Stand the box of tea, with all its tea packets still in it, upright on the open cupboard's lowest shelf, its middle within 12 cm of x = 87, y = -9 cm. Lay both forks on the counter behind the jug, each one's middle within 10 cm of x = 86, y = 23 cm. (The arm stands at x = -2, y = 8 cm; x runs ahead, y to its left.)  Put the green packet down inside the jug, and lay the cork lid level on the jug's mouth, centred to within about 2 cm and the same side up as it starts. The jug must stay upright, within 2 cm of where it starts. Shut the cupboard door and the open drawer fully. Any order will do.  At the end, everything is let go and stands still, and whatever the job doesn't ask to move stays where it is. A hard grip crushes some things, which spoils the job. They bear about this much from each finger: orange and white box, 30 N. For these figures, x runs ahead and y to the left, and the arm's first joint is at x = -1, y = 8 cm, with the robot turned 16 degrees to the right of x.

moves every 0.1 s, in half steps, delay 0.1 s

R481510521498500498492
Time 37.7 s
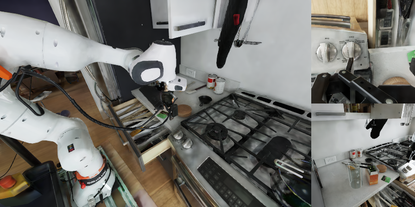C535 R503605377498600510450491586089e398511322

R462518542496500494492
R445526561494500492493
R435528571493500488491
R431526571493500488491
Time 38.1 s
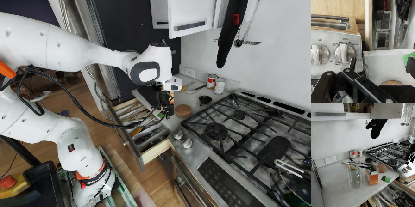C535 R498608383498600507448493585080e397511323

R433524565495502486493
R435522561495502486492
R435522561493502486491
R437524559493502486491
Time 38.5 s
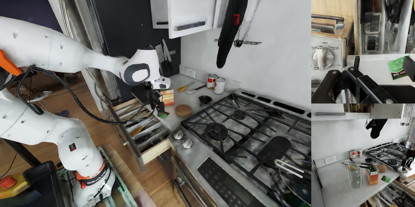C535 R488613394502600504447498585068e394511323

R437524561493502486491
R437526561493502486492
R439524559493500486493
R439526559493500486491
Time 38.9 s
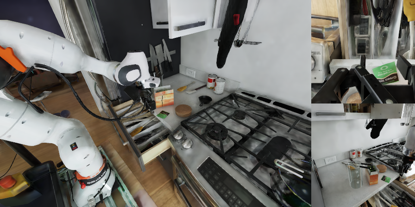C535 R478617404507600500447503585055e393511324

R439528559493502486491
R439530559493502486492
R437532559493502486492
R435534557493500486492
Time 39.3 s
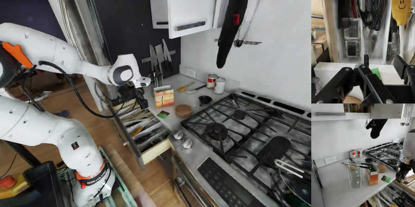C535 R468621413512599497447509584045e392511326

R433534555493500488493
R428534552493500488493
R426532550493502488493
R426530548493502488494
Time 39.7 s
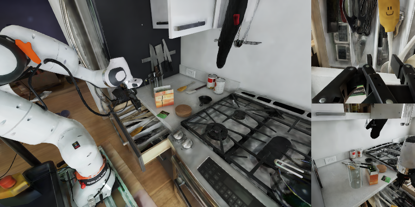C535 R457626420517598493446515583033e392511330

R424528546493502488493
R422528544493500488493
R420528540494500490495
R416528534494500490494
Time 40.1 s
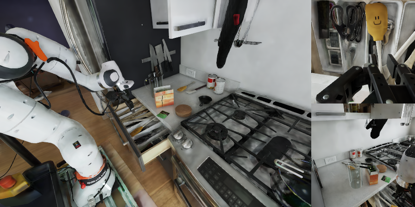C535 R444631426523597490447521582023e392511333

R413526528494502490494
R413526522494502490494
R411524514492502490491
R410524508492502490491
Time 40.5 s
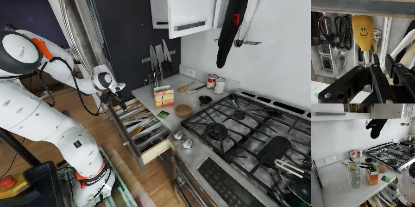C535 R431636429527596488447525581016e393511337

R410522504490502491492
R410520500492502490500
R408520499492502490500
R408520497492502490500
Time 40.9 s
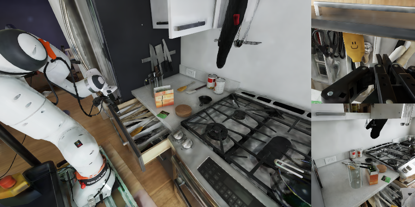C535 R417640430531594486447529580008e394511340

R410524496490502491493
R410526496490502491493
R410530498492504492495
R418544498492504494500
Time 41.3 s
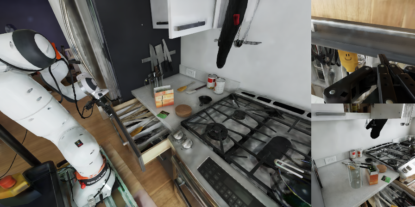C535 R404644429535592483448534578000e396511345

R426558498492504494500
R432568497492504496500
R448582499492504498500
R462592500494506500500
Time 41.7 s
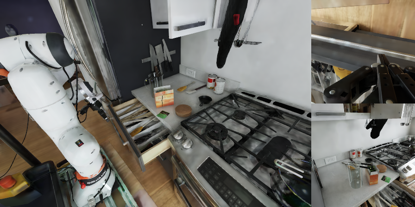C535 R394652428539590482449537578000e404513357

R474598501494506500500
R507586516498506502500
R532572534502504502500
R546554546506502502500
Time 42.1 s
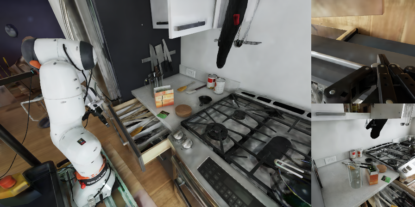C535 R392665427539590480449538577000e414519372

R559532555510502500500
R565516559512500499500
R579502566514500497500
R598492575516498495500
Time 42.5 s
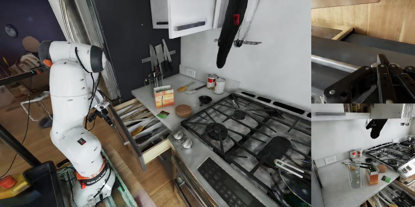C535 R398672432536591482449536578000e420523377

R608488581518498495500
R614486582516496495500
R614484582516496495500
R612484579514494495500
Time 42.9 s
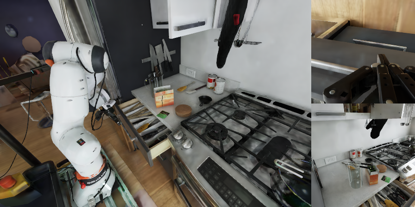C535 R410672440537592488450531581000e422523377

R608484577514494495500
R604486575514494497500
R602488573512494497500
R600490573512492497500
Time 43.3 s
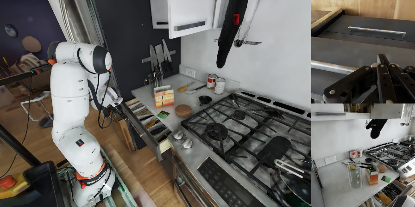C535 R423672449538592494450526583000e426524377

R602490573512492497500
R604490573510494498500
R604490573510494498500
R600490571506494498500
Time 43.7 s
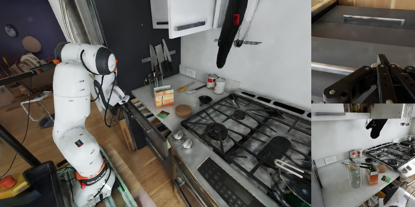C535 R435672456538593499449521583000e430526378

R593490565504494498500
R581490558504496496500
R569492551502496496500
R556492543
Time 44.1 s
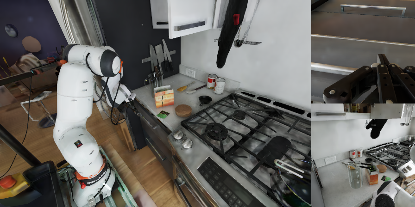C535 R446672463538593501449520584000e434528380

R546494536
R535494528
R531494524
R529494525
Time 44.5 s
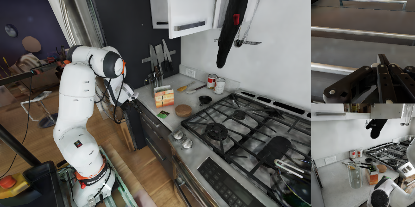C535 R451672467538592501449520584000e436530381

R529494523
R533492524
R537492524
R537490524
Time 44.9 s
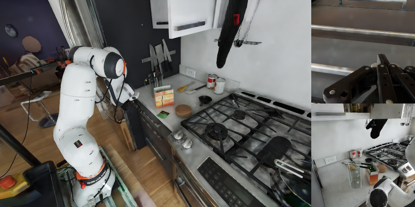C535 R452672468538593502449520584000e437530381

R535490522
R531490518
R527490517
R523490515
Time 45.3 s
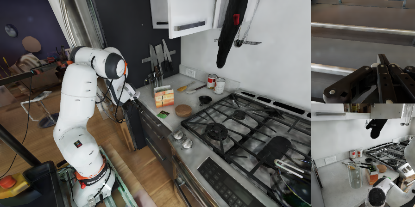C535 R454672469538593502449519584000e437531382

R521490513
R517490511
R512490507
R510490505
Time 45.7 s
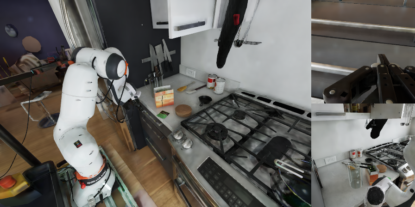C535 R455672470538592502448520583000e438532382

R510490505
R510490505
R510490505
R510490505
R510490505
R510490505
R510490505
R510490505
R510490505
R489490485
R468490462
R453488446
R442456429504496500514
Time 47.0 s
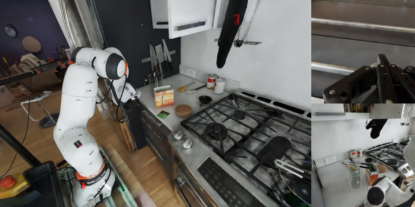C535 R455672469538592502447521582000e437531381

R434426415504492502507
R448388420508488504514
R468362425506484504506
R487348431506482504517
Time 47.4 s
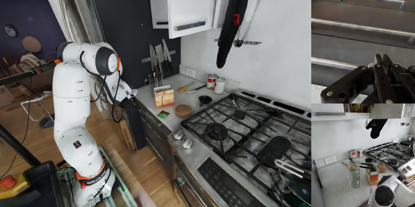C535 R450662465538592506442519579013e431523374

R495346434506480504510
R497350436508480504518
R499356440508478504510
R503360444510478502520
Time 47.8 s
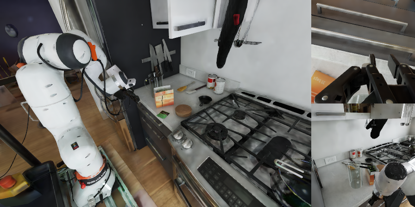C535 R450638463534593512433515573031e416513357

R510362449510476502511
R514364455510476504521
R514366459508476504514
R518372463508476506523
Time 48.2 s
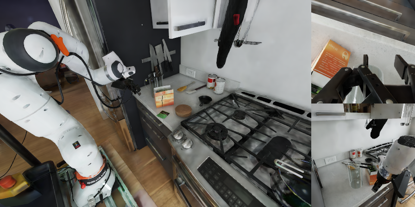C535 R454614460531593522424511564050e402510342

R519374471506474508516
R529382487506474510522
R540388502507472512513
R551422520505476512512
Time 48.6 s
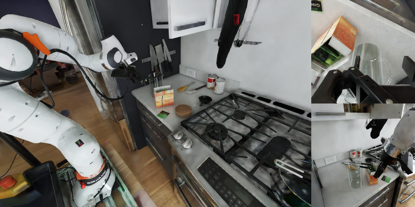C535 R461592458527592530415507553074e398510332

R554454531505480512500
R548484538502484510500
R528508535500490510500
R522518533498492510500
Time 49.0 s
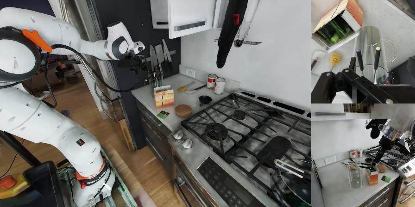C535 R471580461522591536410505543082e402510332

R516520531498494510500
R515516529500494510500
R513516525500496510500
R509516522500498510500
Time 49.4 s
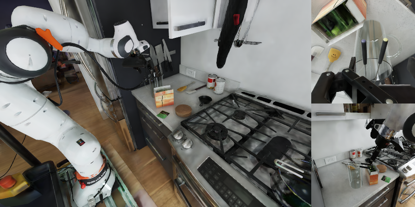C535 R476580465520591537408505539082e406509337

R505518518500498510500
R501518516498498510500
R501518514498498510500
R501516514500500510500
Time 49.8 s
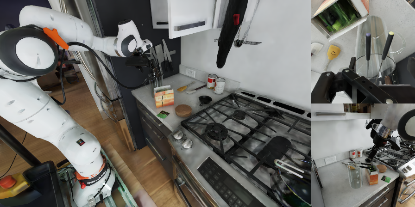C535 R479580468519591538407504537082e409509339

R499518512500500510500
R494518508500500508500
R490520504498502508500
R486520503498502508500
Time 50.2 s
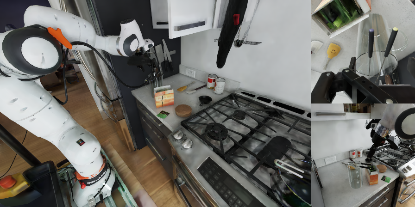C535 R481579469518591538407503536082e410509341

R484520503498502508500
R484520501498502508500
R486520501498502508500
R488518501500502508500
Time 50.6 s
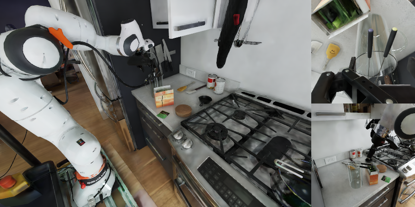C535 R481580470517591538407503536082e411510341

R492512500500502506500
R496506498
R498502496
hold
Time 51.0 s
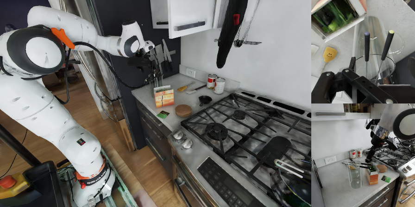C535 R480582470515592537407500537082e411510342

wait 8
R502528508
R507556520
R514578531
R516574539
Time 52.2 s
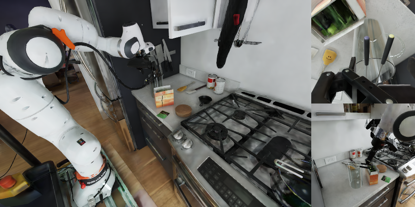C535 R479585469514592536407500537082e412510343

R518562539
R516538533
R511518525
R509506522504500496460
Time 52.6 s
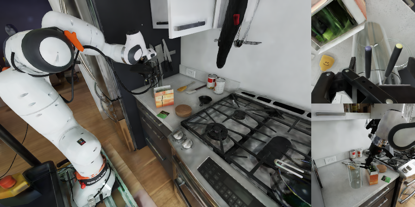C535 R480594472513592536407499537082e414510347

R509500520504500496460
R509502520504500496460
R509502520504500496460
R507504516504500496460
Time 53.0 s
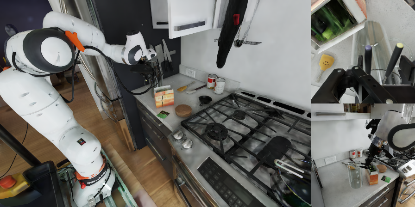C535 R481594473514592537407499537057e415510347

R507504512502500498460
R506504508500502498460
R506502504500502498466
R504500502500502500475
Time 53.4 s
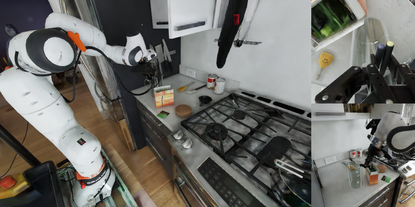C535 R481595475515591538407500537024e415511348

R502500500500502500478
R502464502500504500478
R500428506500504500478
R494426532498514500490
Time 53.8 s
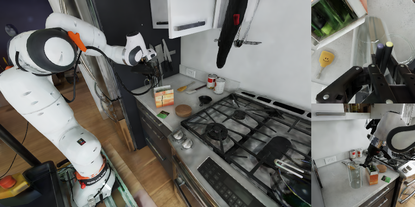C535 R482593476516591538407500537023e415511349

R487436553496522502490
R481458565496526502490
R480482581496530504490
R484498589496532504490
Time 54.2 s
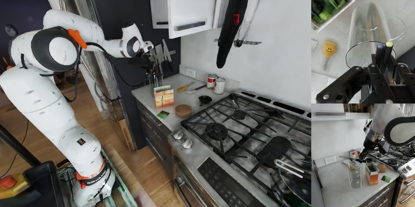C535 R480583483521590537411501546023e416511351

R487504593496532504490
R485504597496534504490
R485502599496534504490
R485500599496534504490
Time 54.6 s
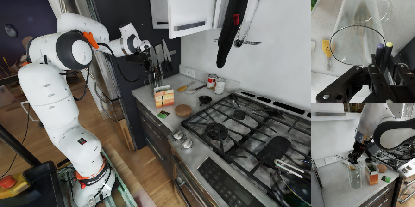C535 R478584496526590534420501560023e421515361

R485500599496534504490
R485502601496534504490
R485502601496534502490
R491518599496532502490
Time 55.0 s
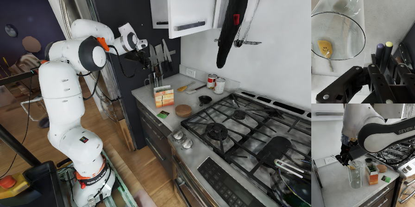C535 R475584510530591529431499573023e425522374

R495532596496532502490
R498542590496528500490
R506560574496522500490
R511572560496516500490
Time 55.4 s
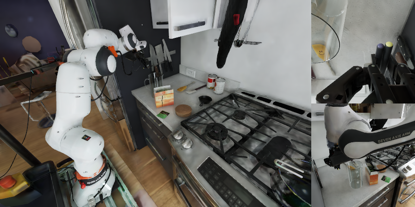C535 R474589523533591525443499582023e427532388

R514576543496510498490
R515580529496506498490
R515580523
R513578521
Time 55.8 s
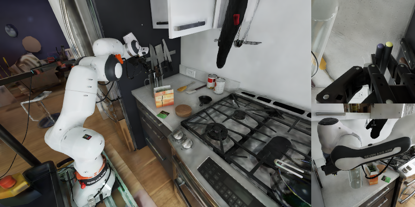C535 R476602529534592521448499585023e429542396

R513580521
R513584521
R513584519
R513586519
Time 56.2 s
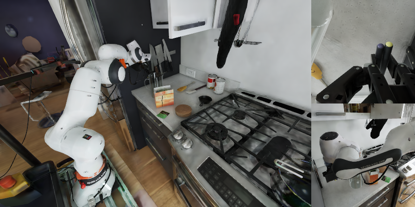C535 R479616531534592521448500586023e430548400

R513584519
R513578519
R509554518
R509544516
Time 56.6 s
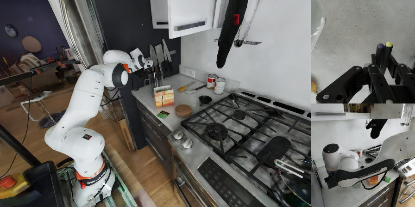C535 R482630533534592521448500586023e432554403

R507534516
R505530514
R505528514
R505524512
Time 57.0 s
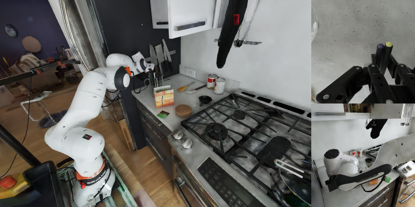C535 R483636534534592521448500586023e433558405

R503518512
R502514510
R500512510
R500512510
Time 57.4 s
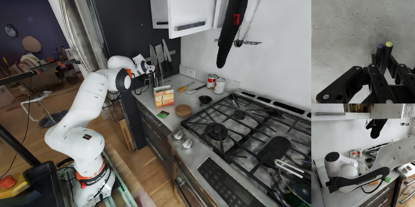C535 R484640535534592521448499586023e433561406

R500512510
R500506508
R498500508
R498496506
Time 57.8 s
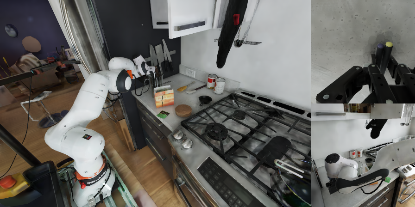C535 R484643535534592521448499586023e434563406

R496494506
R496494504
R496494504
R496496504
R496498502
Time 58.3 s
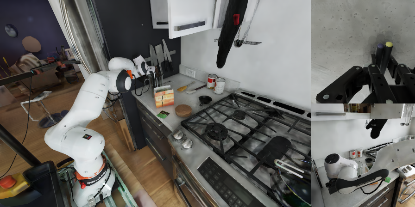C535 R484642536534591521448500586023e433563407

hold
hold
hold
hold
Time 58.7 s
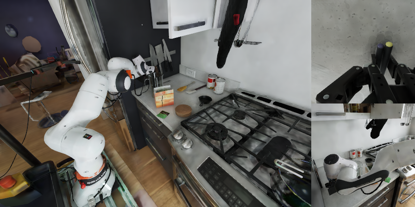C535 R484642536535591521448500585022e433563407

hold
hold
hold
R500500500500500502520
R500500500500500502520
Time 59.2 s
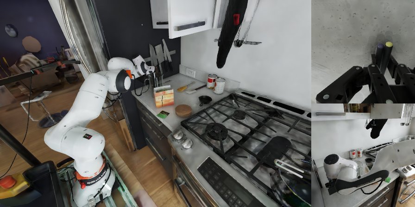C535 R484642536535591521448501585022e433563407

R500502500500500502520
R498502500500500502512
R488456493
R477410487
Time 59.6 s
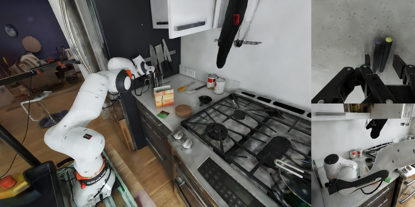C535 R484642536535591521448500585042e432562407

R467368478
R456340466
R450332454492500500500
R447338447490498500500
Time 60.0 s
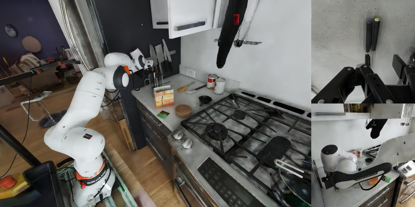C535 R482625537536590524449497586042e431556405

R447346445490496502500
R449352444490496502500
R457356436490496500500
R462358430492496496500
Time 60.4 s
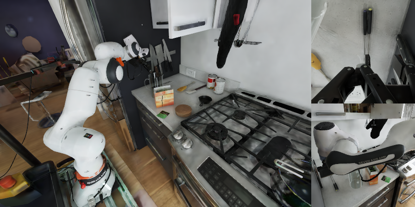C535 R476600533536590524450497586042e427546399

R477380405496498490506
R492402378497502484506
R507444359497504480512
R519474355499506476507
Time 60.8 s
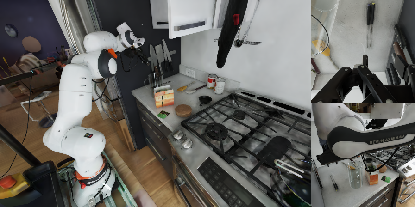C535 R473581525539589525450498587048e424535391

R521496359501506478506
R521510359503506478507
R519514361505506478507
R517512363505506478505
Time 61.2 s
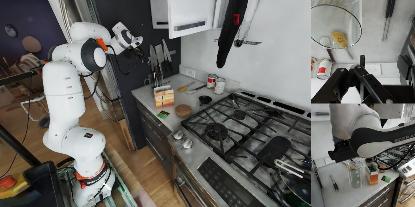C535 R478578511549584525453502588059e421523377

R515510363505506478507
R515508363505506480507
R516508369507504480507
R516508369507504480507
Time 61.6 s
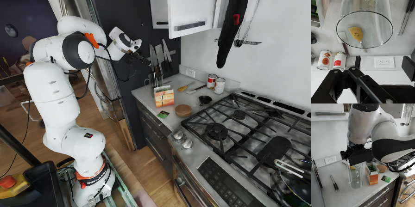C535 R483578496559577524458504590069e418516364

R516508369507504480507
R514510373507504480506
R512514375509504478506
R510520375511504475507
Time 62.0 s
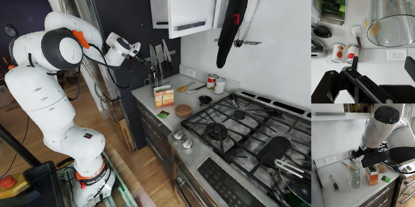C535 R488579481567570524462505592077e415512352

R506524380511504473506
R496542386511506471506
R489556394512506467506
R481560409513506469505
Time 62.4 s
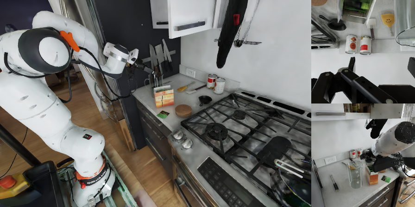C535 R491582467577558524467505594086e412510343

R472572425510506467500
R467576440510510467500
R466576452510510465500
R464580466510510465500
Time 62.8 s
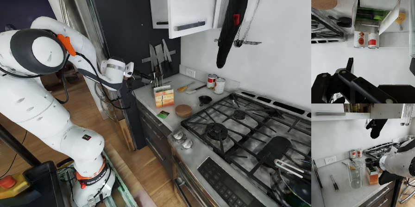C535 R488593459586545524472503596089e410510341

R465584480510508467500
R467582488509508470500
R474562493507504476500
R476550497505502478500
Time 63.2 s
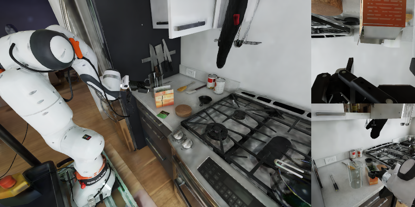C535 R484605456593531520478502598089e411511349

R480540497505502480500
R482534497505502480500
R482530499503500482500
R484524501503500484500
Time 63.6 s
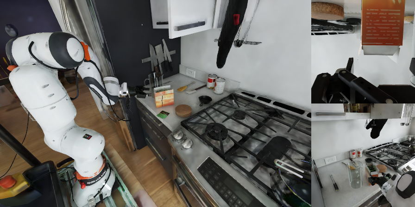C535 R481613455595524518481501598089e412513358

R488518503503498486500
R488514505503498488500
R490512502501498488500
R488512503501498488500
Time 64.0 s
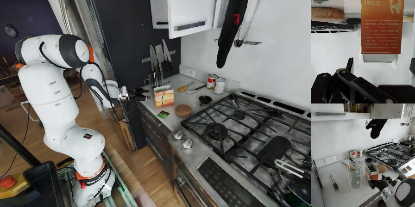C535 R480616455597519517482500598089e413515363

R488510503501498488500
R490506502502498490500
R492502502500496492500
R494496502500496492500
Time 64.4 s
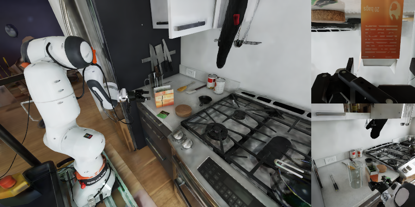C535 R479619455597517517483500599089e414516366

R494492502500496494500
R494492500500496494500
R494492500500496494500
R494494498500496494500
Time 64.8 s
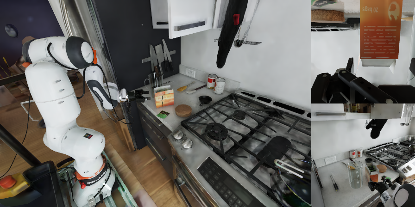C535 R479619456597516517483500599089e414516367

R496498496
R498500494
R500500494
R500500496
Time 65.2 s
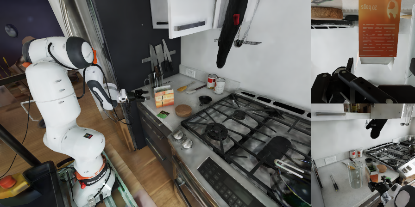C535 R478618456597514518482500598089e414516367

hold
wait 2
R526502507
R551506514
R567510517
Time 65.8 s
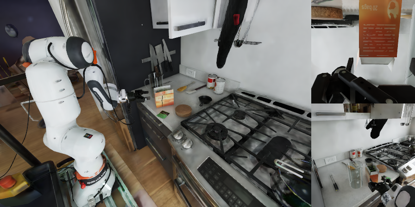C535 R479618456597513519481500598089e414517367

R573516518
R567522523
R563524525498500508500
R561526527498498508500
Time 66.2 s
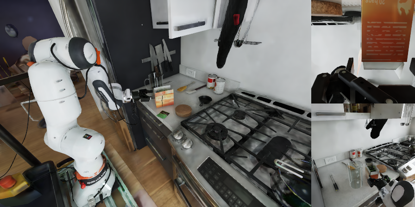C535 R488618457598511519481501598089e417517369

R561524525500500508500
R553522521500500506500
R543520518500500506500
R529520515498500506500
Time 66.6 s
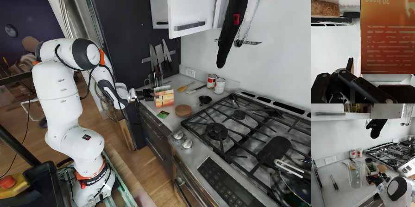C535 R495619458598511519481500598089e419519371

R519518513498500506500
R515516511500500508500
R512514509500500508500
R514512509500500506485
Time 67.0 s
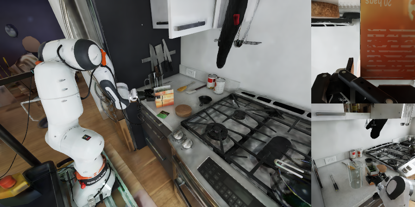C535 R497619459598511519481501598089e420519371

R514512507498500506485
R514510507498500506487
R510510507
R510510505
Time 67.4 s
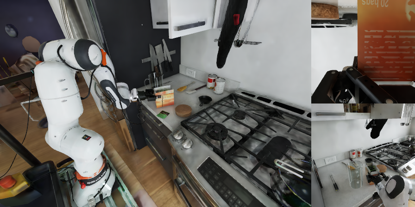C535 R497620459598512519481500598074e421519371

R508510506
R506498504
R502484502
R494446498
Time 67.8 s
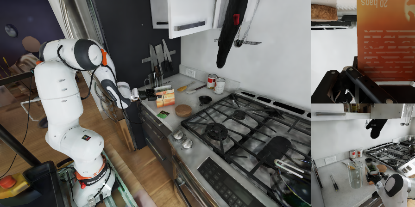C535 R499620460597514519481499598074e421519371

R488408497
R488372491498498498500
R489348481
R504338468500494498500
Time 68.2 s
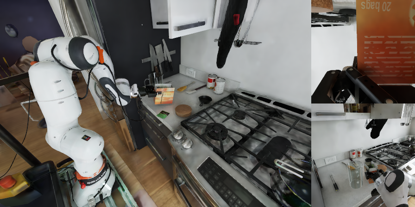C535 R499611462597514520480500598074e419517366

R518338457498490498500
R537342444498486498500
R549344442498482498500
R553346441498480496500
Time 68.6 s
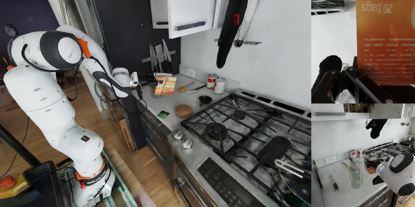C535 R503590461596514526474499597074e414511351

R553346445498478496500
R546346454498480494500
R540344466498482494500
R533340482500484494500
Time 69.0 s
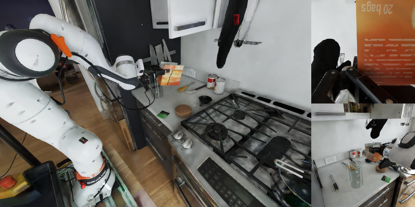C535 R514568454592514535465499593074e410509336

R530336497500484496500
R524336507500486496500
R523336515500490496500
R517338523500494498500
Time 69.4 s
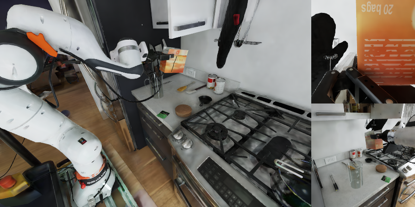C535 R520546453590513543457499590074e408509330

R513338529500494498500
R512340535
R512342539
R514344543498496500500
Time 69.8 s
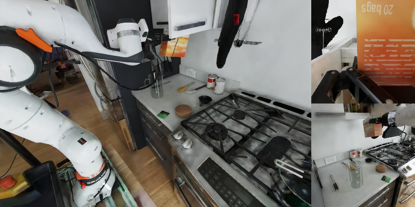C535 R522522456588512545455499589074e408509329

R514348547
R517348551498494500500
R515348553
R515346555
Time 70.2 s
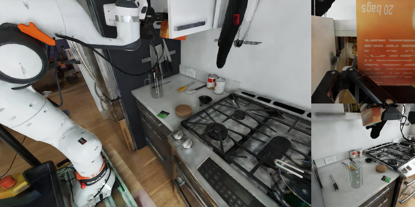C535 R524499460588512546453500588074e411509333

R515346555498496500500
R512392543
R510440532
R507480522
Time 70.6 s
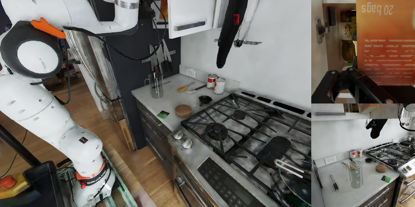C535 R525478465586511550450500587074e415510339

R503498514
R500500508
R496500504
R496498502
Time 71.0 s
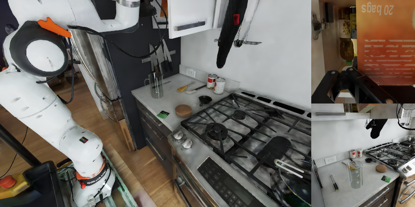C535 R526477467586511549450500587074e417510342

hold
hold
hold
hold
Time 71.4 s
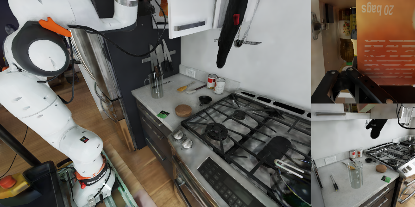C535 R526477468587513548451500587074e417510342

hold
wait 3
R494500498507504488500
R492498496513510475500
R490496500518516465500
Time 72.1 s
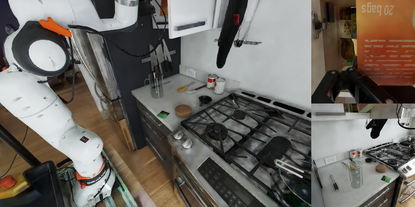C535 R526476468588510547453502588074e417510342

R490498502522518463500
R515504517519512473500
R540508534515508481500
R554510539511504489500
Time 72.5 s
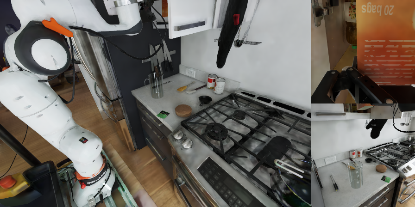C535 R526475469591491540460503592074e417510344

R569502551510502494500
R573494560508500496500
R569488563506498496500
R573490568506496496500
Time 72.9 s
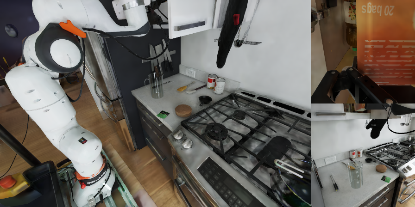C535 R535477475592488537463502593074e422513352

R578492572504494498500
R573494568502494498500
R578494570502494496500
R580494572500494496500
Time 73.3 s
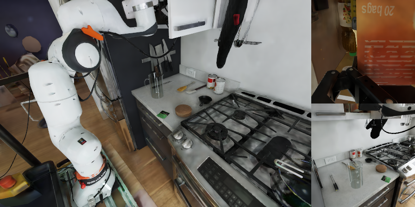C535 R545477483593488536464500593074e430518363

R569492563500494496500
R573494562502494494500
R575494560502494494500
R560498541502494494500
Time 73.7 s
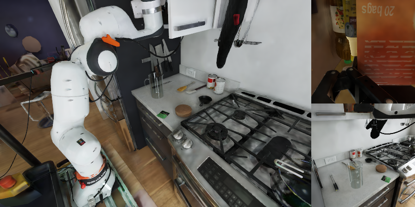C535 R554478491593489536464500593074e439527374

R543500522504494494500
R528512505504494494500
R516520493504494496500
R510514492504496496500
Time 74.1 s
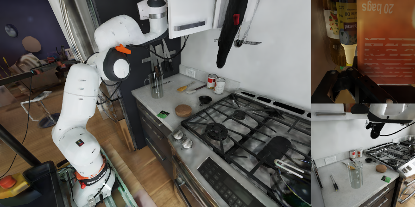C535 R560480495592488537463501593074e446535381

R508514492
R506514492
R504514494
R504514494
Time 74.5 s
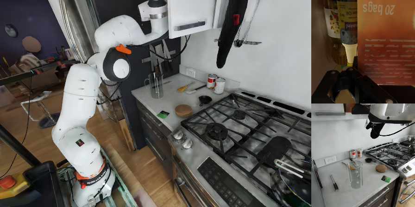C535 R560480494592486537463501593074e446535380

R504514494
R506514494500496504514
R506514496500498504514
R506512498500498502512
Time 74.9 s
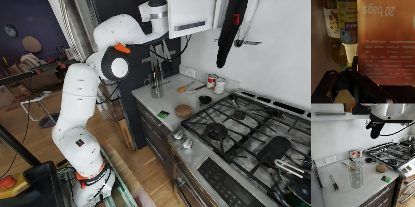C535 R561481494591485538462500592080e446534379

R502504500
R485496487
R473492471
R460492458
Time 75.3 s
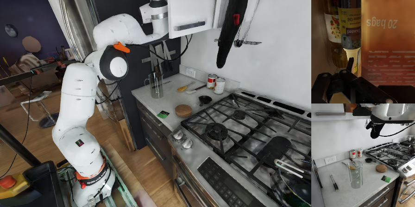C535 R561483493591486539461500592088e445532377

R449494450
R441496449
R437500449
R431504443498502504500
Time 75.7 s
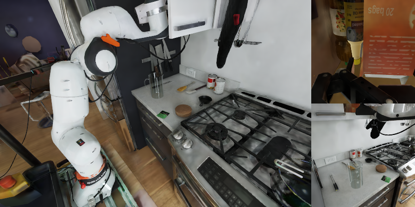C535 R555481487591485539460500592088e438524370

R425506438498502504500
R425504436498504504500
R426504426494502508494
R428504417493498512494
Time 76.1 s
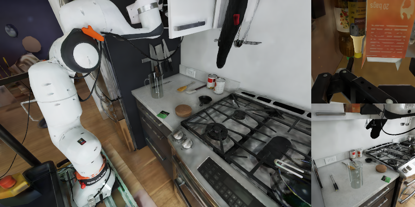C535 R545481480590487542458500591087e429516360

R436504419491498514495
R438506419487494517493
R436510419485492517493
R442510427485490517494
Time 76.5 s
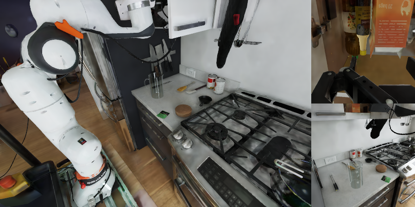C535 R536482469589494544456499590077e420511347

R440510425485490517493
R440508425483488517492
R441508431485490515494
R440502429485488515493
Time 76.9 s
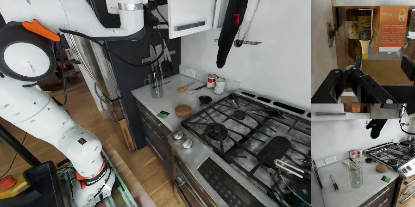C535 R527484458587505549451499587067e413509334

R438500427485488515493
R440496427483486515494
R442496423483488515493
R446500423483488515493
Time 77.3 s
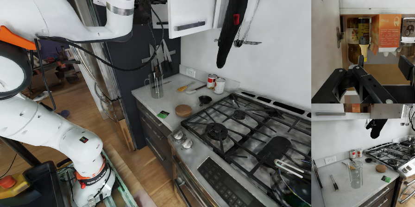C535 R518484447583514554445499584059e407510321

R450504428483490515494
R459504442485492513500
R466508456485492511492
R470508467486492509492
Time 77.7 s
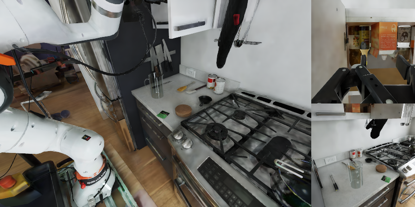C535 R511485436579522557442498581052e404514308

R477508475486492509493
R481506481488492509500
R487502485488494507500
R489498489490494504500
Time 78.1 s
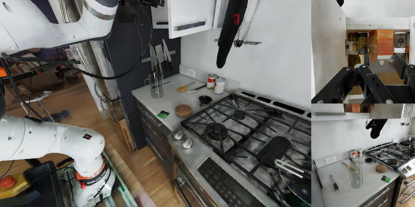C535 R507488432576527559439498579045e404516301

R492496490490496504500
R492494490490496504500
R492494490490496504500
R494490492490496504500
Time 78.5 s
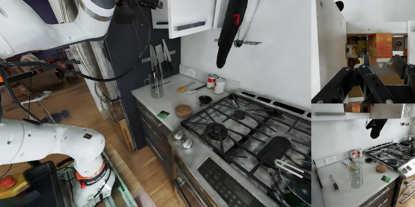C535 R505490430575529560438498579045e403518298

R498488496492496502500
R502486500492496500500
R504486504492496500500
R504486506492498500500
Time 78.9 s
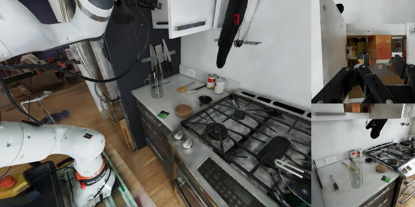C535 R504490428574530560438498578045e403519296

R504484506494498500500
R506482506494498500500
R508482506
R508486506
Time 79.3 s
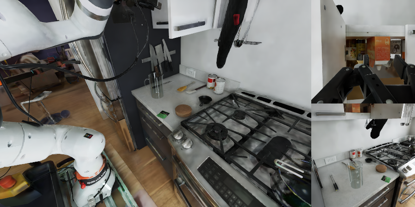C535 R503490428573532560437499577045e404519296

R508492508
R506498508
R504500504
hold
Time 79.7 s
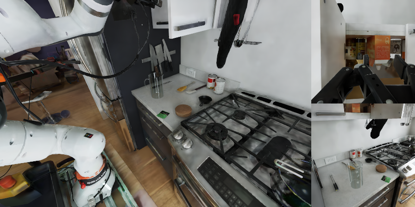C535 R504488429573533560436500577045e405518298

hold
R498500496
R498500496
R498502496
R498502496
R498502496
R498502496
R498502496
R498502498
R498504498
R498504498
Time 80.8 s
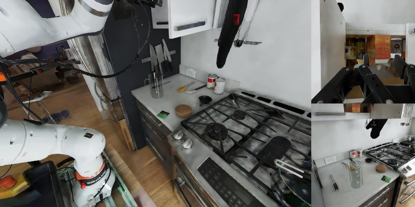C535 R504488429573533560437500577045e405518298

R498504498
hold
hold
hold
hold
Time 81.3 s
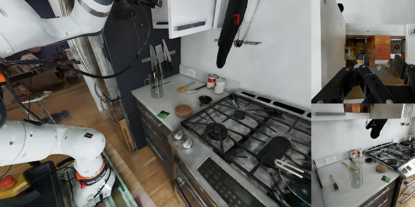C535 R504488429573533560437500577045e405518297

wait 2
R487500475500498500477
R473502449498496502477
R460504426496494504480
R461506406494494504467
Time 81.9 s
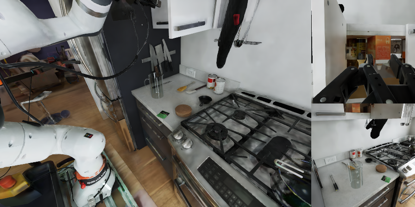C535 R503488426573533560436499577029e404519295

R467508398494492504476
R473512397494492504478
R495514404494492502486
R518514409496492502495
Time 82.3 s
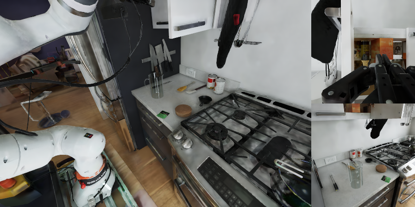C535 R499488411571536561435499576003e401526285

R536514416496492502500
R550512423496494502500
R557508431496494502500
R561506437498494500500
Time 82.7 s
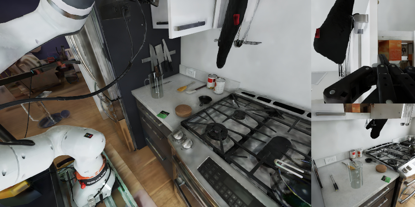C535 R504489397570537561435499576000e401532278

R573504468498494500500
R584498498498494500500
R587494522498494500500
R587486554
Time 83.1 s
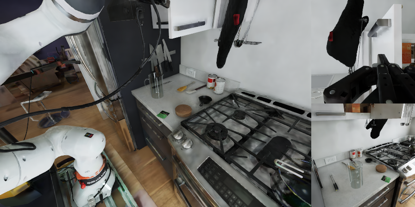C535 R513491390570538561434499575000e404534276

R584482576
R576480584
R547480596
R519480599
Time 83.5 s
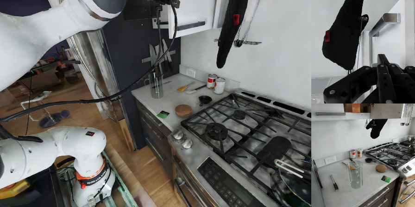C535 R522492397568539562433499574000e410529281

R506480578
R490480577
R478480579
R468482586
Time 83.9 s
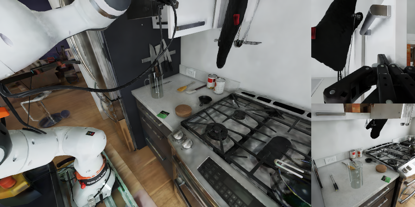C535 R522492408568539562432501573000e412524288

R465482596
R469484602
R473484603504504498500
R479486607504504498500
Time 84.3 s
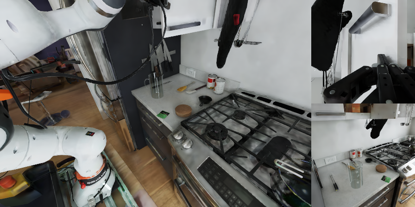C535 R514491420567539563432501573000e411520293

R485484611504504498500
R489484611504504498500
R498484614
R504484616
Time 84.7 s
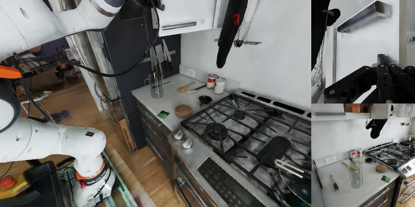C535 R510491433567539563432501573000e411516301

R508484616
R516482617504504498500
R522482619506502498500
R526482621506502500500
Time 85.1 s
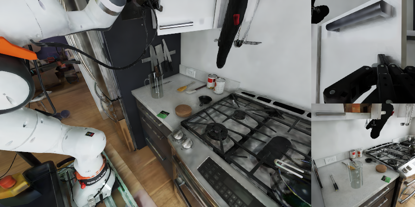C535 R509492447568539562432501573000e412512312

R532482623506502498500
R536480622
R538478622
R546478622
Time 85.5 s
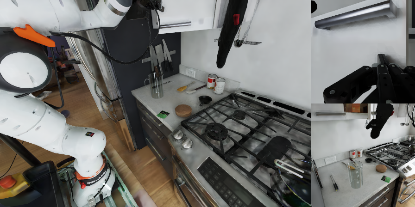C535 R512492461568539562432501573000e415510325

R552478620
R556478617
R564478615502500494500
R568476611500500492500
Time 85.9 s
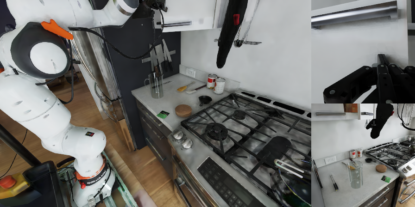C535 R517492475567540562433498574000e418510340

R569476609500500492500
R573476599500500490500
R570476585500500490500
R566476571500502490500
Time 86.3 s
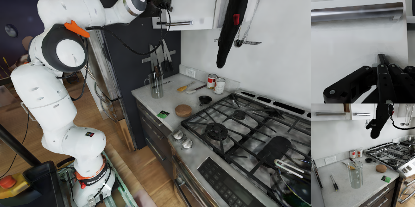C535 R526492487566540563432497574000e423513356

R557476557498502490500
R546478546498502490500
R536480540498500492500
R526482533498500492500
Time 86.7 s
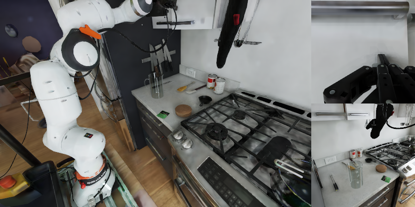C535 R534492493567539563433497574000e427518366

R521484529496500494500
R517486527496500494500
R515488525496500494500
R515488525498500494500
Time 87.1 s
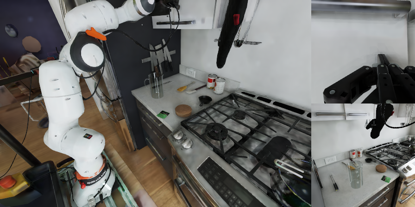C535 R537491495568538562433498574000e430521371

R513490525
R509490524
R505492520
R503492518498498494500
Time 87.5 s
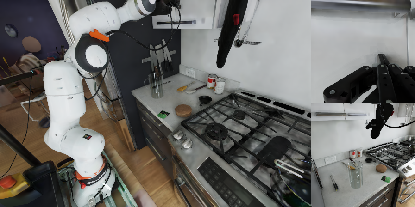C535 R539491496568538562433498575000e432523373

R505492518498498494500
R505494518498498494500
R505494518498498494500
R505494518500498494500
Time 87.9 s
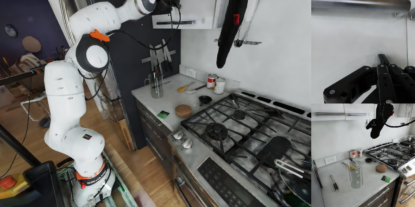C535 R539490496568539562433498574000e432523374

R505494518500498494500
R505494518500498494500
R505494518500500494500
R505494518500500494500
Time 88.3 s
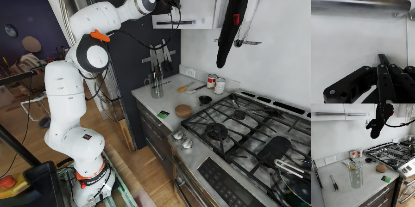C535 R539490497568540562433498574000e432524374

R505494518500500494500
R505494518502500494500
R505494516502500494500
R505494516502500494500
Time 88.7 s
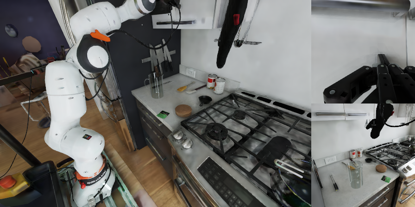C535 R539490497568540562433499574000e432524374

R484502499502500494514
R461510480502500494500
R440518461
R423530440500500498493
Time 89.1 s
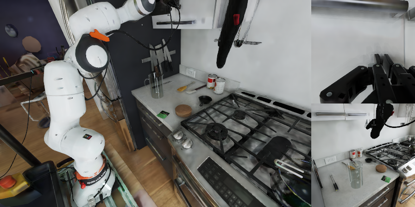C535 R537491497569538562433501574013e431522372

R410538426498500500490
R404546421496500502492
R408562422492500502500
R412574426488500501500
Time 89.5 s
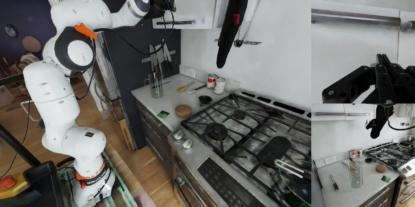C535 R529494489572538559435505576004e424515360

R417582432486502499500
R423590436482504497514
R427592438478506497509
R433592437476508495507
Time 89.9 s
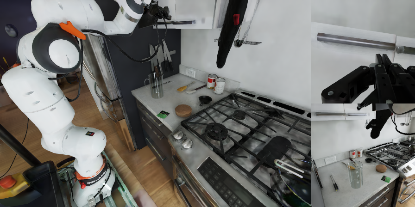C535 R521505481574541553438513577011e420511348

R437590437476510493500
R441586437476510493500
R443584437476510491500
R447582437476510491509
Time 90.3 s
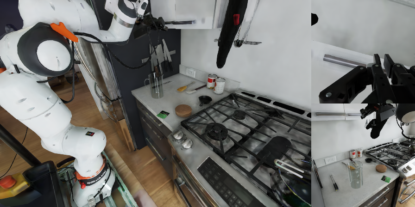C535 R514518475578545543442526577013e417510340

R449582436475512489509
R449580438477512489507
R449580438477510489500
R451578440477510487500
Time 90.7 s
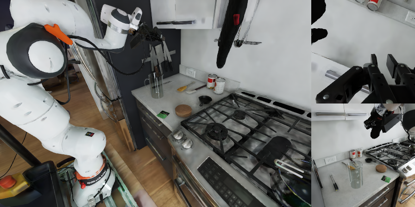C535 R508531468582548532447540575023e414509336

R453576438477510487500
R455576440477508485507
R457576440479508485507
R457576442479506485506
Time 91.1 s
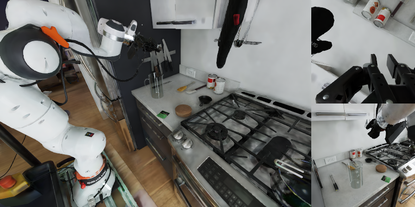C535 R503544461585547521453553571026e412509333

R459576442479504483500
R459574444479504483500
R461574444481502483500
R461572446481502481507
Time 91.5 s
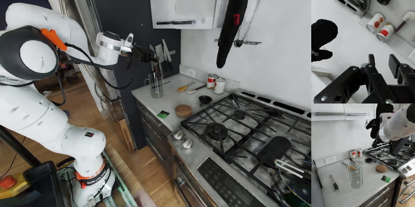C535 R498557455588545513458564564029e410509332

R463572448483500481507
R463572450483498481505
R466572452483496481500
R468572452483494481500
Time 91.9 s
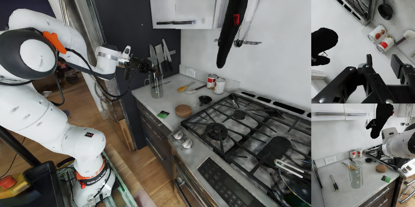C535 R493570448591540507463574556036e409509331

R470572453483494479500
R472574455485492479500
R474576459485490479500
R474578463485488481500
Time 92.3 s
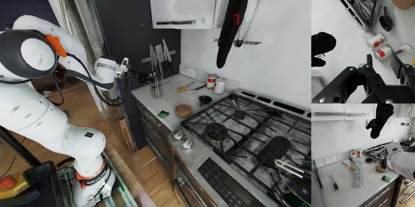C535 R489583442594534504468583546036e408509332

R476580465485486481500
R476582469485484479500
R478582469485482479500
R479584471487480479500
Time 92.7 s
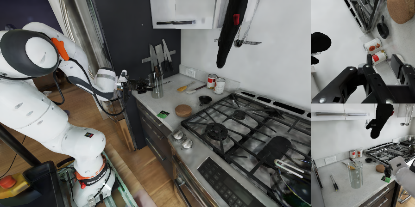C535 R486596436596527506472590535036e408509335

R481586473487480481500
R481586475487478481500
R481586477487478481500
R481586479487476481500
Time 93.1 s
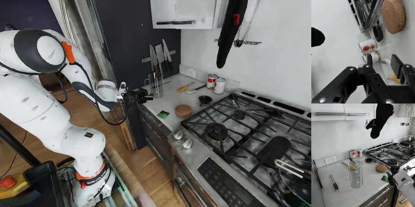C535 R484609431597520512478595523036e409510341

R479588479487476483500
R479590481487476483500
R479592481487474483500
R481588485489476485500
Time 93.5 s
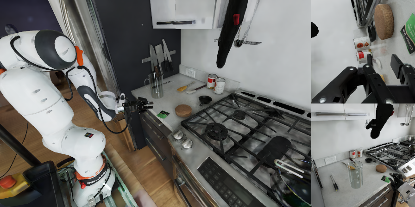C535 R482622426597514519484598511036e411511351

R484568491493480488500
R484558495496482490500
R484548499498482492500
R484542501498482492500
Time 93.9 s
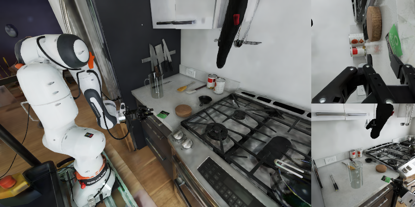C535 R481633422596509525489599503036e414515363

R484538501500484494500
R484532501500484494500
R482526503502486496500
R482522503502486496500
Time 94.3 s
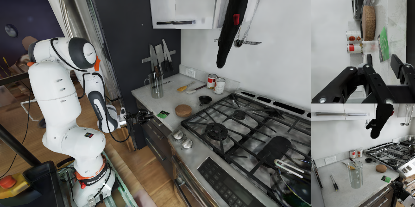C535 R481639421596507528493600499036e416518370

R482518505502486496500
R482518505504486498500
R482516505504486498500
R484510507504488498500
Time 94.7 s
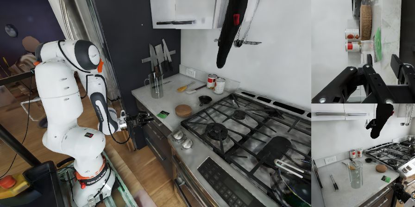C535 R481642420595506530494600496036e417520374

R484506509506490500500
R485500511506490500500
R487498513506490500500
R487496513506490500500
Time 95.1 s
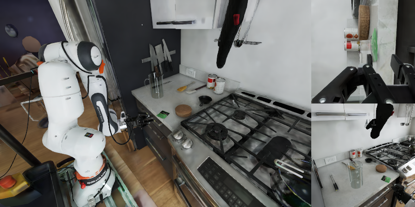C535 R480643419595506531495600495036e417521376

R487496513506490500500
R488498507506492500500
R492498502504496500500
hold
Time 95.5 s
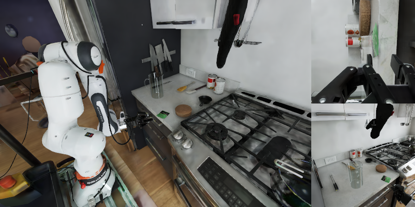C535 R479643421594505534495600497036e416521376

hold
R504500498
R504500498
hold
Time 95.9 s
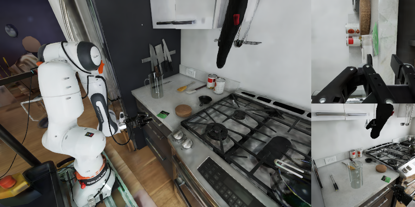C535 R479643421594505535495600498036e416522377

hold
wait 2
R527500515
R553500527
R566500533
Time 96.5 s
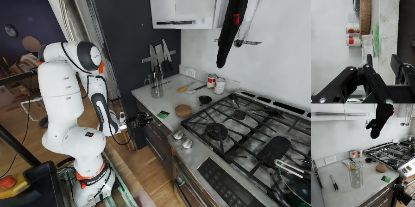C535 R480643422593504535496600498036e417522377

R561506525
R547514518496504504500
R529516511494502504500
R516516507494502506500
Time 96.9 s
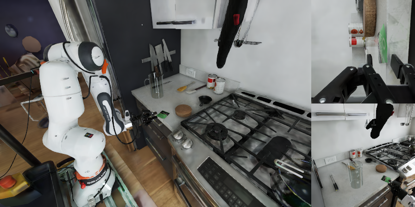C535 R487641424593502536497600500036e419522377

R510516504494502506500
R508514504496502504500
R508512504496502504465
R508510502496502504465
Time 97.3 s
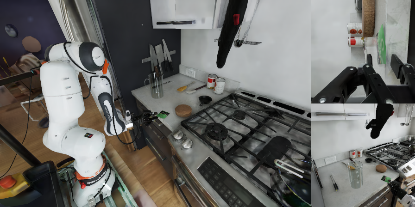C535 R488642425593503536497600500035e420522377

R508510502496502504467
R508508502496502504476
R508508502496502504485
R506504504496502502495
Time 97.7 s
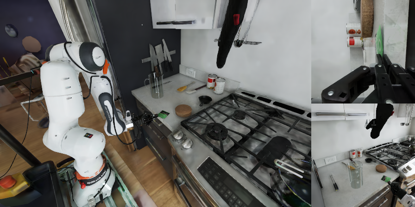C535 R489643424593504536496600500004e420522377

R500464502
R494426498
R492388498498500502500
R490358493500500504499
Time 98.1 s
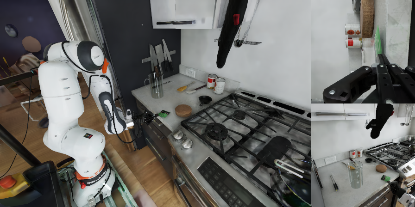C535 R489641426594506535495600498002e420520372

R490346495493502516499
R490346496487502527499
R494348500484504537499
R494354504482502543499
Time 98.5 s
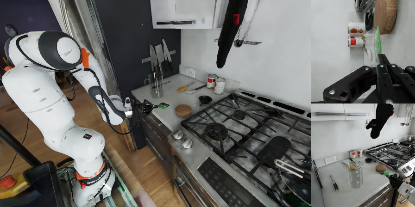C535 R490624429593516533485599492002e413511348

R495364512482502545499
R495374520482502547499
R497386528480500547499
R498396536478498547499
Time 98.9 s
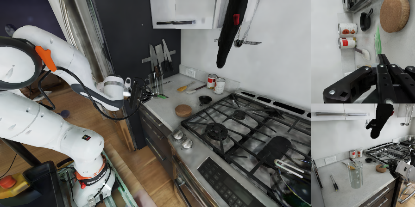C535 R491603432587541528463591483002e406510323

R498406548478494547499
R497414556476490547499
R491424571476484547499
R488432579474480547499
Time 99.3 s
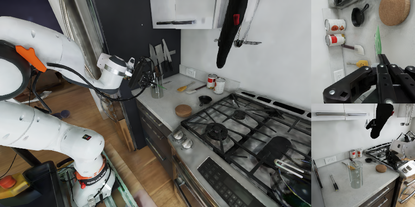C535 R492586438574562525443578473002e406511317

R488444587472476545499
R485454595472474543499
R483462603472470541499
R481464609472468541499
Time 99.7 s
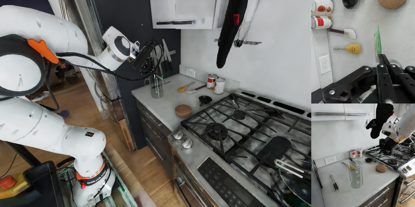C535 R492574449555579528433562459002e412510321

R479474611472472537499
R477480611474474535499
R477488605475478529499
R475498607477482527499
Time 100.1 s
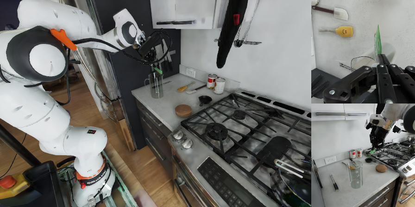C535 R491567462537589527431546444002e417510335

R475504607479486523499
R475510603481490521499
R476512581485492517499
R475516571487494515499
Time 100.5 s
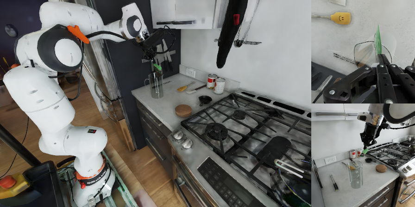C535 R491565476527593524431536437002e419512352

R473516559487496515499
R473514551489496515499
R472514545489498513499
R474516539489498513499
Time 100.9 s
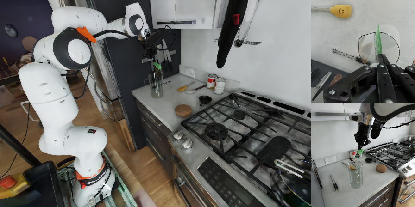C535 R491565484524595522431532435002e420515363

R474516533491498512499
R474516531491498510499
R473516527491498510499
R471516527491496512499
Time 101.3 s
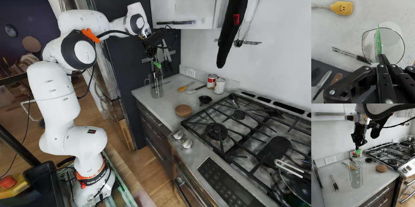C535 R491565488523595520431530434002e421518369

R469516524493496512499
R471516519493498510499
R469518512493498510499
R466518508493498510499
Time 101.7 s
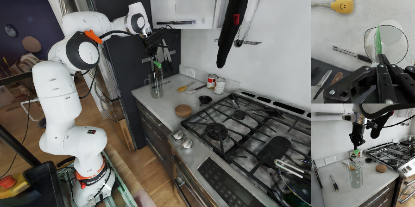C535 R492565490522596519431529433002e421520372

R466516506495498510499
R466516504495498510499
R472514505494498508499
R480510503496498506499
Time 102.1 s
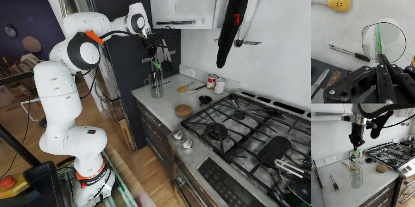C535 R489567491519597518431526433002e422520373

R490506502
hold
hold
hold
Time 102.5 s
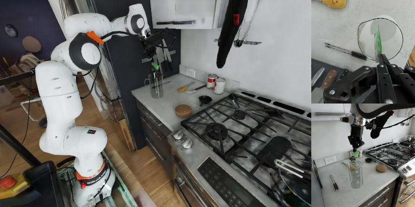C535 R487568492517597517431524432002e422521375

hold
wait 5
R498524502498500504499
R496550504496500508499
R498574506495500512499
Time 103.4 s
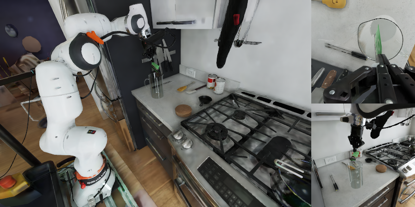C535 R487568492516597517430523432001e422521375

R500588506493500512499
R504592510493500514499
R505592514493498514499
R507588518491498514499
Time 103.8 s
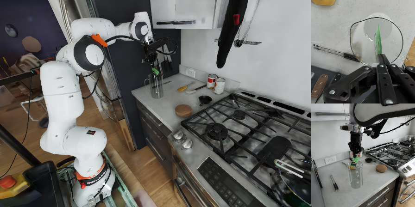C535 R487580492509599513429515431001e424524378

R511586521489500517499
R511584521489500515499
R513582521489500515499
R511578511490500508499
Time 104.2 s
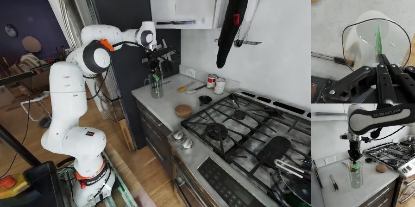C535 R487593494499600508429505430001e427529384

R506568504494500506499
R502554498
R500532498
R500528498
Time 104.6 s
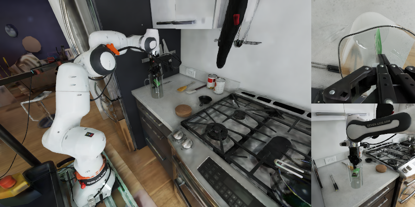C535 R488604494495600503429499430001e429533388

R500526498
R500528498
R500528498
R500520498
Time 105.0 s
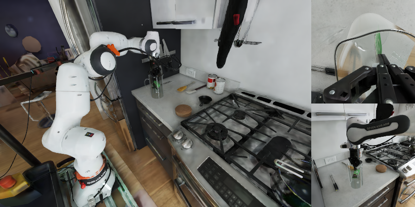C535 R488607493495600503429498430001e429533388

R500518502
R500518506
R502518508
R502518510
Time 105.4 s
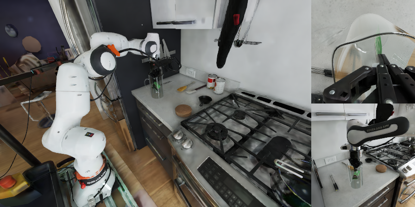C535 R488609493495600503429498430001e429533388

R504516508
R504514508
R504510508
R504510506
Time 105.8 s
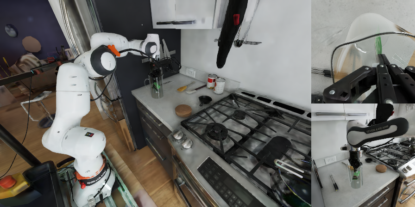C535 R488610493494600503429498430001e429534389

R504508506
R504508504
R502504502
hold
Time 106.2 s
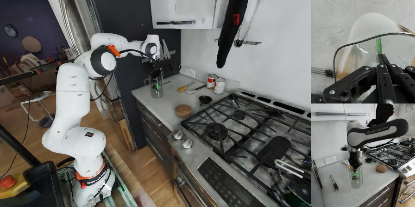C535 R488611494495600504429500430001e429534389

hold
hold
hold
hold
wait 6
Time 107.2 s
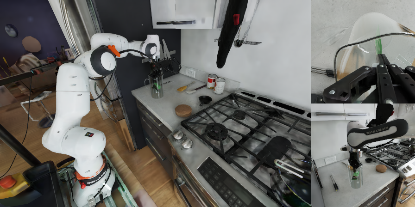C535 R488611494496600505429500430001e429534389

hold
hold
hold
R500500498498500500514
R500498498498500500510
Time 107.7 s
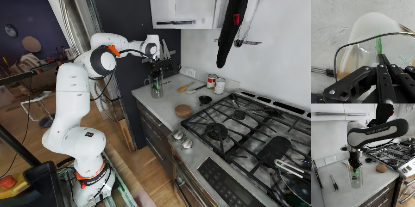C535 R488611494496600505429500430002e429534389

R500498498498500500508
hold
hold
hold
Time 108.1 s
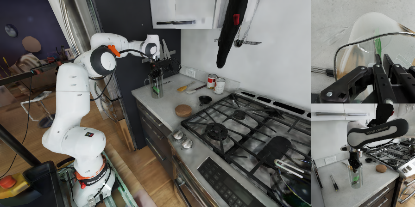C535 R488611494496600505429500430011e429534389

R502458508
R507418518
R513382517502514498500
R517366513504528496500
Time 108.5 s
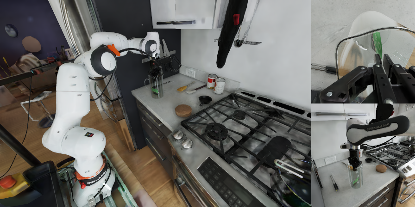C535 R488605494495600505429499430011e430533388

R520386495504544494507
R517408477504552494507
R522450449504558494506
R522482427504560494500
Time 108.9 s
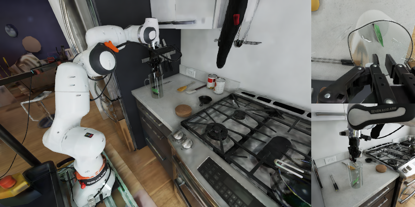C535 R491587493497600509417503444018e430531385

R526510421504560496510
R528524421506560496510
R531528428508560496509
R533528434510560494500
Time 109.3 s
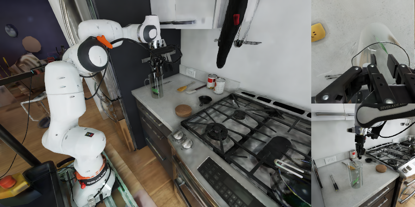C535 R496585483502599510405505470026e427524377

R533528438510560494509
R535528440510560494509
R537532442510560494507
R541536442510560494500
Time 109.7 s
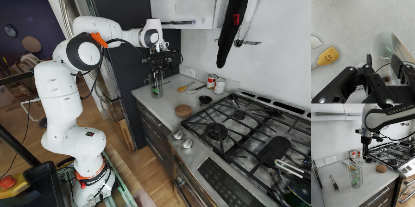C535 R503589474507599512400508499037e426519370

R547540444510560494500
R549544444510560494500
R553548443510558492500
R555550443510558492500
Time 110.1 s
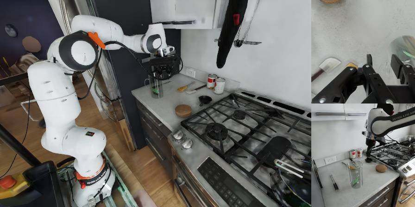C535 R510594465513598512404509527036e425517365

R540538460508544494500
R542540460510542494500
R548542460510544494500
R542536466508538494500
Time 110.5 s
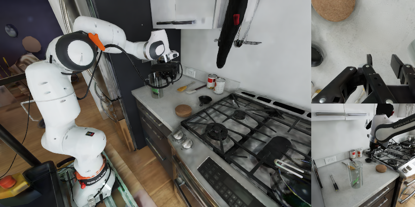C535 R517601458517598511413510549036e426516363

R548540460508540494500
R556544457508544494500
R550538463508538494500
R556542459506542492500
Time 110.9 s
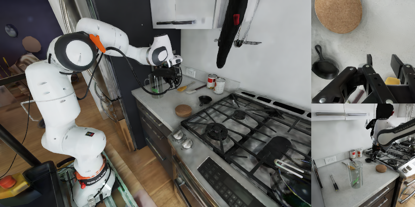C535 R523607452520597510424509564036e427516363

R562548459506546492500
R556542467506540492500
R562548465506540492500
R568550463505544490500
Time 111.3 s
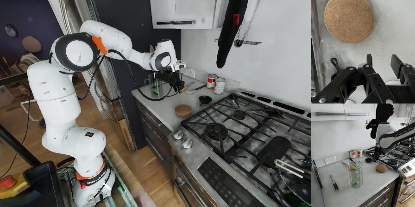C535 R529613445523597508438508578036e428517363

R561542469504538492500
R564546467504540492500
R565544469506540492500
R565542469506540492500
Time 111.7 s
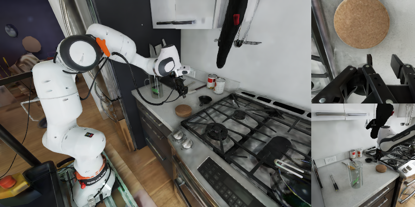C535 R536619439526596505453508588036e430519366

R561534473506536492500
R555526479506530494500
R549516488506526494500
R546510492506522494500
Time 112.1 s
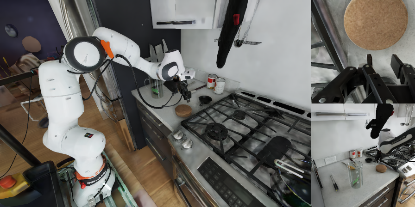C535 R542624433528596502467507594036e432521369

R544504496504518494500
R542504500504516494500
R540504500504516494500
R540504500504516494500
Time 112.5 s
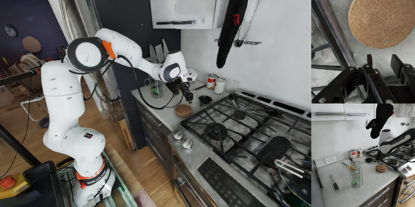C535 R545625431528596501474506596036e433521370

R540504500504514494500
R534504502504512494500
R530502505502508494500
R526500509502508494500
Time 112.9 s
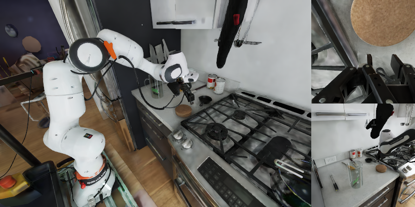C535 R547626430529596501478506597036e434522371

R524498509502506494500
R524498509502506494500
R522500509502506494500
R520500507502504496500
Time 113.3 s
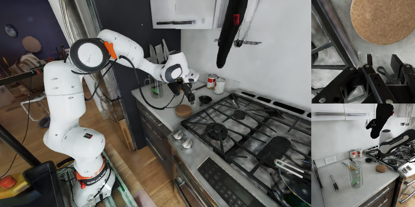C535 R549626430529596501480506598036e434523371

R512502507
R506500506
hold
hold
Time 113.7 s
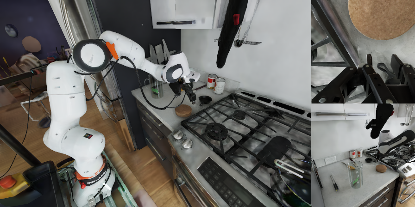C535 R551626431531595501481506598036e435524373

hold
R496500498
R496500498
R496500498
R496500498
R496500498
R496500498
R496500498
R512522503
R526546509
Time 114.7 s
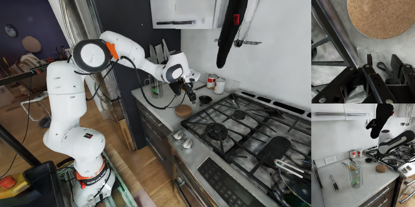C535 R551626431531595501481505598036e435524374

R526574503
R524592499
R520588495496494498500
R512576495498494498500
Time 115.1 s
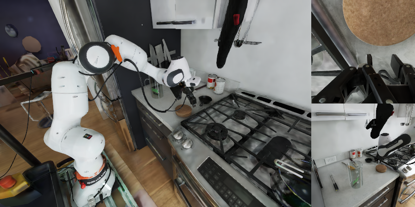C535 R552635431531595501483505599036e437527377

R496546492498494498500
R481522489500494500500
R455510482500494500500
R433506477500494500500
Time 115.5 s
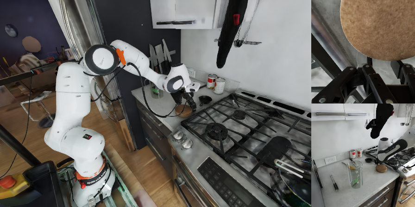C535 R552642430532595500483506598036e438530380

R411502474500494500500
R399498473
R390494471
R388494469
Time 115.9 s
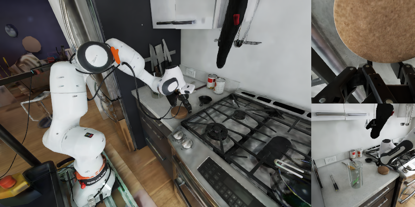C535 R543643428532595500482507598036e433526376

R394492471
R405490475
R419488478
R433486485
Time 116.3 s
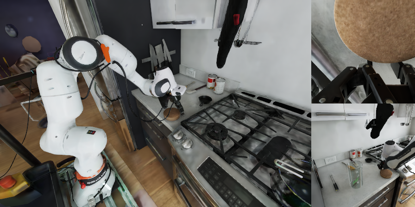C535 R530643425532595499482507598036e428520370

R446486493
R456486498
R464488500
R468490500
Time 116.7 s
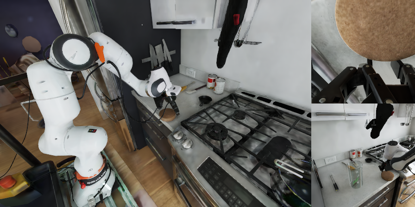C535 R523642424532595500481506598036e425517364

R472490497
R472490497
R474490497
R478490497
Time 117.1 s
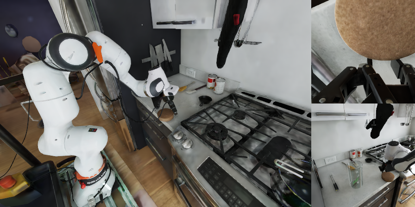C535 R520641425532595500481506598036e425516362

R484492497
R490492495
R492492494
R494494494
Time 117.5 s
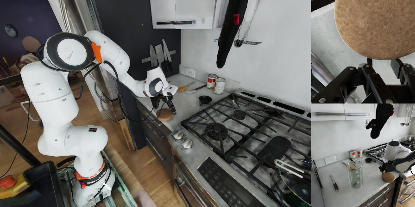C535 R518641425532595501481505598036e425515360

R494494494
R494494494
R494496496
R496496496
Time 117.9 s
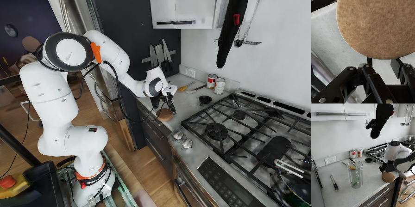C535 R518641425532595501481506598036e425515359

R496498498
hold
hold
hold
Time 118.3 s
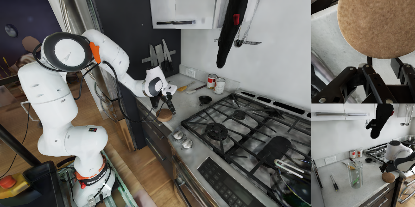C535 R517640425532595501481506598036e425514358

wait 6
R515468513
R525436525498498498500
R517408523489488487500
R501394518481480477500
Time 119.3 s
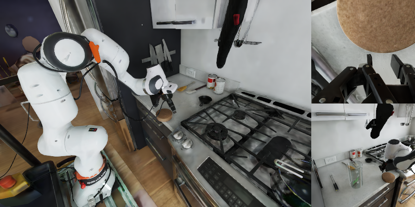C535 R519636426533595499480508598036e424514357

R472406503475474471500
R452424492475472471500
R433456479475472471500
R418484470475470471500
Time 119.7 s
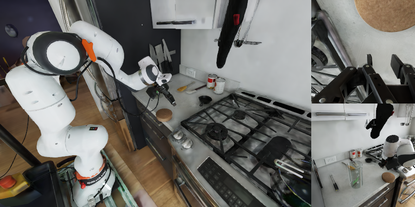C535 R517623426548587491471526592036e424512348

R412506468473470471510
R412516468473468471510
R419520472472468469508
R425520476470468469500
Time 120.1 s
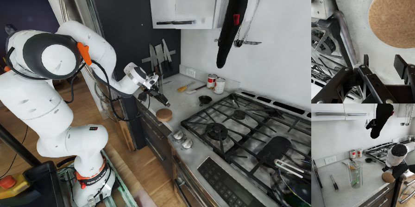C535 R507623422564576486464545582046e423511339

R427516476470470469505
R429512475468470470505
R429510475468468470505
R429508475468468470500
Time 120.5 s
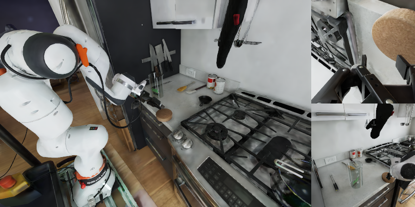C535 R498625419578561486463564568052e421510338

R429510473468468470506
R429510473466468470506
R431512475466468470506
R433516477466470470500
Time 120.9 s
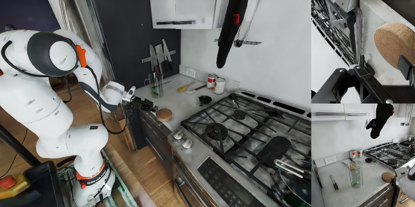C535 R488625416589544491466579551058e418510339

R445528483464470468500
R455540486464470468500
R476556493462470466500
R490568498462472468500
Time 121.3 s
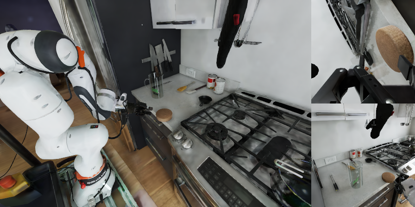C535 R481626414596527500474590534058e415510344

R498560500471480475500
R498560500473482477500
R496556498473484479500
R494552500475484481500
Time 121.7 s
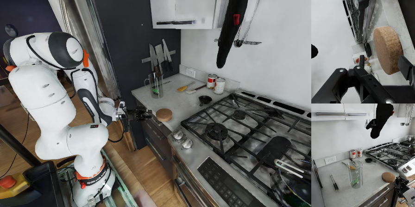C535 R480632414599514509484597520058e411513358

R494550498477488485500
R494544502479488487500
R494540504479490487500
R492536506479490485500
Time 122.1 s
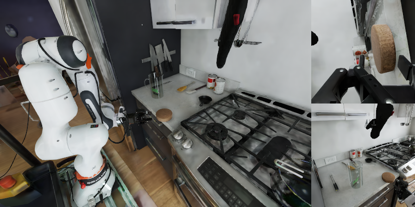C535 R480635415599506515492599511058e407517368

R490536508479490485500
R490536506481490487500
R494534502484494491500
R498530496488498497500
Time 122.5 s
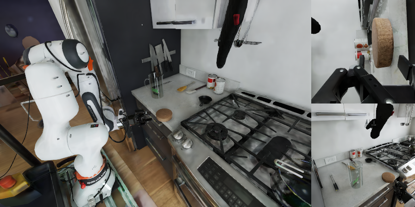C535 R479637417598500521499600505058e405520375

R500524492490500498500
R500522490492502500500
R497520488492502500500
R497520488492502502500
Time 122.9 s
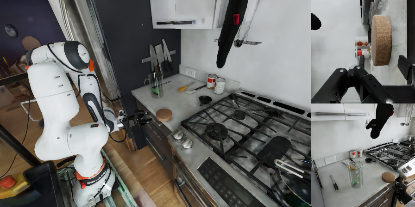C535 R479638418597499522501600503058e404522377

R497520488494502502500
R500516490494502502500
R502512490
R502508492
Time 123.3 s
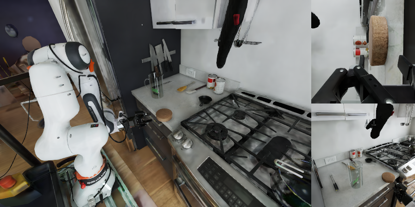C535 R478640417597499523501600500058e403523379

R502504494
R502502496
hold
hold
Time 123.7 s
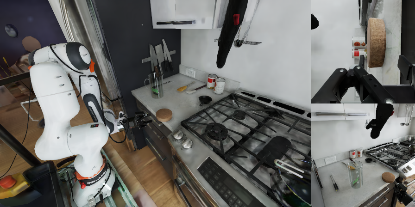C535 R479641416597500522500600500058e403523379

hold
R498496502
R498496502
R500496502
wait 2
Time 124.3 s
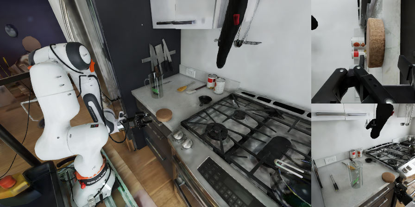C535 R479641417598500522500600500058e403523379

hold
hold
hold
hold
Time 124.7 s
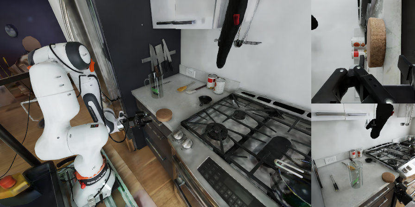C535 R479640417598500522500600500058e404523379

hold
R528500505
R559500509
R573500514
R567500515
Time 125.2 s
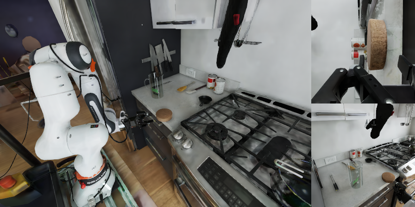C535 R482640417598500521500600500058e405523379

R549502516
R525502515
R511504515
R505504514
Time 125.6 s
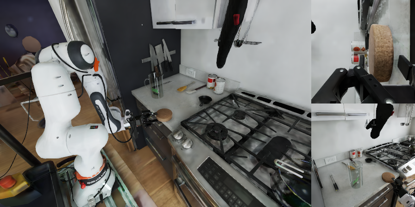C535 R489640417598501520499600500058e408523379

R505506512
R505504512500496498460
R505504512500496498460
R504504510500498498460
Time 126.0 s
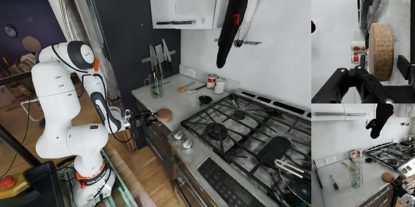C535 R489640418598501521499600500051e409523379

R504504508500498498460
R502504504500498498464
R500504502500500500470
R494470500500500500471
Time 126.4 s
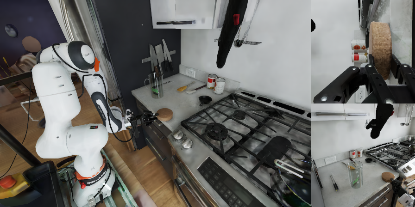C535 R490640419598500521500600500030e409523379

R490436498500498500471
R479398515500494500490
R469366528502490500490
R458346538502486502490
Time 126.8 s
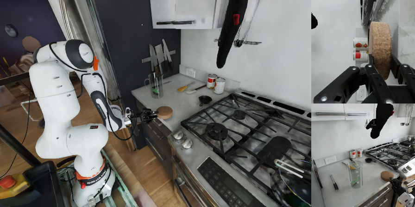C535 R490635422597500523501600499030e410520374

R450340543502484502490
R446340545502482502490
R444348545502480504490
R444352547502480504490
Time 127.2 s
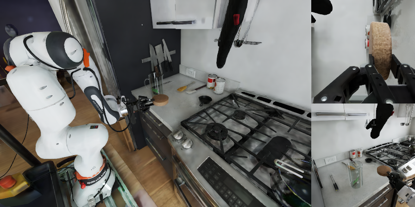C535 R485615432595499531501600499030e414512352

R444354547502480502490
R446356549502480502490
R448356551502480500490
R455362564500478500490
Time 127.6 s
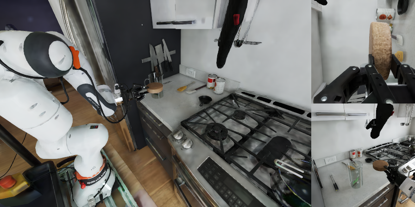C535 R477596442592500540500600499030e417510332

R462370574500476500490
R480408583500474500490
R496442586502476498490
R510472580500480498490
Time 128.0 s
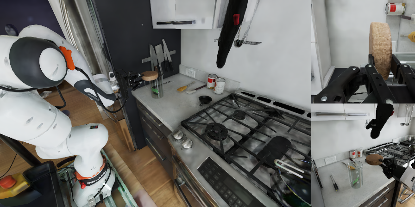C535 R471579454586501552499600500030e418511322

R520498583500480498490
R522512587500480500490
R524518587502482502490
R519516567504488504490
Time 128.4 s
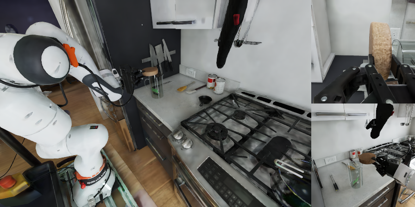C535 R473578465579500561501600498030e418510327

R517512561506490504490
R513510553506490504490
R510508550506490504490
R510506544506492504490
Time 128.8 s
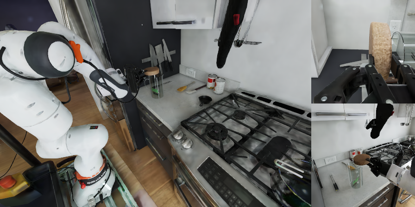C535 R476581473576501565502600497030e418510336

R510502538506492504490
R508502532506494504490
R507500530506494504490
R505500526506494504490
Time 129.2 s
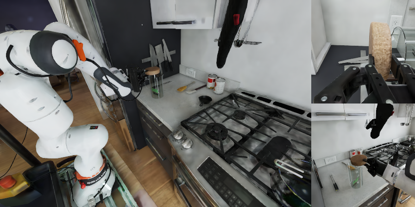C535 R477582478574500568502600498030e417510341

R505500526504494504490
R505498522504494506490
R503496518506496506490
R501494512506498506490
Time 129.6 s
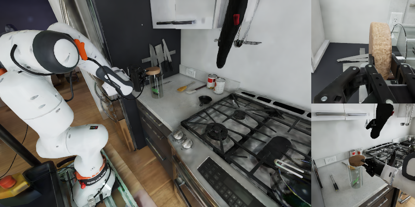C535 R478583480572501569502600497030e417510343

R500494508506498504490
R498494506506498504490
R498492506506498504490
R498492504504500504490
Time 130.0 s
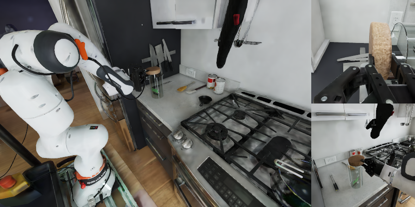C535 R478583481572500570501600498030e417510344

R498494504
hold
hold
hold
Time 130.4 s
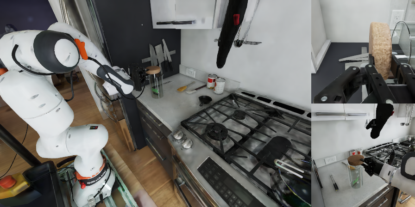C535 R478582482571500570500600500030e417510344

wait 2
R502502498
R502502498
R502524500
R500544504
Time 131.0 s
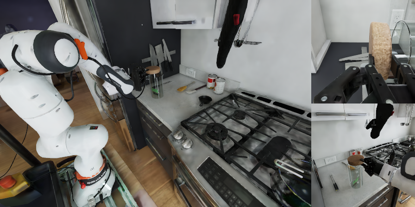C535 R478582482571500570500600500030e417510345

R500554506
R500556504
R500534504
R502514502504500496490
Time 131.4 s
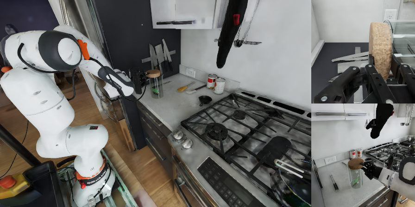C535 R478590482572503570498600498030e416511349

R500506500
R500506498
R500506498502498496516
R500506498502498496516
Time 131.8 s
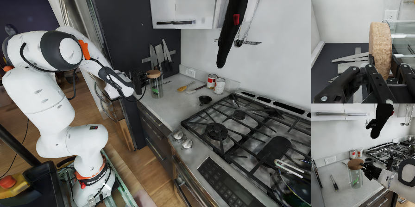C535 R478590483572502569498600499030e416511350

R500506498502498496516
R498502498502500496509
R477496477
R456492458
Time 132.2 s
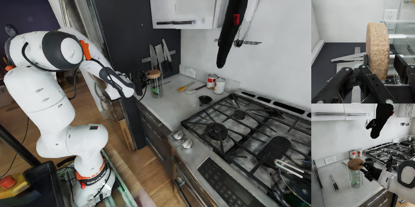C535 R478592483572501570500600499046e416511351

R458462458
R468430462
R484430469
R491446472
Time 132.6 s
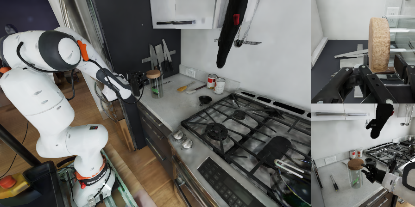C535 R473589480571498571501600501046e415511348

R514476497
R535494522492502502500
R542502532492502502500
R542502538492500502500
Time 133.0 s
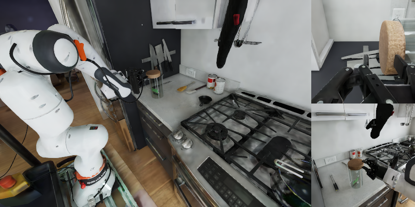C535 R475584480572497570501600503046e416510344

R528502533494498502500
R515502525494498502500
R509502518
R505500512
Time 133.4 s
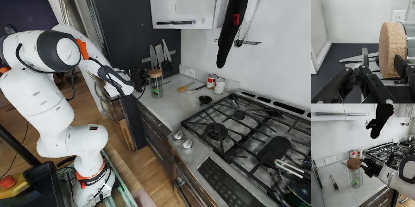C535 R479584483572498569502600502046e416511347

R483490489
R462482468
R456476458
R437452435496500502518
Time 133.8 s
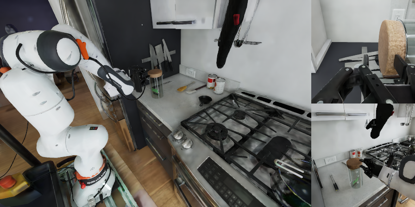C535 R477584483571498570501600501046e416510346

R428428417496502500518
R421400408496502500540
R419382400496502500533
R440410419496502500524
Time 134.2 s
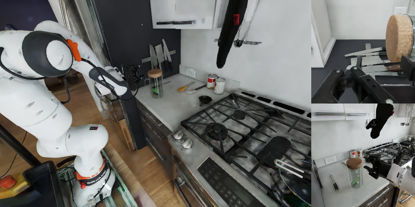C535 R468575476571499570500600502069e416510333

R463446438496500500516
R482480459494500500507
R491502474492500500500
R493508484492502500500
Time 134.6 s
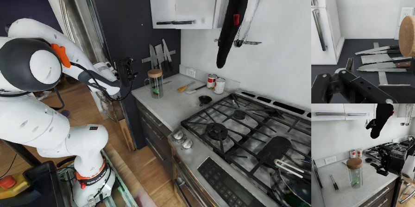C535 R463565469571497570500600503089e417511319

R495506488492502500500
R494500490
R494496492
R494496494
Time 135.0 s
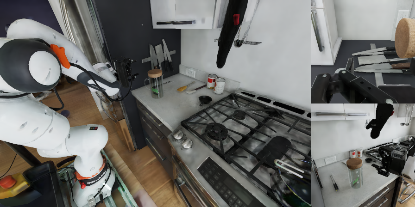C535 R463566468572500570500600500089e417511318

R496498496
hold
hold
hold
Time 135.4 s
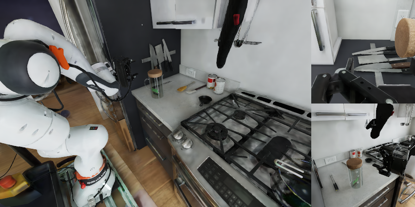C535 R462566467572500570500600500089e417512316

hold
hold
hold
hold
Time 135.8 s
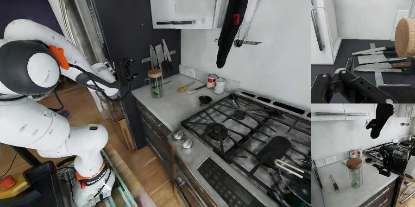C535 R462566467572500570500600500089e417512316

hold
hold
hold
hold
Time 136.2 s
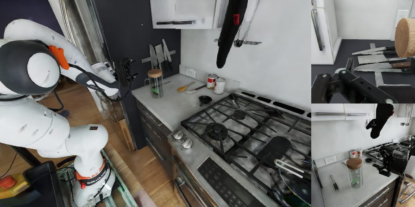C535 R462566467572500570500600500089e417512316

hold
hold
hold
hold
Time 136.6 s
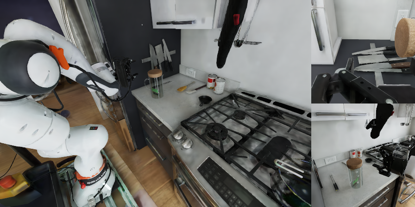C535 R462566467572500570500600499089e417512316

done
